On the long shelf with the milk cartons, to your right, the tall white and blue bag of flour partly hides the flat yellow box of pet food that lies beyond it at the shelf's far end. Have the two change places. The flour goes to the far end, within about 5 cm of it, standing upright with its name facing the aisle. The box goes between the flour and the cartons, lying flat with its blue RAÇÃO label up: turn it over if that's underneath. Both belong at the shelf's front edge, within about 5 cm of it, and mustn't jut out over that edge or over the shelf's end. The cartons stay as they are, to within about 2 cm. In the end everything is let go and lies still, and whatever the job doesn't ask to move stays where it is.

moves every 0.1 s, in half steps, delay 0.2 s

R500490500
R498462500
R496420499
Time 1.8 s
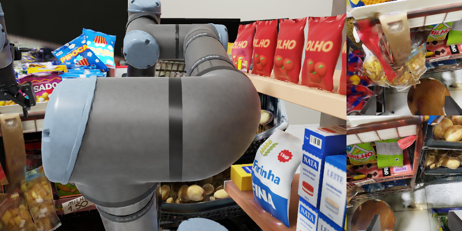C514 R475556489489588545597500523088 L391557465488590543598503522088

R493374496
R490332489
R489302479
R489284468
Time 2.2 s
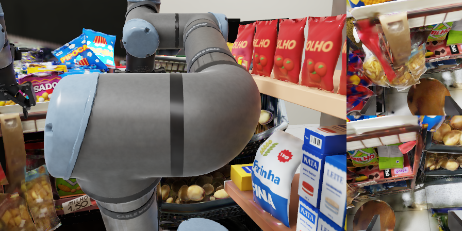C514 R475548489489588545597500523088 L391557465488590543598503522088

R488280456
R491288446
R492310442
R493342445
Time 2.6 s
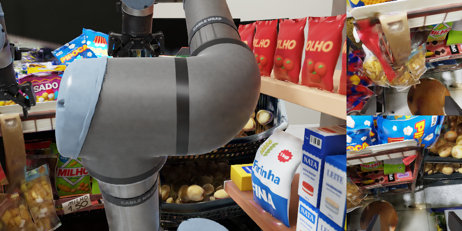C514 R473523486489588545597500523088 L391557465488590543598503522088

R495384453
R498426468
R499458481
R500478490
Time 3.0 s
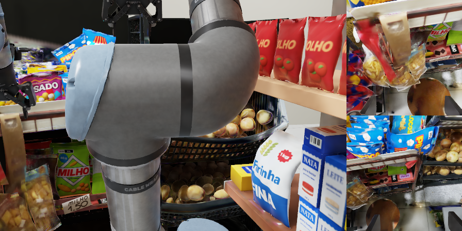C514 R472503480489588545597500523088 L391557465488590543598503522088

R501490496
R500496498
hold
hold
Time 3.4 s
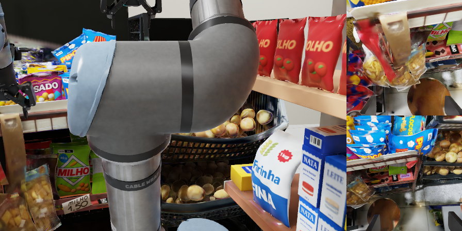C514 R472499478489588545597500523088 L391557465488590543598503522088

hold
L505500503
L523502514500506498500
L550506531501514496500
L586510552501522494500
L622516572504532491500
L660522587505542489500
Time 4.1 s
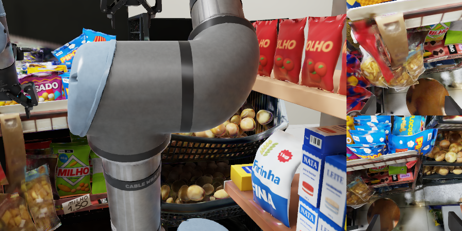C514 R472499478489588545597500523088 L394557466489590543598502520088

L696530598508550485500
L728538604508558483500
L684532581507548487500
L705538578509552488500
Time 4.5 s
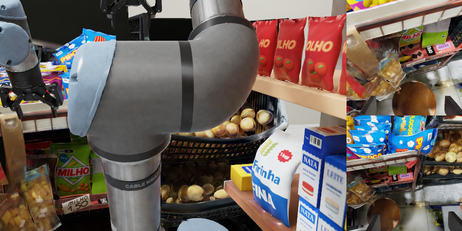C514 R472499478489588545597500523088 L411559476501589546600497504088

L725544572512558486500
L761554571515568483500
L714546553512556486500
L732552543514560485500
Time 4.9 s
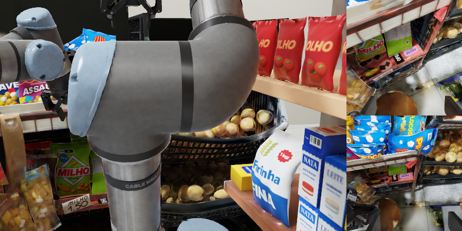C514 R472499478489588545597500523088 L436564486516587547598492481088

L746560532518564484500
L697550520515552487500
L716558510518558486500
L730566495520564484500
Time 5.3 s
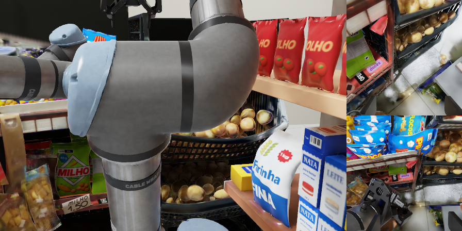C514 R472499478489588545597500523088 L468570493536581546588487454088

L750576482525570483500
L699562479520556486500
L700566465522558485500
L693568453525558483500
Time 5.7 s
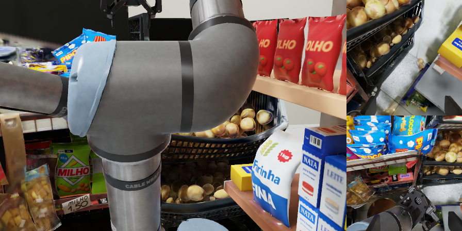C514 R472499478489588545597500523088 L495578493552575541572487432088

L696574439527562482500
L691578428528562480500
L676576422527560482500
L652570420525554483500
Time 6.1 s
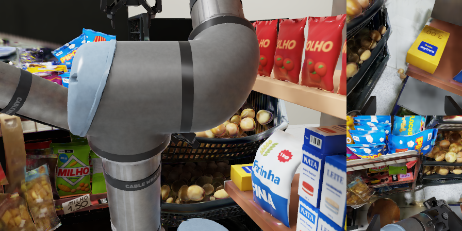C514 R472499478489588545597500523088 L515585488564568535555490417088

L625562426522546485500
L598550436519538488500
L570538451515528491500
L543526467510518494500
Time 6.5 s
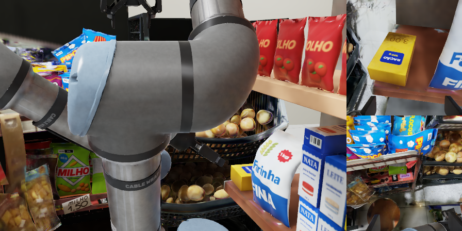C514 R472499478489588545597500523088 L536593479577559524533497405088

L523516481505510497500
L513510489
L506506493
L503504497
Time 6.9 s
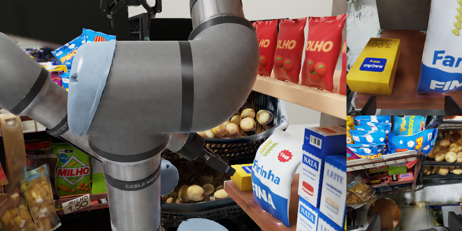C514 R472499478489588545597500523088 L541596475580556521526500403088

L500504498
hold
hold
hold
hold
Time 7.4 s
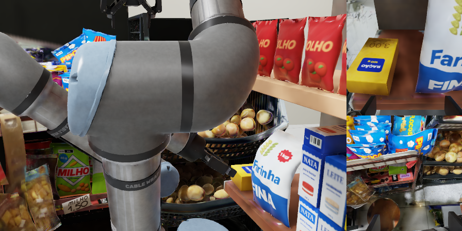C514 R472499478489588545597500523088 L541597474580556521525500403088

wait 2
R500500500500500500460 L509506498500500498485
R500500500500500500460 L519514499500500498485
R500500500500500500460 L519516499500500498485
L525520498
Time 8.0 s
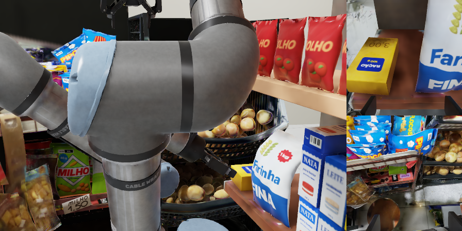C514 R472499478489588545597500523088 L541597474580556521525500403087

R500500500500500500460 L530522497500500498479
R500500500500500500460 L523518498500500498485
R500500500500500500460 L527520498500500498473
R500500500500500500460 L531520499500500498473
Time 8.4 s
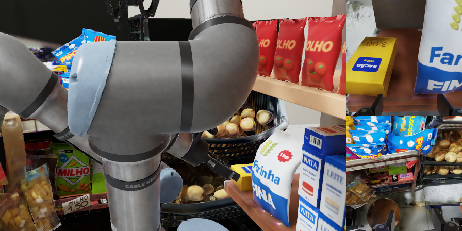C514 R472499478489588545597500523048 L545600474581556521525500403072

R500500500500500500460 L537518501500500498476
R500500500500500500465 L542516504500498498483
R500500500500500500479 L546510507500498498490
R500500500500500500490 L547506510500498498494
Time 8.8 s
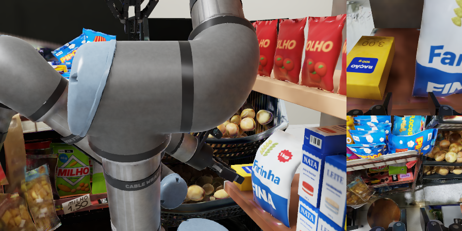C514 R472499478489588545597500523016 L548602474581555521525500403048

R500500500500500500494 L537502509
L539500510
L539500510
L533500508
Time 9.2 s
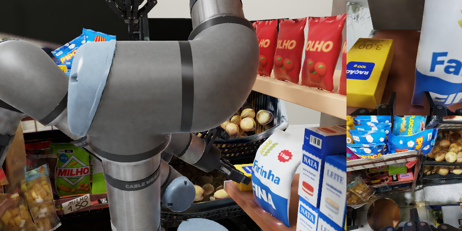C514 R472499478489588545597500523000 L553604475581555521525500403040

L537498509
L539498510
L533498508
L537498509
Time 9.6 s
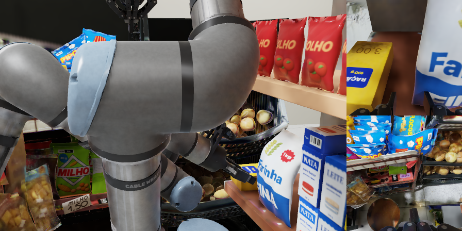C514 R472499478489588545597500523000 L557604476581554521525500403040

L537498509
L533498508
L521496515
L509494521
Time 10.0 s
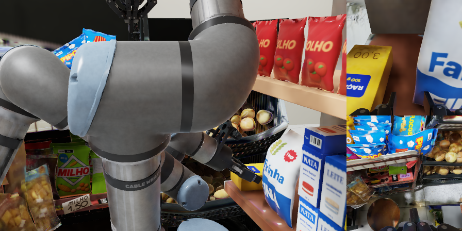C514 R472499478489588545597500523000 L561604477581554521525500403040

L501492523
L495490528
L493490527
L493490527
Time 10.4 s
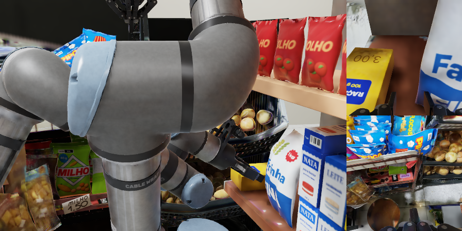C514 R472499478489588545597500523000 L563603479581554521525500403040

L492490523
L492490523
L493490521
L495492519
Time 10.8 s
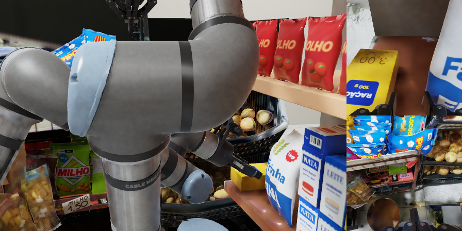C514 R472499478489588545597500523000 L562602482581554521525500403040

L496492517
L496494516
L496494516
L497494514
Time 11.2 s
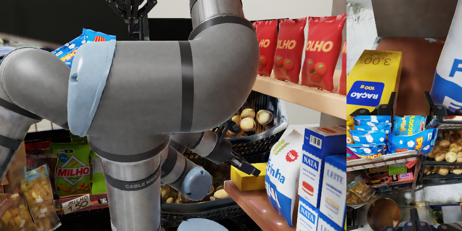C514 R472499478489588545597500523000 L561601483581554521525500403040

L497494512
L498494510
L498496510
L498496510
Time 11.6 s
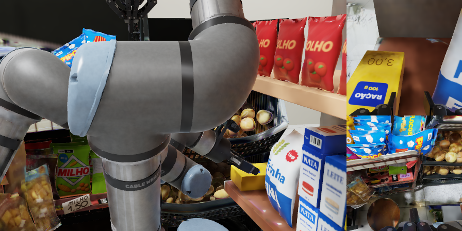C514 R472499478489588545597500523000 L561601485581554521525500403040

L498496510
L498496510
L496496509
L496496509
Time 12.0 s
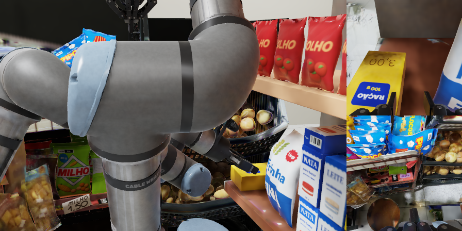C514 R472499478489588545597500523000 L560600486581554521525500403040

L498496510
L498494510
L498494510
L498496510
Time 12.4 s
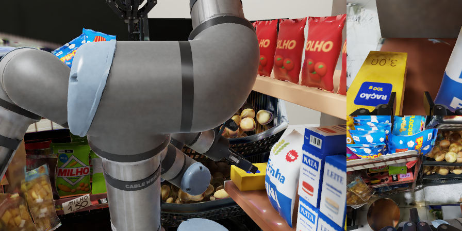C514 R472499478489588545597500523000 L560600487581554521525500403040

L498496508
L499498506
L499498504
hold
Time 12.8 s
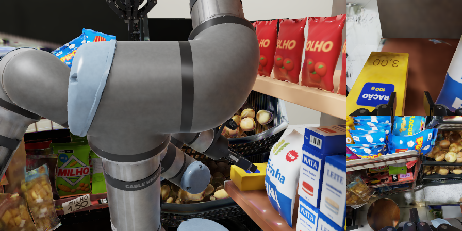C514 R472499478489588545597500523000 L560600488581554521525500403040

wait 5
L509500504
L531500516
L564500534
L600500554
L633502570
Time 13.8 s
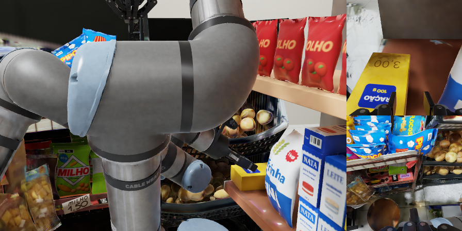C514 R472499478489588545597500523000 L562599489581554521526500403040

L657506582
L670512587
L670516586
L660520579
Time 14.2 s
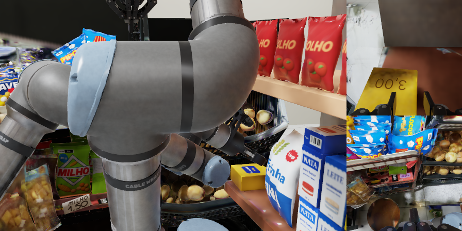C514 R472499478489588545597500523000 L575600497581554521526500403040

L641522570
L616522556
L585518540
L554514524
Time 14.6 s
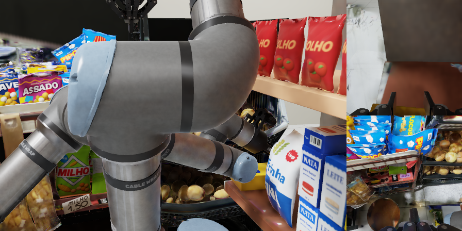C514 R472499478489588545597500523000 L596602508581554521526500403040

L532508512
L517504506
L508502502
L504502501
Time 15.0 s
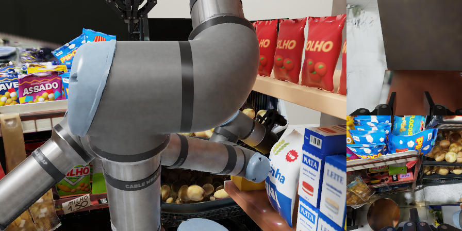C514 R472499478489588545597500523000 L602603510581554521526500403040

hold
hold
hold
hold
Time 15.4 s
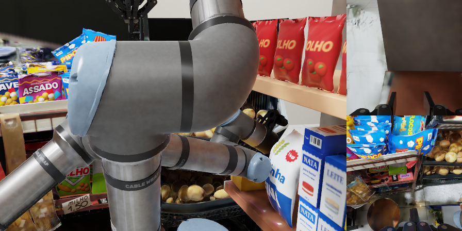C514 R472499478489588545597500523000 L603604511581554521526500403040

L500512500
L500524502
L497534503
L497542503
L489540501
L484536500
L474526498
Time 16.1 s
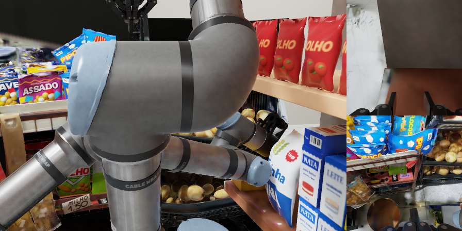C514 R472499478489588545597500523000 L603607511581554521526500403040

L464518495
L457508491
L453502490
L449502489
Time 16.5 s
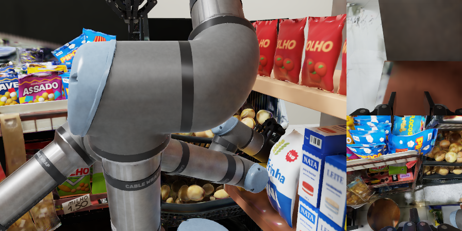C514 R472499478489588545597500523000 L600611510581554521526500403040

L449502489
L449502489
L449502489
L447502489
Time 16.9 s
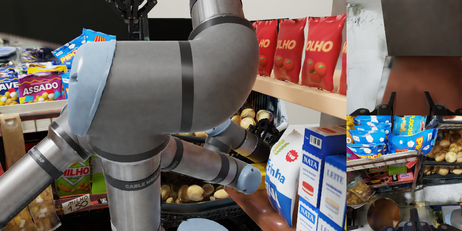C514 R472499478489588545597500523000 L595611509581554521526500403040

L447502489
L447502489
L449502489
L459502492
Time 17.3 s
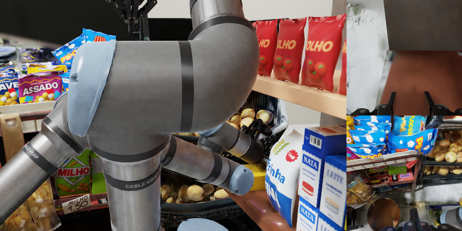C514 R472499478489588545597500523000 L589611507581554521526500403040

L461502492
L463504493
L467504494
L476492496
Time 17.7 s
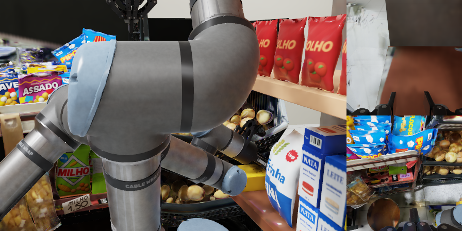C514 R472499478489588545597500523000 L584610506581554521526500403040

L484480498
L490480500
L494468500500500500520
L494460500500500500520
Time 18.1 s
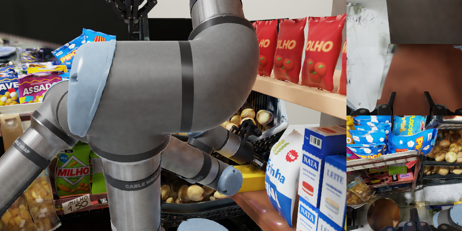C514 R472499478489588545597500523000 L582610506581554521526500403040

L494466500500502500520
L492460500500502500540
L490456500502500500538
L492462500502500500527
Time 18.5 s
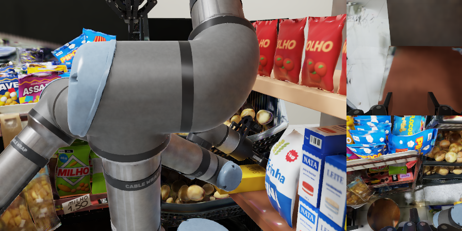C514 R472499478489588545597500523000 L582607505581555521526499403055

L494470500502500500528
L496482501500500500518
L496488501
L498492501
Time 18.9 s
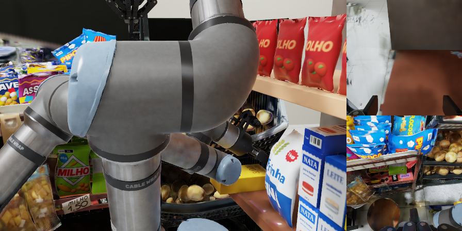C514 R472499478489588545597500523000 L581603505581555521525500403087

L498492501
L498492501
L498494501
hold
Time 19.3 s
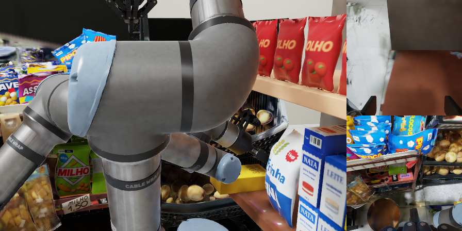C514 R472499478489588545597500523000 L581603505581555521525500403087

hold
hold
hold
hold
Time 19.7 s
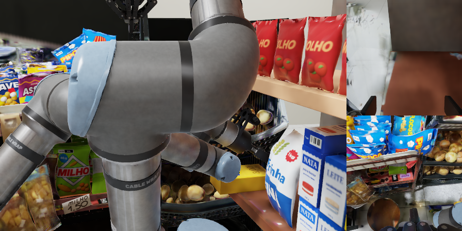C514 R472499478489588545597500523000 L580602506581555521525500403087

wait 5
L487506501494498499500
L447512507476496496500
L390518512452492492500
L326520512425486488500
L273516503403482482500
L239510489387478480500
L291502485409482484500
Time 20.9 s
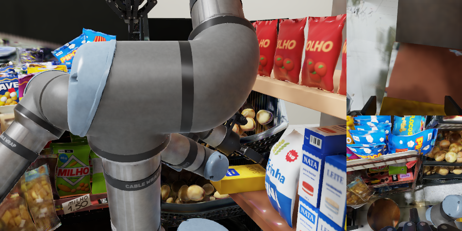C514 R472499478489588545597500523000 L569604507582556514528483406087

L294492474409482484500
L316486469419484486500
L347484470433486489500
L390486477452490492500
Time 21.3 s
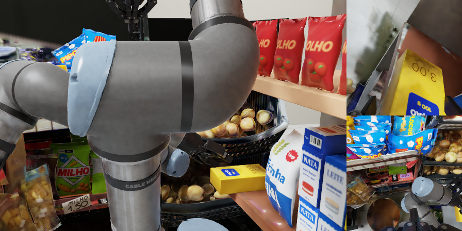C514 R472499478489588545597500523000 L542606505585552498532445423087

L432488485470494495500
L463492491484496496500
L483494496492498498500
L492496498
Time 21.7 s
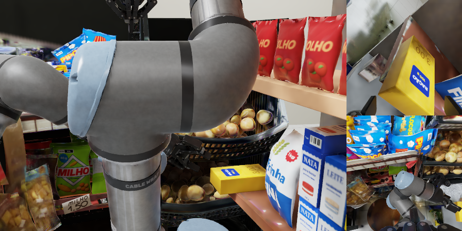C514 R472499478489588545597500523000 L527604503587548491533428439087

L496496499
L498496500
hold
hold
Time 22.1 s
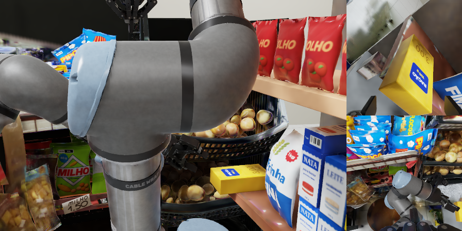C514 R472499478489588545597500523000 L526604502588547490533426442087

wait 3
L504510501488498491500
L506518501473494483500
L508528502461490474500
L508534502452488468500
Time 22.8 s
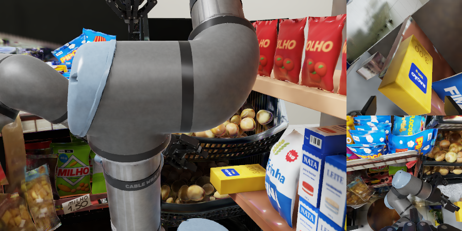C514 R472499478489588545597500523000 L526603502588546490533425443087

L508536500449488465500
L506538500447488464500
L506540500445488464500
L506540500445488464500
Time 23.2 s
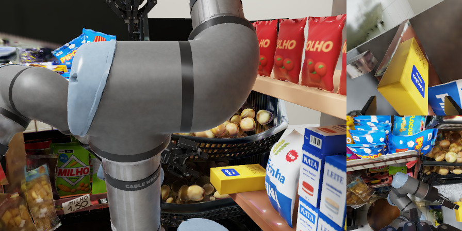C514 R472499478489588545597500523000 L527607502594530487523411461087

L506540500445488464500
L509540498447488464500
L513534497454490470500
L519530497463492476500
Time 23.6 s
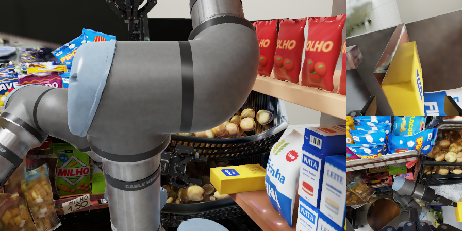C514 R472499478489588545597500523000 L528611503598515488512403480087

L530522495473494483500
L538516495484496490500
L534510496491498494500
L536508495495500497495
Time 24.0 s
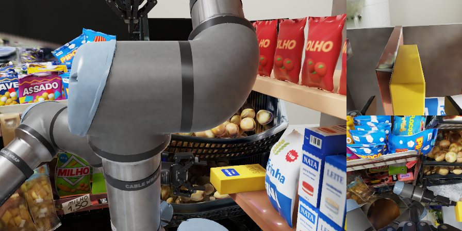C514 R472499478489588545597500523000 L530614503599502490502400497087

L538506495498500500495
L532504496498500500495
L536504497498500500490
L536504497
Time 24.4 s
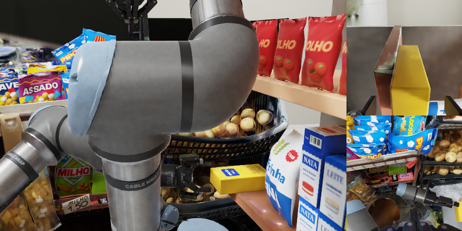C514 R472499478489588545597500523000 L534614502600500490500400500086

L534504496
L530504497500500500495
L528506497
L525506498
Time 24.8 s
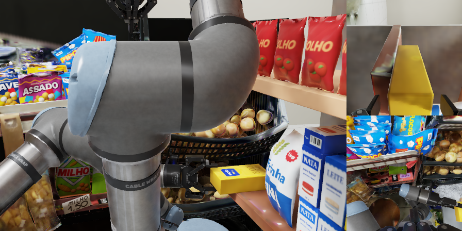C514 R472499478489588545597500523000 L539614502600500491500400500077

L523506498
L519504499500500502460
L513504499500500502460
L509504498500500502460
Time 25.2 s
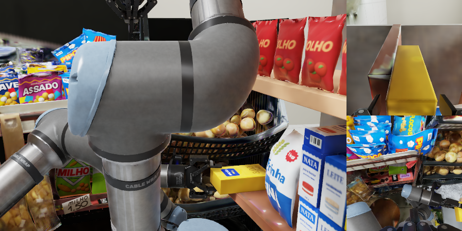C514 R472499478489588545597500523000 L542614501600500491500400500077

L504504499
L502502499500500500460
L500502498500500500460
L500502500500500500460
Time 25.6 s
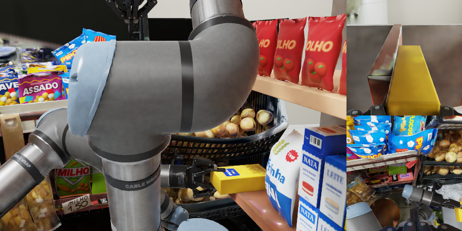C514 R472499478489588545597500523000 L543615501600500491500400500050

L500502500500500500460
L500502500500500500460
hold
hold
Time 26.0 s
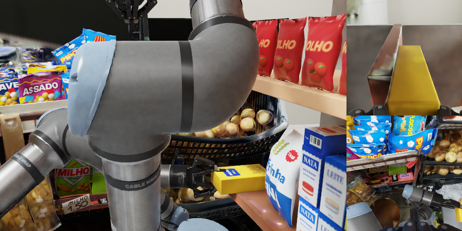C514 R472499478489588545597500523000 L543615501600501491501400500047

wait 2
L498490500
L496480499
L496470499
L494460499
L494454499
L492452500
L494462500
L496472501
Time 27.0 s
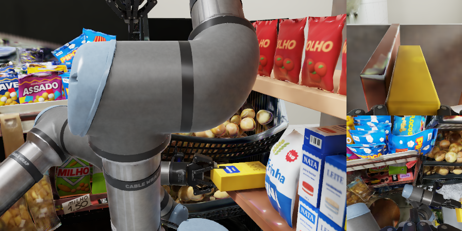C514 R472499478489588545597500523000 L542611501600501491501400500047

L498482501
L498488500
L498492500
L498496500
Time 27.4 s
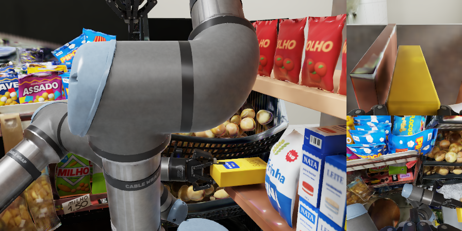C514 R472499478489588545597500523000 L542608501600501491501400500047

hold
hold
hold
hold
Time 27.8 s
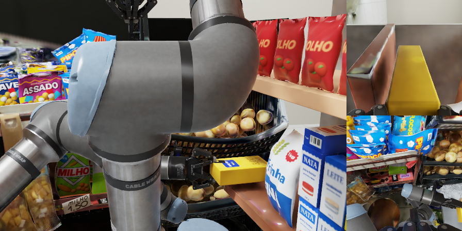C514 R472499478489588545597500523000 L542607501600501491501400500047

L502496500
L503478503497496503490
L503452503494492507490
L503420503493488513490
L499394496489482520490
L489376487489478526490
L473368475487476534490
L452370459488474540490
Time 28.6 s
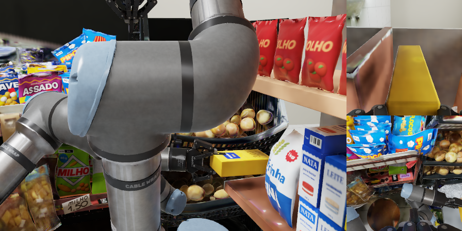C514 R472499478489588545597500523000 L542599501600505495505400503047

L426384440488472547490
L398406419489472551490
L370432402490472555490
L345464385494474558490
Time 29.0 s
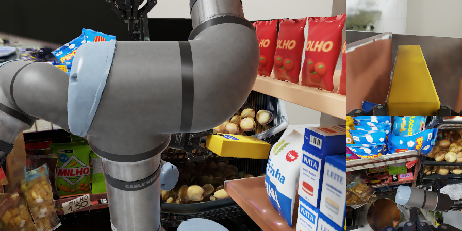C514 R472499478489588545597500523000 L537583498598520505520402509047

L323494376495478561490
L310520370497482561490
L305542373498484559490
L311556381499488555490
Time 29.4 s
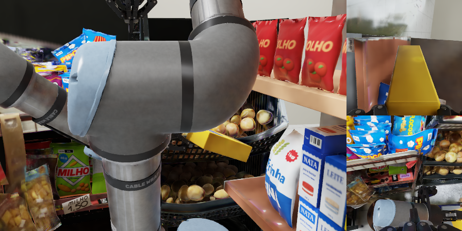C514 R472499478489588545597500523000 L518576483588546516543411517047

L327562393501490548490
L353558412501494539490
L390548436501496529490
L428532457500498518490
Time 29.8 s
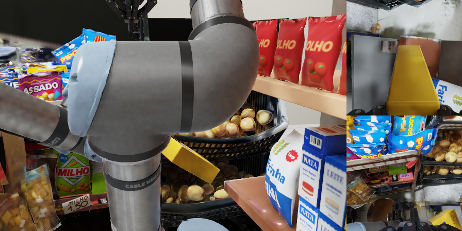C514 R472499478489588545597500523000 L498581471576562519559422519047

L459520475500500510490
L479512486500500506490
L491506494
L497504497
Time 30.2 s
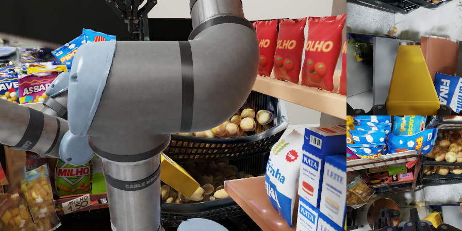C514 R472499478489588545597500523000 L488586465570569520566427520047

hold
hold
hold
hold
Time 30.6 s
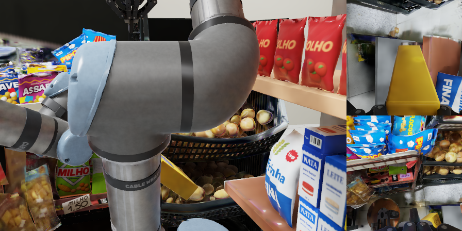C514 R472499478489588545597500523000 L487586464569569521567428520047

L498498501
L492494506499500504490
L483486512498500508490
L470476519499498512490
L457466524498498516490
L441456529499498522490
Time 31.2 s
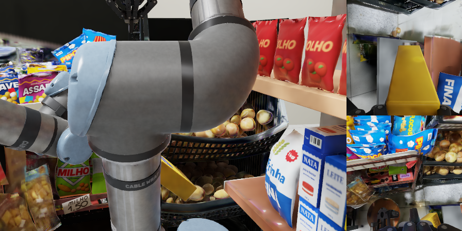C514 R472499478489588545597500523000 L485586465567571520568430520047

L425448527498498526490
L409438525495500530490
L395430517494500532490
L381422508492500533490
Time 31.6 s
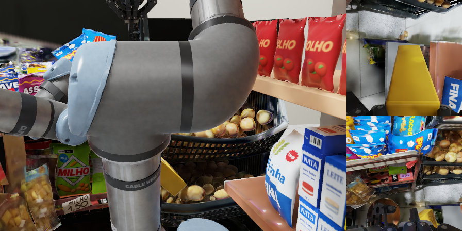C514 R472499478489588545597500523000 L479582468561577520574436521047

L371418497491502535490
L362414484489502534490
L359414471490502533490
L359414461488502530490
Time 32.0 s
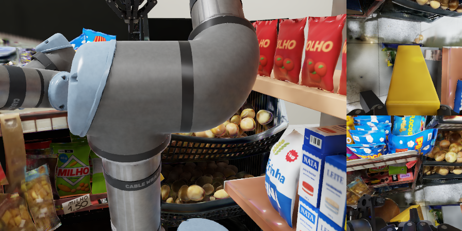C514 R472499478489588545597500523000 L466574469550585517582447523047

L363418454489504528490
L374426450488504524490
L389434450488504522490
L408446455490502516490
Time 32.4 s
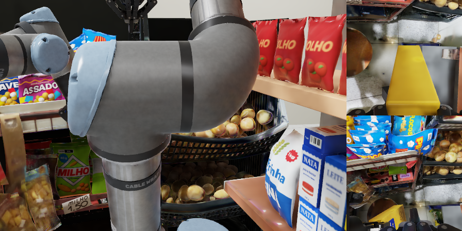C514 R472499478489588545597500523000 L448563464537592512589461524047

L433460465493502513490
L456472477496500507490
L474484487
L487490495
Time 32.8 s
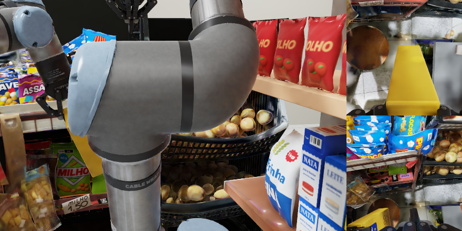C514 R472499478489588545597500523000 L438557459531595508592468524047

L492494498
L496496499
hold
hold
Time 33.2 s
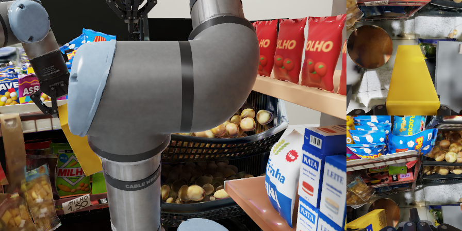C514 R472499478489588545597500523000 L436556458530595508592469524047

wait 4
R506502501
R525514506501502496500
R554530513504506491500
R589552522506512485500
R628576525508516477500
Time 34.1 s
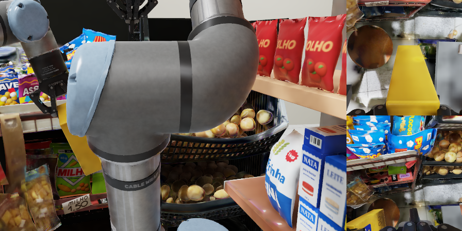C514 R473500478490588545597499523000 L435556458530595508592469524047

R665600522508522469500
R696626514505526462500
R723650498502530457500
R677624492500524465500
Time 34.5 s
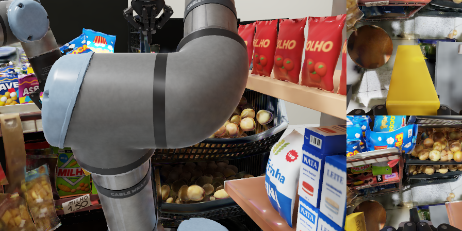C514 R487508481500588548598490517000 L435556458530595508592469524047

R690640475495526462500
R699660453491528461500
R659630457492522467500
R675656434486528464500
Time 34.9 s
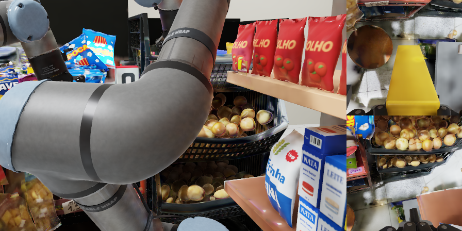C514 R513526480522585547596473505000 L435556458530595508592469524047

R682676413481530462500
R644644425485526469500
R652668402479530468500
R651686383473532467500
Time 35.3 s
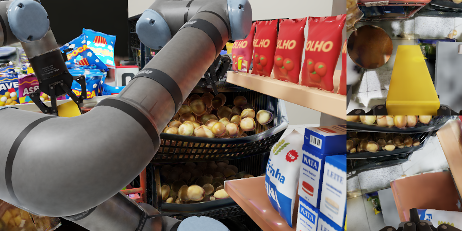C514 R532542474537584540592460497000 L435556458530595508592469524047

R619652402478526474500
R620672383471528474500
R611682369469530476500
R606696355465532477500
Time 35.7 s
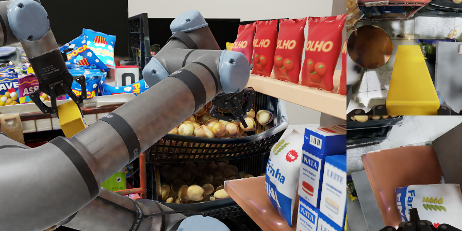C514 R549562462552581527585448491000 L435556458530595508592469524047

R581656382471526483500
R569654381471526485500
R557644386472526489500
R548638390471524491500
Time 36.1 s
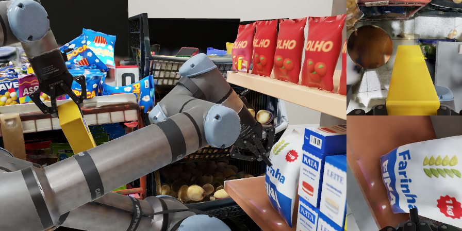C514 R562583447562578510578439488000 L435556458530595508592469524047

R539624402475522494500
R527596424481516495500
R516564450486512497500
R509536471492506498500
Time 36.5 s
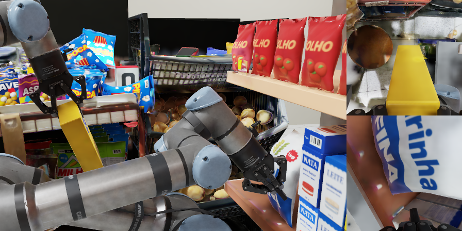C514 R568600434565575495575435488000 L435556458530595508592469524047

R504518484
R502508492
R501504496
hold
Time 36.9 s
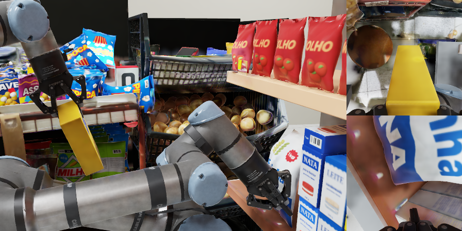C514 R569606430566574490573433488000 L435556458530595508592469524047

hold
hold
hold
hold
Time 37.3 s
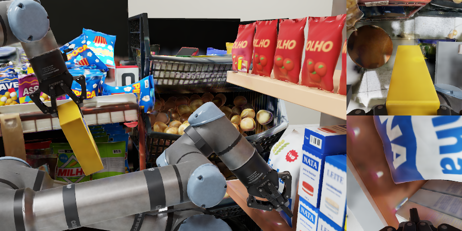C514 R570606429566574489573433488000 L435556458530595508592469524047

R510504502500498498500
R522510503500494498500
R522510503
R528514503499492498500
R532516504499492498500
R528514503499494498500
R530516503499494498500
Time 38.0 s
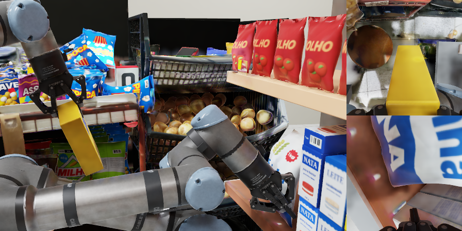C514 R572607430567574491573433490000 L435556458530595508592469524047

R534520504500494498500
R528516503500494498500
R530520503500498498500
R530522503500504498500
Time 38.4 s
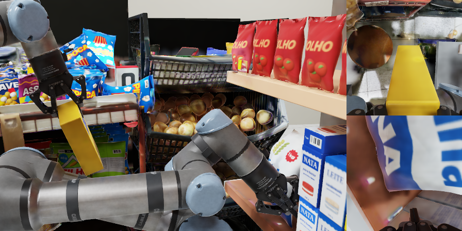C514 R576609430568573493572432492000 L435556458530595508592469524047

R524520504
R520520509500502500500
R517520516500496500500
R512516528500486502500
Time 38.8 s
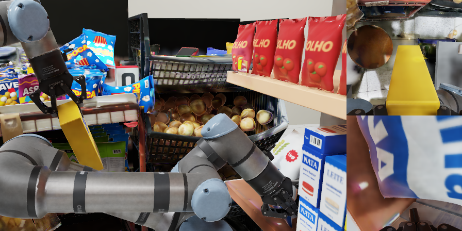C514 R579611431569572493572431492000 L435556458530595508592469524047

R507512537500478502500
R504506532500480502500
R505504536500482500500
R507502537500486500500
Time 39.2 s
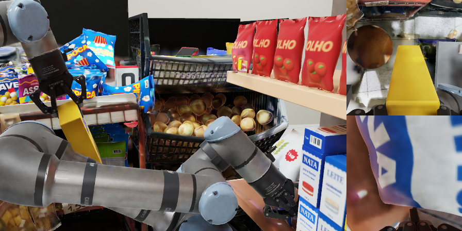C514 R581613433569572496572431495000 L435556458530595508592469524047

R507502531500490500500
R508502535500488500500
R509500537500486500500
R508500533500488500500
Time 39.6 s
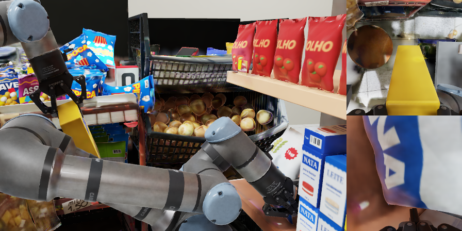C514 R582613437569572500572431499000 L435556458530595508592469524047

R507498537500484500500
R508498541500480500500
R506498532500484500500
R507498537500480500500
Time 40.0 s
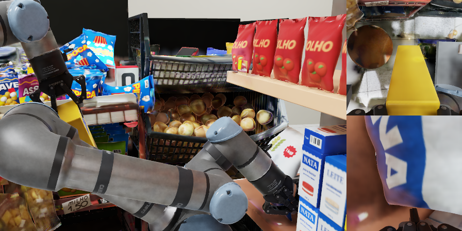C514 R583614441569572504572431503000 L435556458530595508592469524047

R506498541500478500500
R504500534500480500500
R505500538500478500500
R504500540500476500500
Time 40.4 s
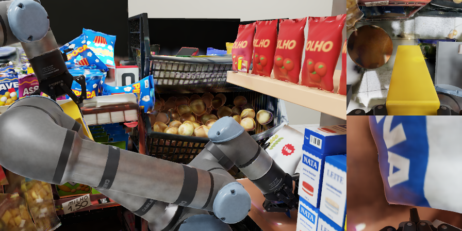C514 R583614446568572509572431509000 L435556458530595508592469524047

R504500534500480500500
R503498536500478500500
R503498540500478500500
R502498533500482500500
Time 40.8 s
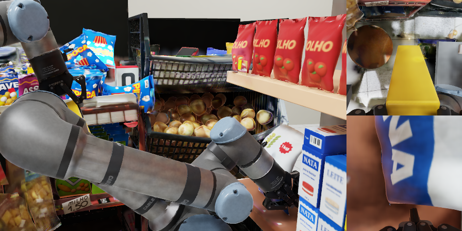C514 R584614450567572515571431516000 L435556458530595508592469524047

R501498537500482500500
R498498541500480500500
R498498533500484500500
R493498535500488500500
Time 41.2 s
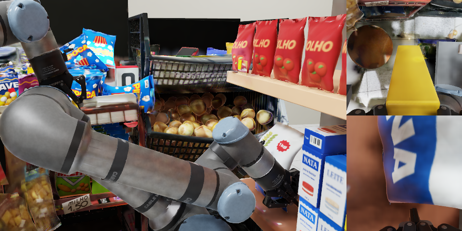C514 R584614455566572521569431522000 L435556458530595508592469524047

R489498536500490500500
R490500531500494500500
R487500534
R485500535
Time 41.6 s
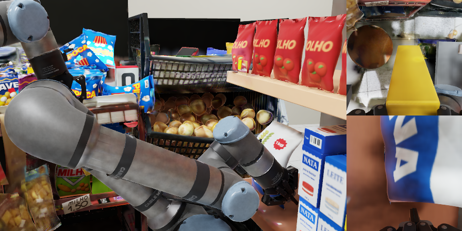C514 R583614458565572525568431526000 L435556458530595508592469524047

R488500530
R486498533
R485498535
R486498530
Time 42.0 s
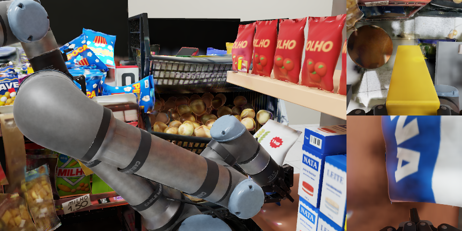C514 R582614462564572525567431526000 L435556458530595508592469524047

R486498533
R485500535
R488500530
R490500522
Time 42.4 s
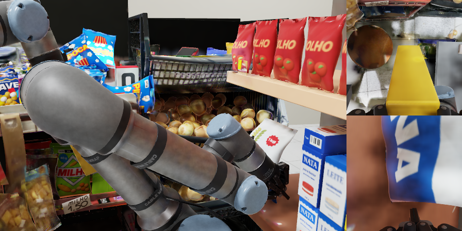C514 R580614466564572525567431526000 L435556458530595508592469524047

R494498515
R498498510
R499498506
R498494493
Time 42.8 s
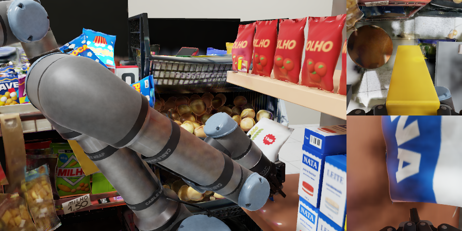C514 R578614469564572525567431526000 L435556458530595508592469524047

R497490481
R497492479
R492490475500502502500
R485490476499506504500
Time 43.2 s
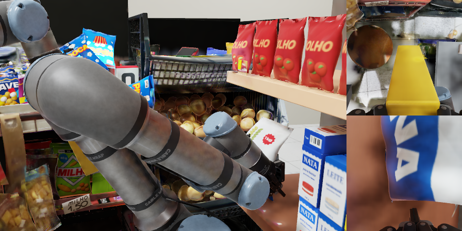C514 R578613468564572525567431526000 L435556458530595508592469524047

R476486480498510508500
R473486483498514508500
R472484487498516508500
R472484489498516508500
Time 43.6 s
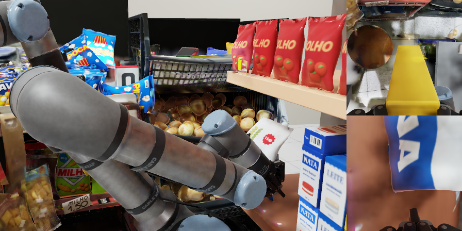C514 R576612466563574523569432525000 L435556458530595508592469524047

R473486491498516508500
R475486492498514508500
R479488493498514508500
R481488493499512506500
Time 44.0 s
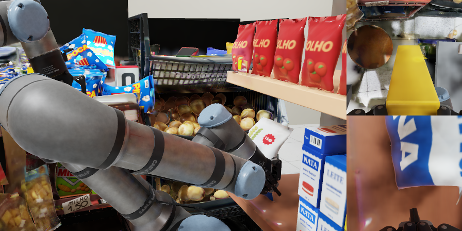C514 R573610465563576519573435521000 L435556458530595508592469524047

R483490494499510506500
R483490494497510503500
R485492494497510503500
R484492496499508504500
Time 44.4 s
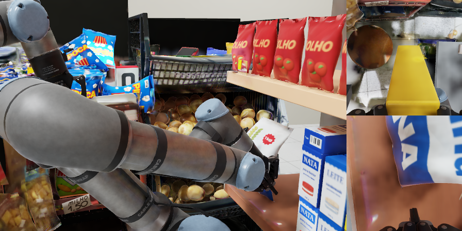C514 R571609464561578516575437518000 L435556458530595508592469524047

R486494497499508504500
R488494497499506504500
R490494498499506504500
R493494496
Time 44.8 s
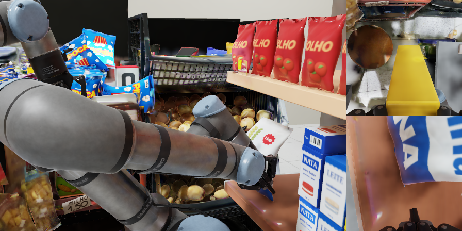C514 R569608463560579513577438515000 L435556458530595508592469524047

R493494496
R493496496500504502500
R492496498
R492496498500506502500
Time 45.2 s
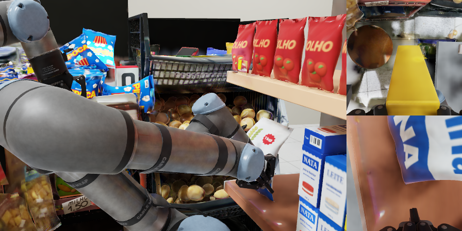C514 R568607463560579511578439514000 L435556458530595508592469524047

R492496498
R492494498500506502500
R494496499
R495496497499504504500
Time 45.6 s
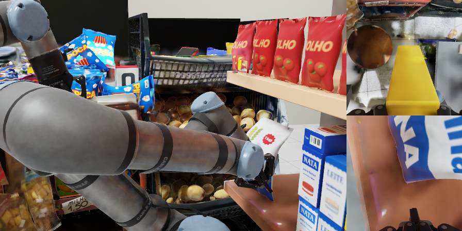C514 R567607463559580510579440513000 L435556458530595508592469524047

R495496497499504504500
R495496497
R494496499
R496496499
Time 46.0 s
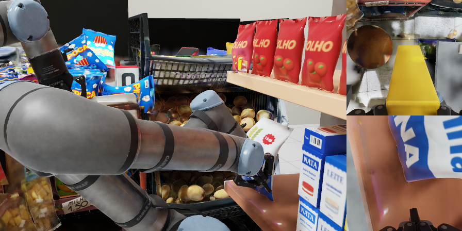C514 R566607462559581509580441511000 L435556458530595508592469524047

hold
hold
hold
hold
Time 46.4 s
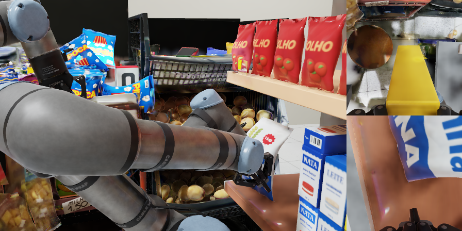C514 R566606462558581509580441511000 L435556458530595508592469524047

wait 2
R499496506
R493480521504500501500
R483454543509496504500
R470422573515494508500
R449388599519490513500
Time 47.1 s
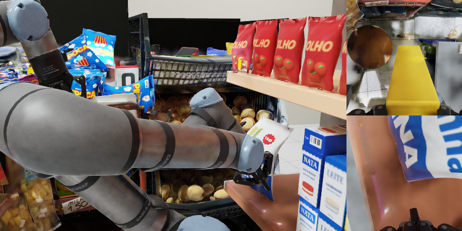C514 R565605464558581509580441510000 L435556458530595508592469524047

R425354621524486518500
R396324635529484524500
R366296640532482529500
R387336608525486525500
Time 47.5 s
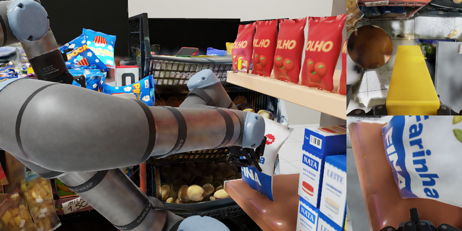C514 R560593474554582517582444509000 L435556458530595508592469524047

R362322600524484529500
R336308587523484532500
R364346565518486527500
R336324554519486531500
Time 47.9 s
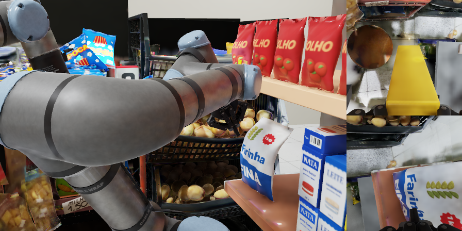C514 R546571488543585530587452509000 L435556458530595508592469524047

R312308536518484535500
R346346524513488530500
R323328506512486534500
R308322483511484538500
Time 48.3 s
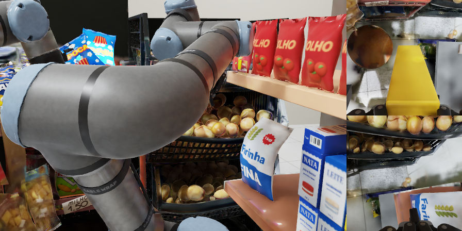C514 R526549496530587540592463511000 L435556458530595508592469524047

R346358482507488531500
R332350463506486532500
R331350444504488534500
R327346426502486535500
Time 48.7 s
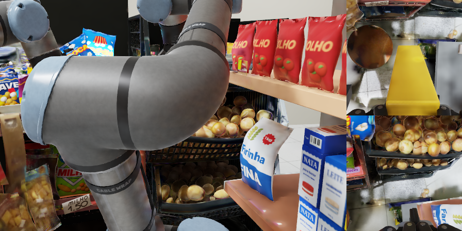C514 R506529495515588545596476515000 L435556458530595508592469524047

R332350413500488535500
R351368410498488533500
R379392416497490528500
R411422435497492520500
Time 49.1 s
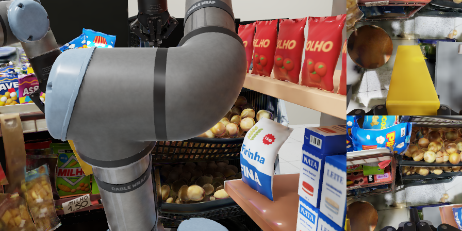C514 R483509486499588547598491520000 L435556458530595508592469524047

R445452455497494514500
R467472475498496508500
R483488487
R491494496
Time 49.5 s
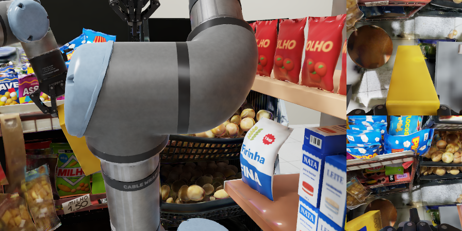C514 R474500479491588546597498523000 L435556458530595508592469524047

R496498499
hold
hold
hold
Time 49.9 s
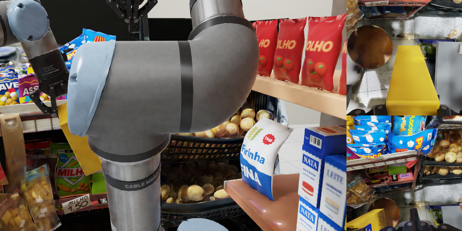C514 R472499478489588545597500524000 L435556458530595508592469524047

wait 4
L509502504500502500490
L538510512501506496490
L579522522500512490490
L631536530502520484490
L679552534501528478490
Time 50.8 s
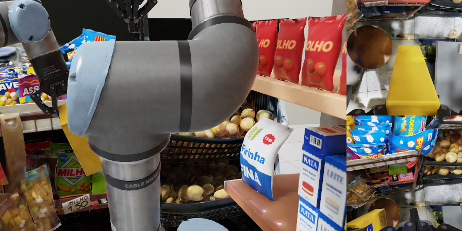C514 R472499478489589545597500524000 L437556459531595508592468524047

L724566529503534472490
L756578516502540467490
L705564505500532473490
L717572488501534471490
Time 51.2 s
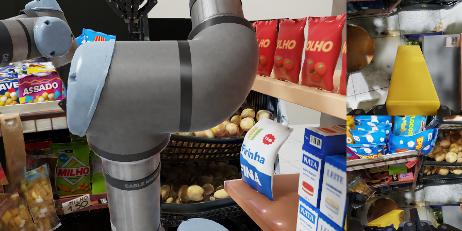C514 R472499478489589545597500524000 L456561463539592505591461514047

L722578468499538469490
L737588450500542467490
L687570454498534473490
L680572438498534475490
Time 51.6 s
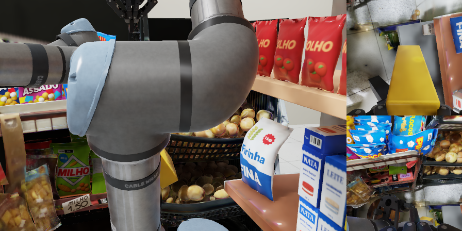C514 R472499478489589545597500524000 L487571462552585498585448499047

L666572428498532475490
L658570420498532477490
L637564421497530479490
L605550435498524483490
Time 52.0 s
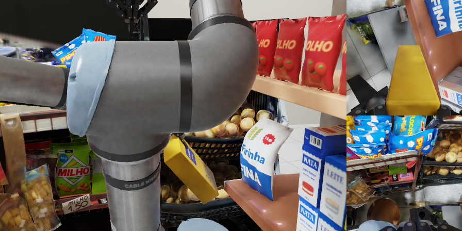C514 R472499478489589545597500524000 L506578456559580491579440489047

L567534453499516489490
L538522472500510494490
L520512484499506496490
L510506492
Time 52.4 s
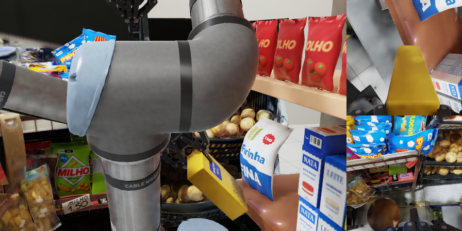C514 R472499478489589545597500524000 L520585448564575484573434481047

L505504495
L503502497
hold
hold
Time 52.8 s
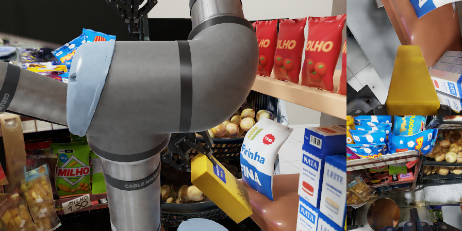C514 R472499478489589545597500524000 L522586447565574482571433480047

hold
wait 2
R500500500500500500540 L507508504498498493490
R500500500500500500540 L515516508496498484490
R500500500500500500540 L517516508496498484490
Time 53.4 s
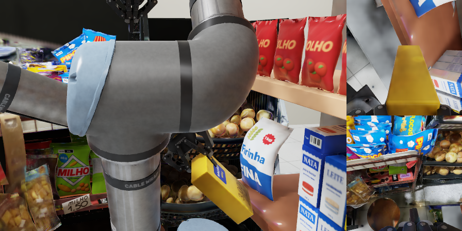C514 R472499478489589545597500524000 L522586446565574482571433480047

R500500500500500500540 L520522511495498480490
R500500500500500500540 L524524512494498476490
R500500500500500500540 L520520509495498480490
R500500500500500500540 L524522510493498478490
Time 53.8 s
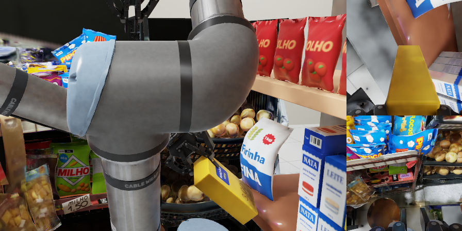C514 R472499478489589545597500524035 L524588447570569481566427482047

R500500500500500500540 L526524511494498476490
R500500500500500500540 L520520509495498478490
R500500500500500500534 L522524512494498476490
R500500500500500500521 L524524512494498474490
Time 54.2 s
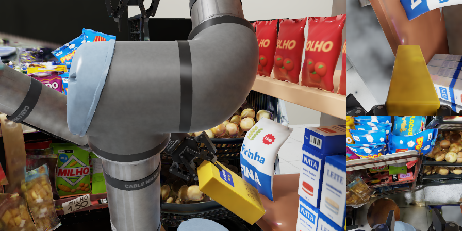C514 R472499478489589545597500524067 L527591448577561480559421484047

R500500500500500500510 L520520509495498478490
R500500500500500500506 L524522510493498478490
L526524513494498476490
L520520509495500480490
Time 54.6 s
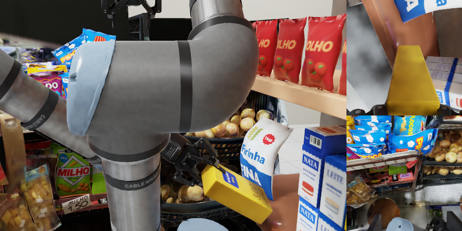C514 R472499478489589545597500524086 L530593449582554479552416486047

L522524512493500478490
L524526512494500476490
L520522511495498478490
L524522512494498476490
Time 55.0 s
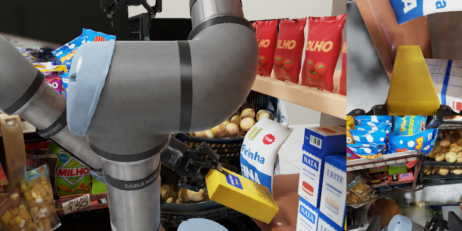C514 R472499478489589545597500524088 L533597451587544478543410489047

L526522513494498474490
L522518510495498478490
L524520510493498478490
L527522509494498476490
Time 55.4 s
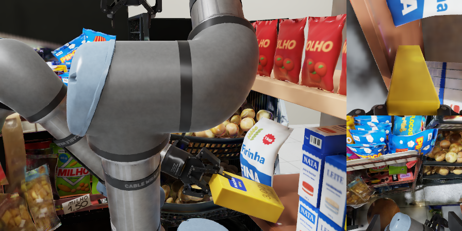C514 R472499478489589545597500524088 L535599452590536477535407491047

L521518507495500480490
L525520506495500480490
L527522507495500480490
L523518506496500484490
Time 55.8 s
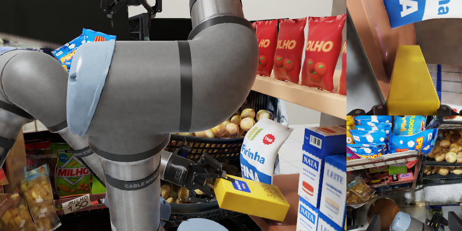C514 R472499478489589545597500524088 L538602453594527477526404494047

L528518503496500483490
L531520501496500483490
L525516500498500485490
L529516499496500484490
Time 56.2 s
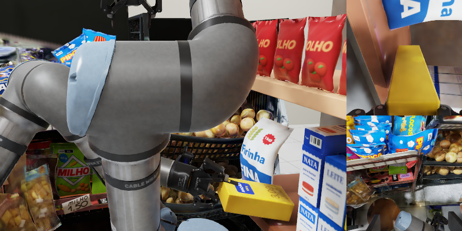C514 R472499478489589545597500524088 L541604453595520477519402495047

L532518496496500484490
L526514496497500489490
L530516495497500489490
L532516494497500489490
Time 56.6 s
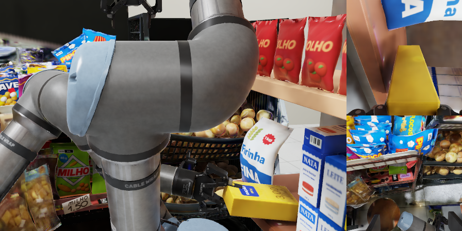C514 R472499478489589545597500524088 L545606453596512476512401497047

L528514495498500491490
L531516493499500489490
L532516494497500489490
L528514495498500491490
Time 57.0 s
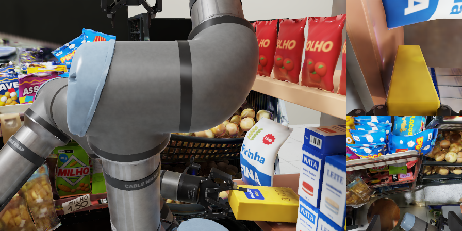C514 R472499478489589545597500524088 L548608452597509476508400498047

L530516495497502489490
L532518494497502489490
L530518495499502489490
L526518496498500491490
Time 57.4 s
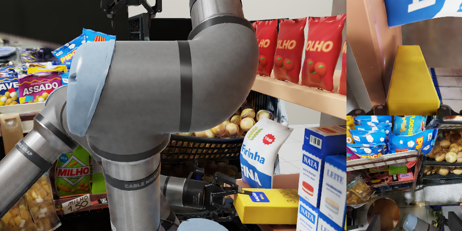C514 R472499478489589545597500524088 L552610451597504475504400499047

L517518496
L511518499
L506518500
L504518501
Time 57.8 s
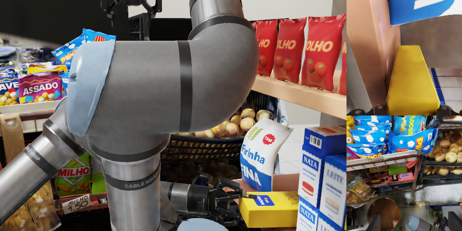C514 R472499478489589545597500524088 L555612450597501475501400500047

L503514503
L501510502
L501504502500500500529
L501502502500500500529
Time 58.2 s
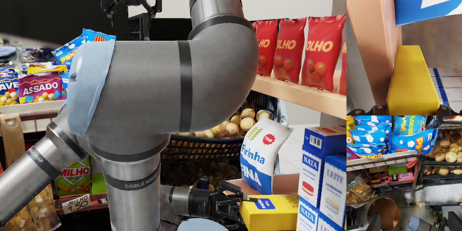C514 R472499478489589545597500524088 L555615450597500475500400500047

L501502502500500500529
L501502502500500500529
L501502502500500500528
L500502502500500500512
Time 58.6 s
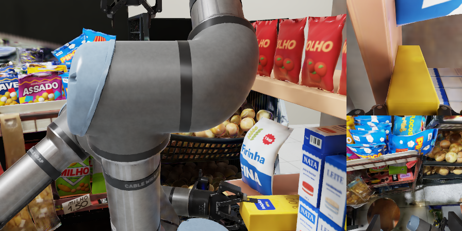C514 R472499478489589545597500524088 L555615450597500475500400500063

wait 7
L489500501
L478500505
L467498508
L461498509
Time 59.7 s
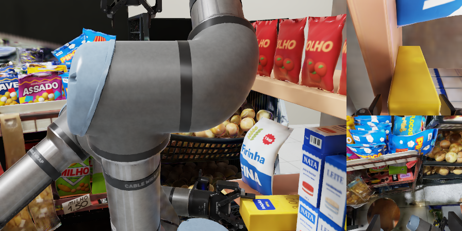C514 R472499478489589545597500524088 L555615451597500475500400500075

L467496508
L467496508
L469496507
L469496507
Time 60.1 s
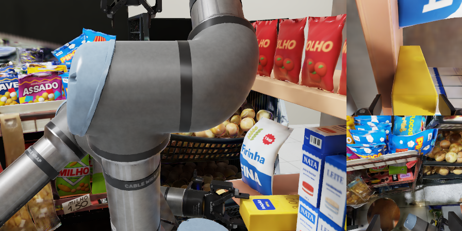C514 R472499478489589545597500524088 L551615452597500475500400500075

L471496507
L471496507
L474496506
L476496506
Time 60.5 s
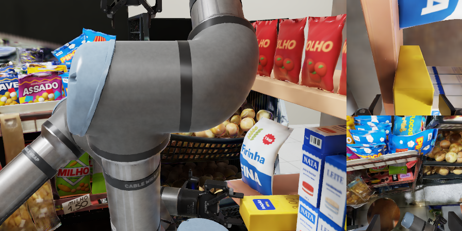C514 R472499478489589545597500524088 L547615452597500475500400500075

L483496504
L484496504
L484494504
L484494504
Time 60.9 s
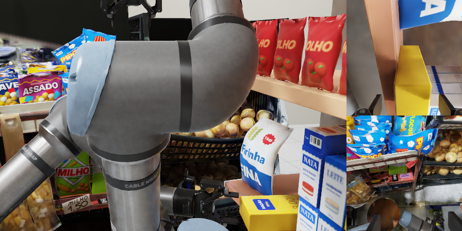C514 R472499478489589545597500524088 L544615453597500475500400500075

L484494504
L487494503
L487494503
L489494501
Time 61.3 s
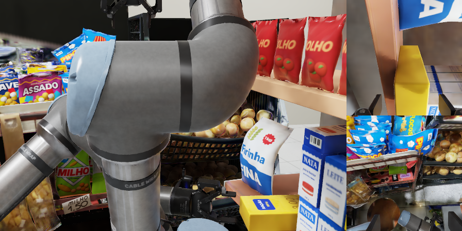C514 R472499478489589545597500524088 L543615454597500475500400500075

L491494502
L494492500
L496490501
L498490500
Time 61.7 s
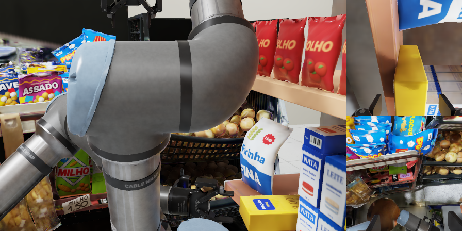C514 R472499478489589545597500524088 L542615454597500475500400500075

L498488500
L498490500
L498488500
L498488500
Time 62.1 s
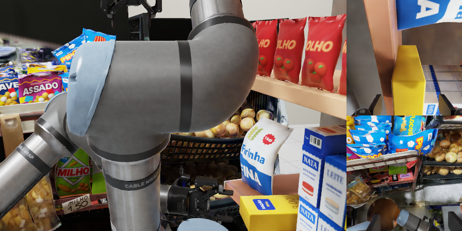C514 R472499478489589545597500524088 L541614454597500475500400500075

L498488501
L498490501
L498490501
L498492500
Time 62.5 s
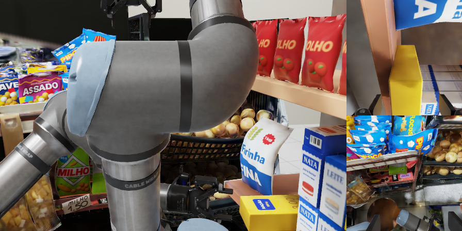C514 R472499478489589545597500524088 L541613454597500475500400500075

L498494500
L498494500
L500496500
hold
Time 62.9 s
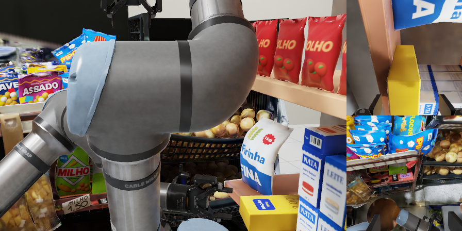C514 R472499478489589545597500524088 L541612454597500475500400500075

hold
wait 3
L498500500500500500460
L496500499500500500460
L496502493504502516460
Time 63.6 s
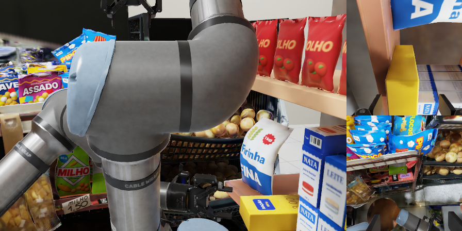C514 R472499478489589545597500524088 L541612454597500475500400500075

L495504488509506531490
L494508482514510545460
L493508478516512553460
L492510475519514558464
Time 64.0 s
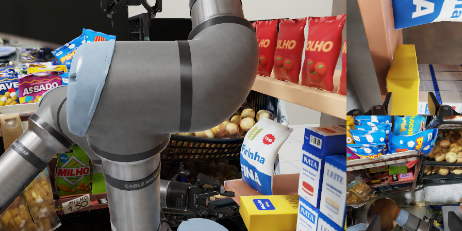C514 R472499478489589545597500524088 L540612454597505474505400498043

L492512473518514560464
L491512471520512561471
L492514467518510560484
L491514461519506558500
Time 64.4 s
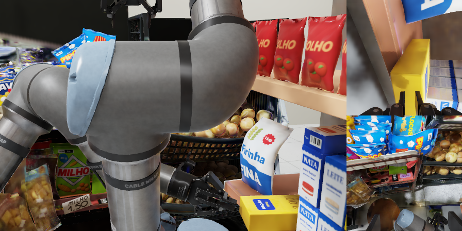C514 R472499478489589545597500524088 L540613451590532471531405490004

L493514455517502556500
L495512462514500543500
L495512462514498543500
L496512460514496543500
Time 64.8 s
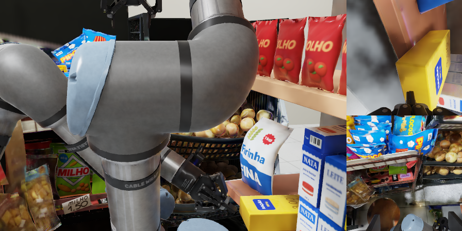C514 R472499478489589545597500524088 L540614447581552472549415483000

L498508468512496534500
L500508467512496534500
L504508466512496534500
L517506473510496527500
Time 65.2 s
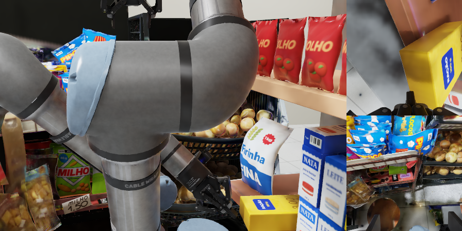C514 R472499478489589545597500524088 L539615443570568477564426479000

L528504480507498520500
L538502489505498514500
L545500495502500507500
L538500497
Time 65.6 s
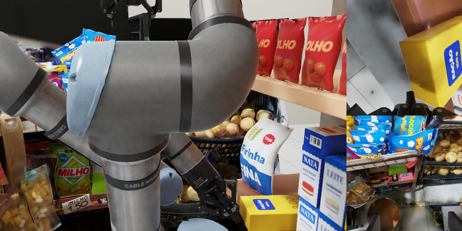C514 R472499478489589545597500524088 L541616440562576480572435477000

L539502499
L541502500
L533502500
L537504501
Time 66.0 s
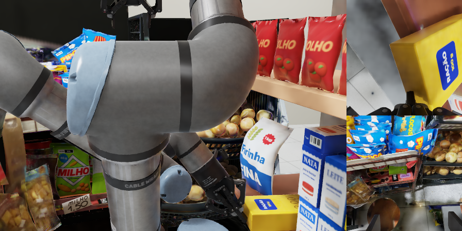C514 R472499478489589545597500524088 L546616439561577481573436477000

L539504501
L533504500
L537504501
L541502500
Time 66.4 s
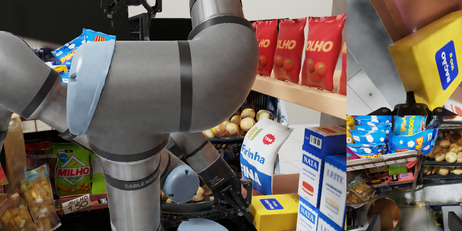C514 R472499478489589545597500524088 L550616439561577481573436477000

L535502500
L537502501
L539504501
L533504500
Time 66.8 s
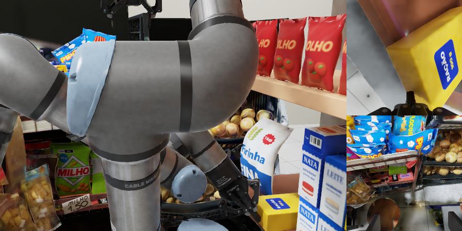C514 R472499478489589545597500524088 L555616440561577481573436477000

L537504501
L541504502
L535504500
L537502501
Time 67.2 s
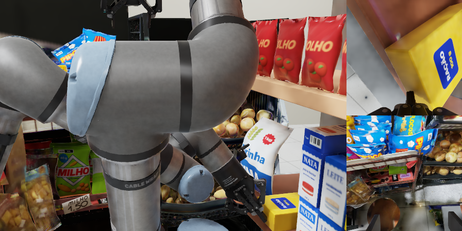C514 R472499478489589545597500524088 L558616440561577481573436477000

L535502500
L533502500
L527504500
L518504500
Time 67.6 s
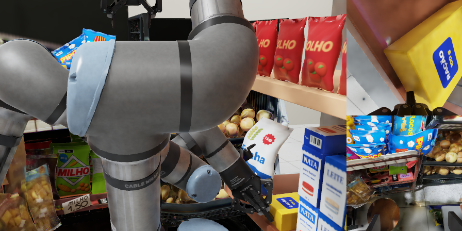C514 R472499478489589545597500524088 L562616440561577481573436477000

L512504501
L508504500
L498502500
L490500500
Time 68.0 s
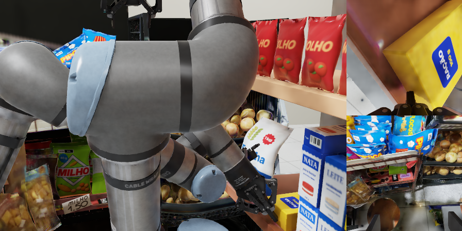C514 R472499478489589545597500524088 L565616440561577481573436477000

L484496500
L475490500500500500519
L473484502500500500519
L471476501500500500540
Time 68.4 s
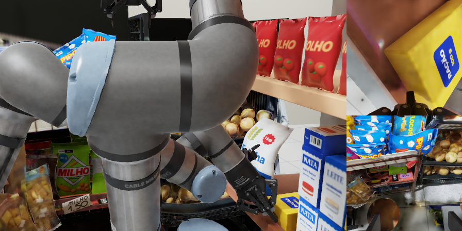C514 R472499478489589545597500524088 L564616440561577481573436477000

L473472502500500500540
L475468502500500500540
L475466502500500500540
L481472501500500500540
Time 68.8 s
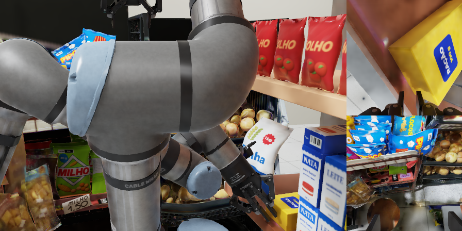C514 R472499478489589545597500524088 L562614440561577481573436477024

L485480501500500500540
L490488500500500500540
L494494500500500500532
L496496501500500500523
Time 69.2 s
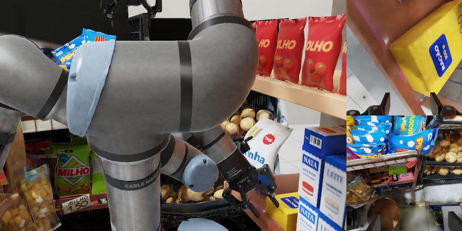C514 R472499478489589545597500524088 L559610440561577481573436477065

L496498501500500500512
hold
hold
hold
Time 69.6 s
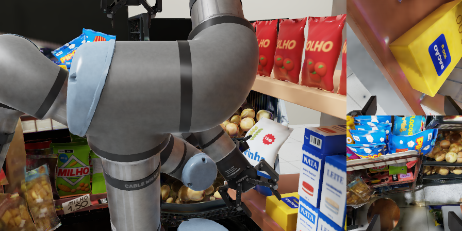C514 R472499478489589545597500524088 L559610440561577481573436477087

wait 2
L485490511500498498500
L439460537499492498500
L374420568500482494500
L299384595498472491500
L322400579498476493500
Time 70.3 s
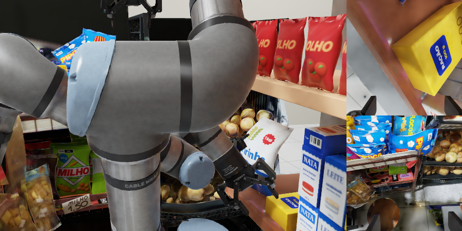C514 R472499478489589545597500524088 L556608442562577481573436478087

L276388582498470491500
L247388571498468491500
L293412552498474491500
L280416540500472492500
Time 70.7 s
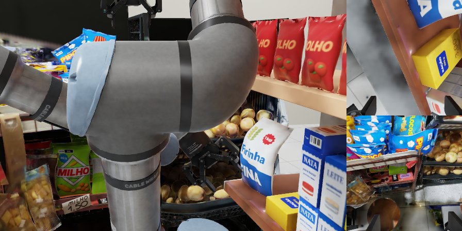C514 R472499478489589545597500524088 L530593454566574489573433488087

L294432525500474492500
L325446516500476494500
L374464508499484496500
L423480504499490498500
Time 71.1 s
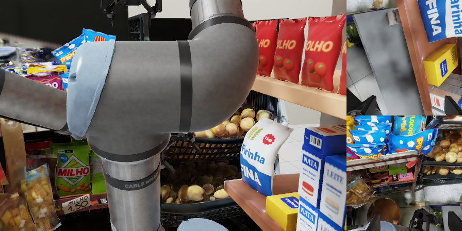C514 R472499478489589545597500524088 L507584458569572495572430495087

L461490501
L482496500
L492498500
hold
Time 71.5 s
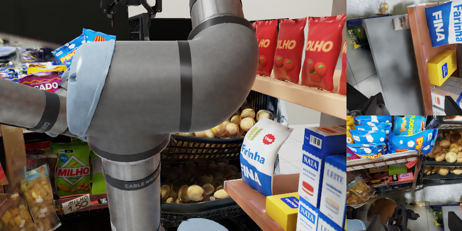C514 R472499478489589545597500524088 L495581459571571499571429499087

hold
hold
hold
hold
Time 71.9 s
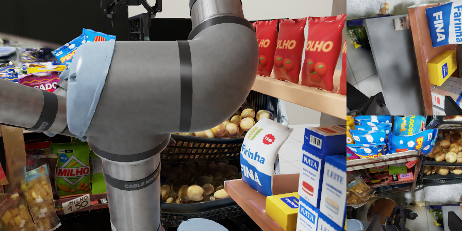C514 R472499478489589545597500524088 L494581459571571499571429500087

hold
hold
hold
hold
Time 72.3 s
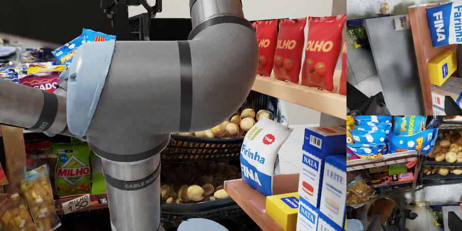C514 R472499478489589545597500524088 L494581459571571499571429500087

hold
hold
hold
hold
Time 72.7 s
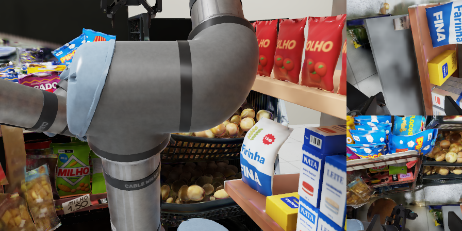C514 R472499478489589545597500524088 L494581459571571499571429500087

hold
hold
hold
hold
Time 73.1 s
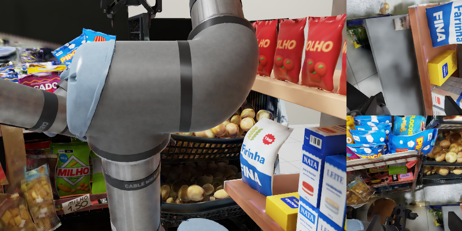C514 R472499478489589545597500524088 L494581459571571499571429500087

done
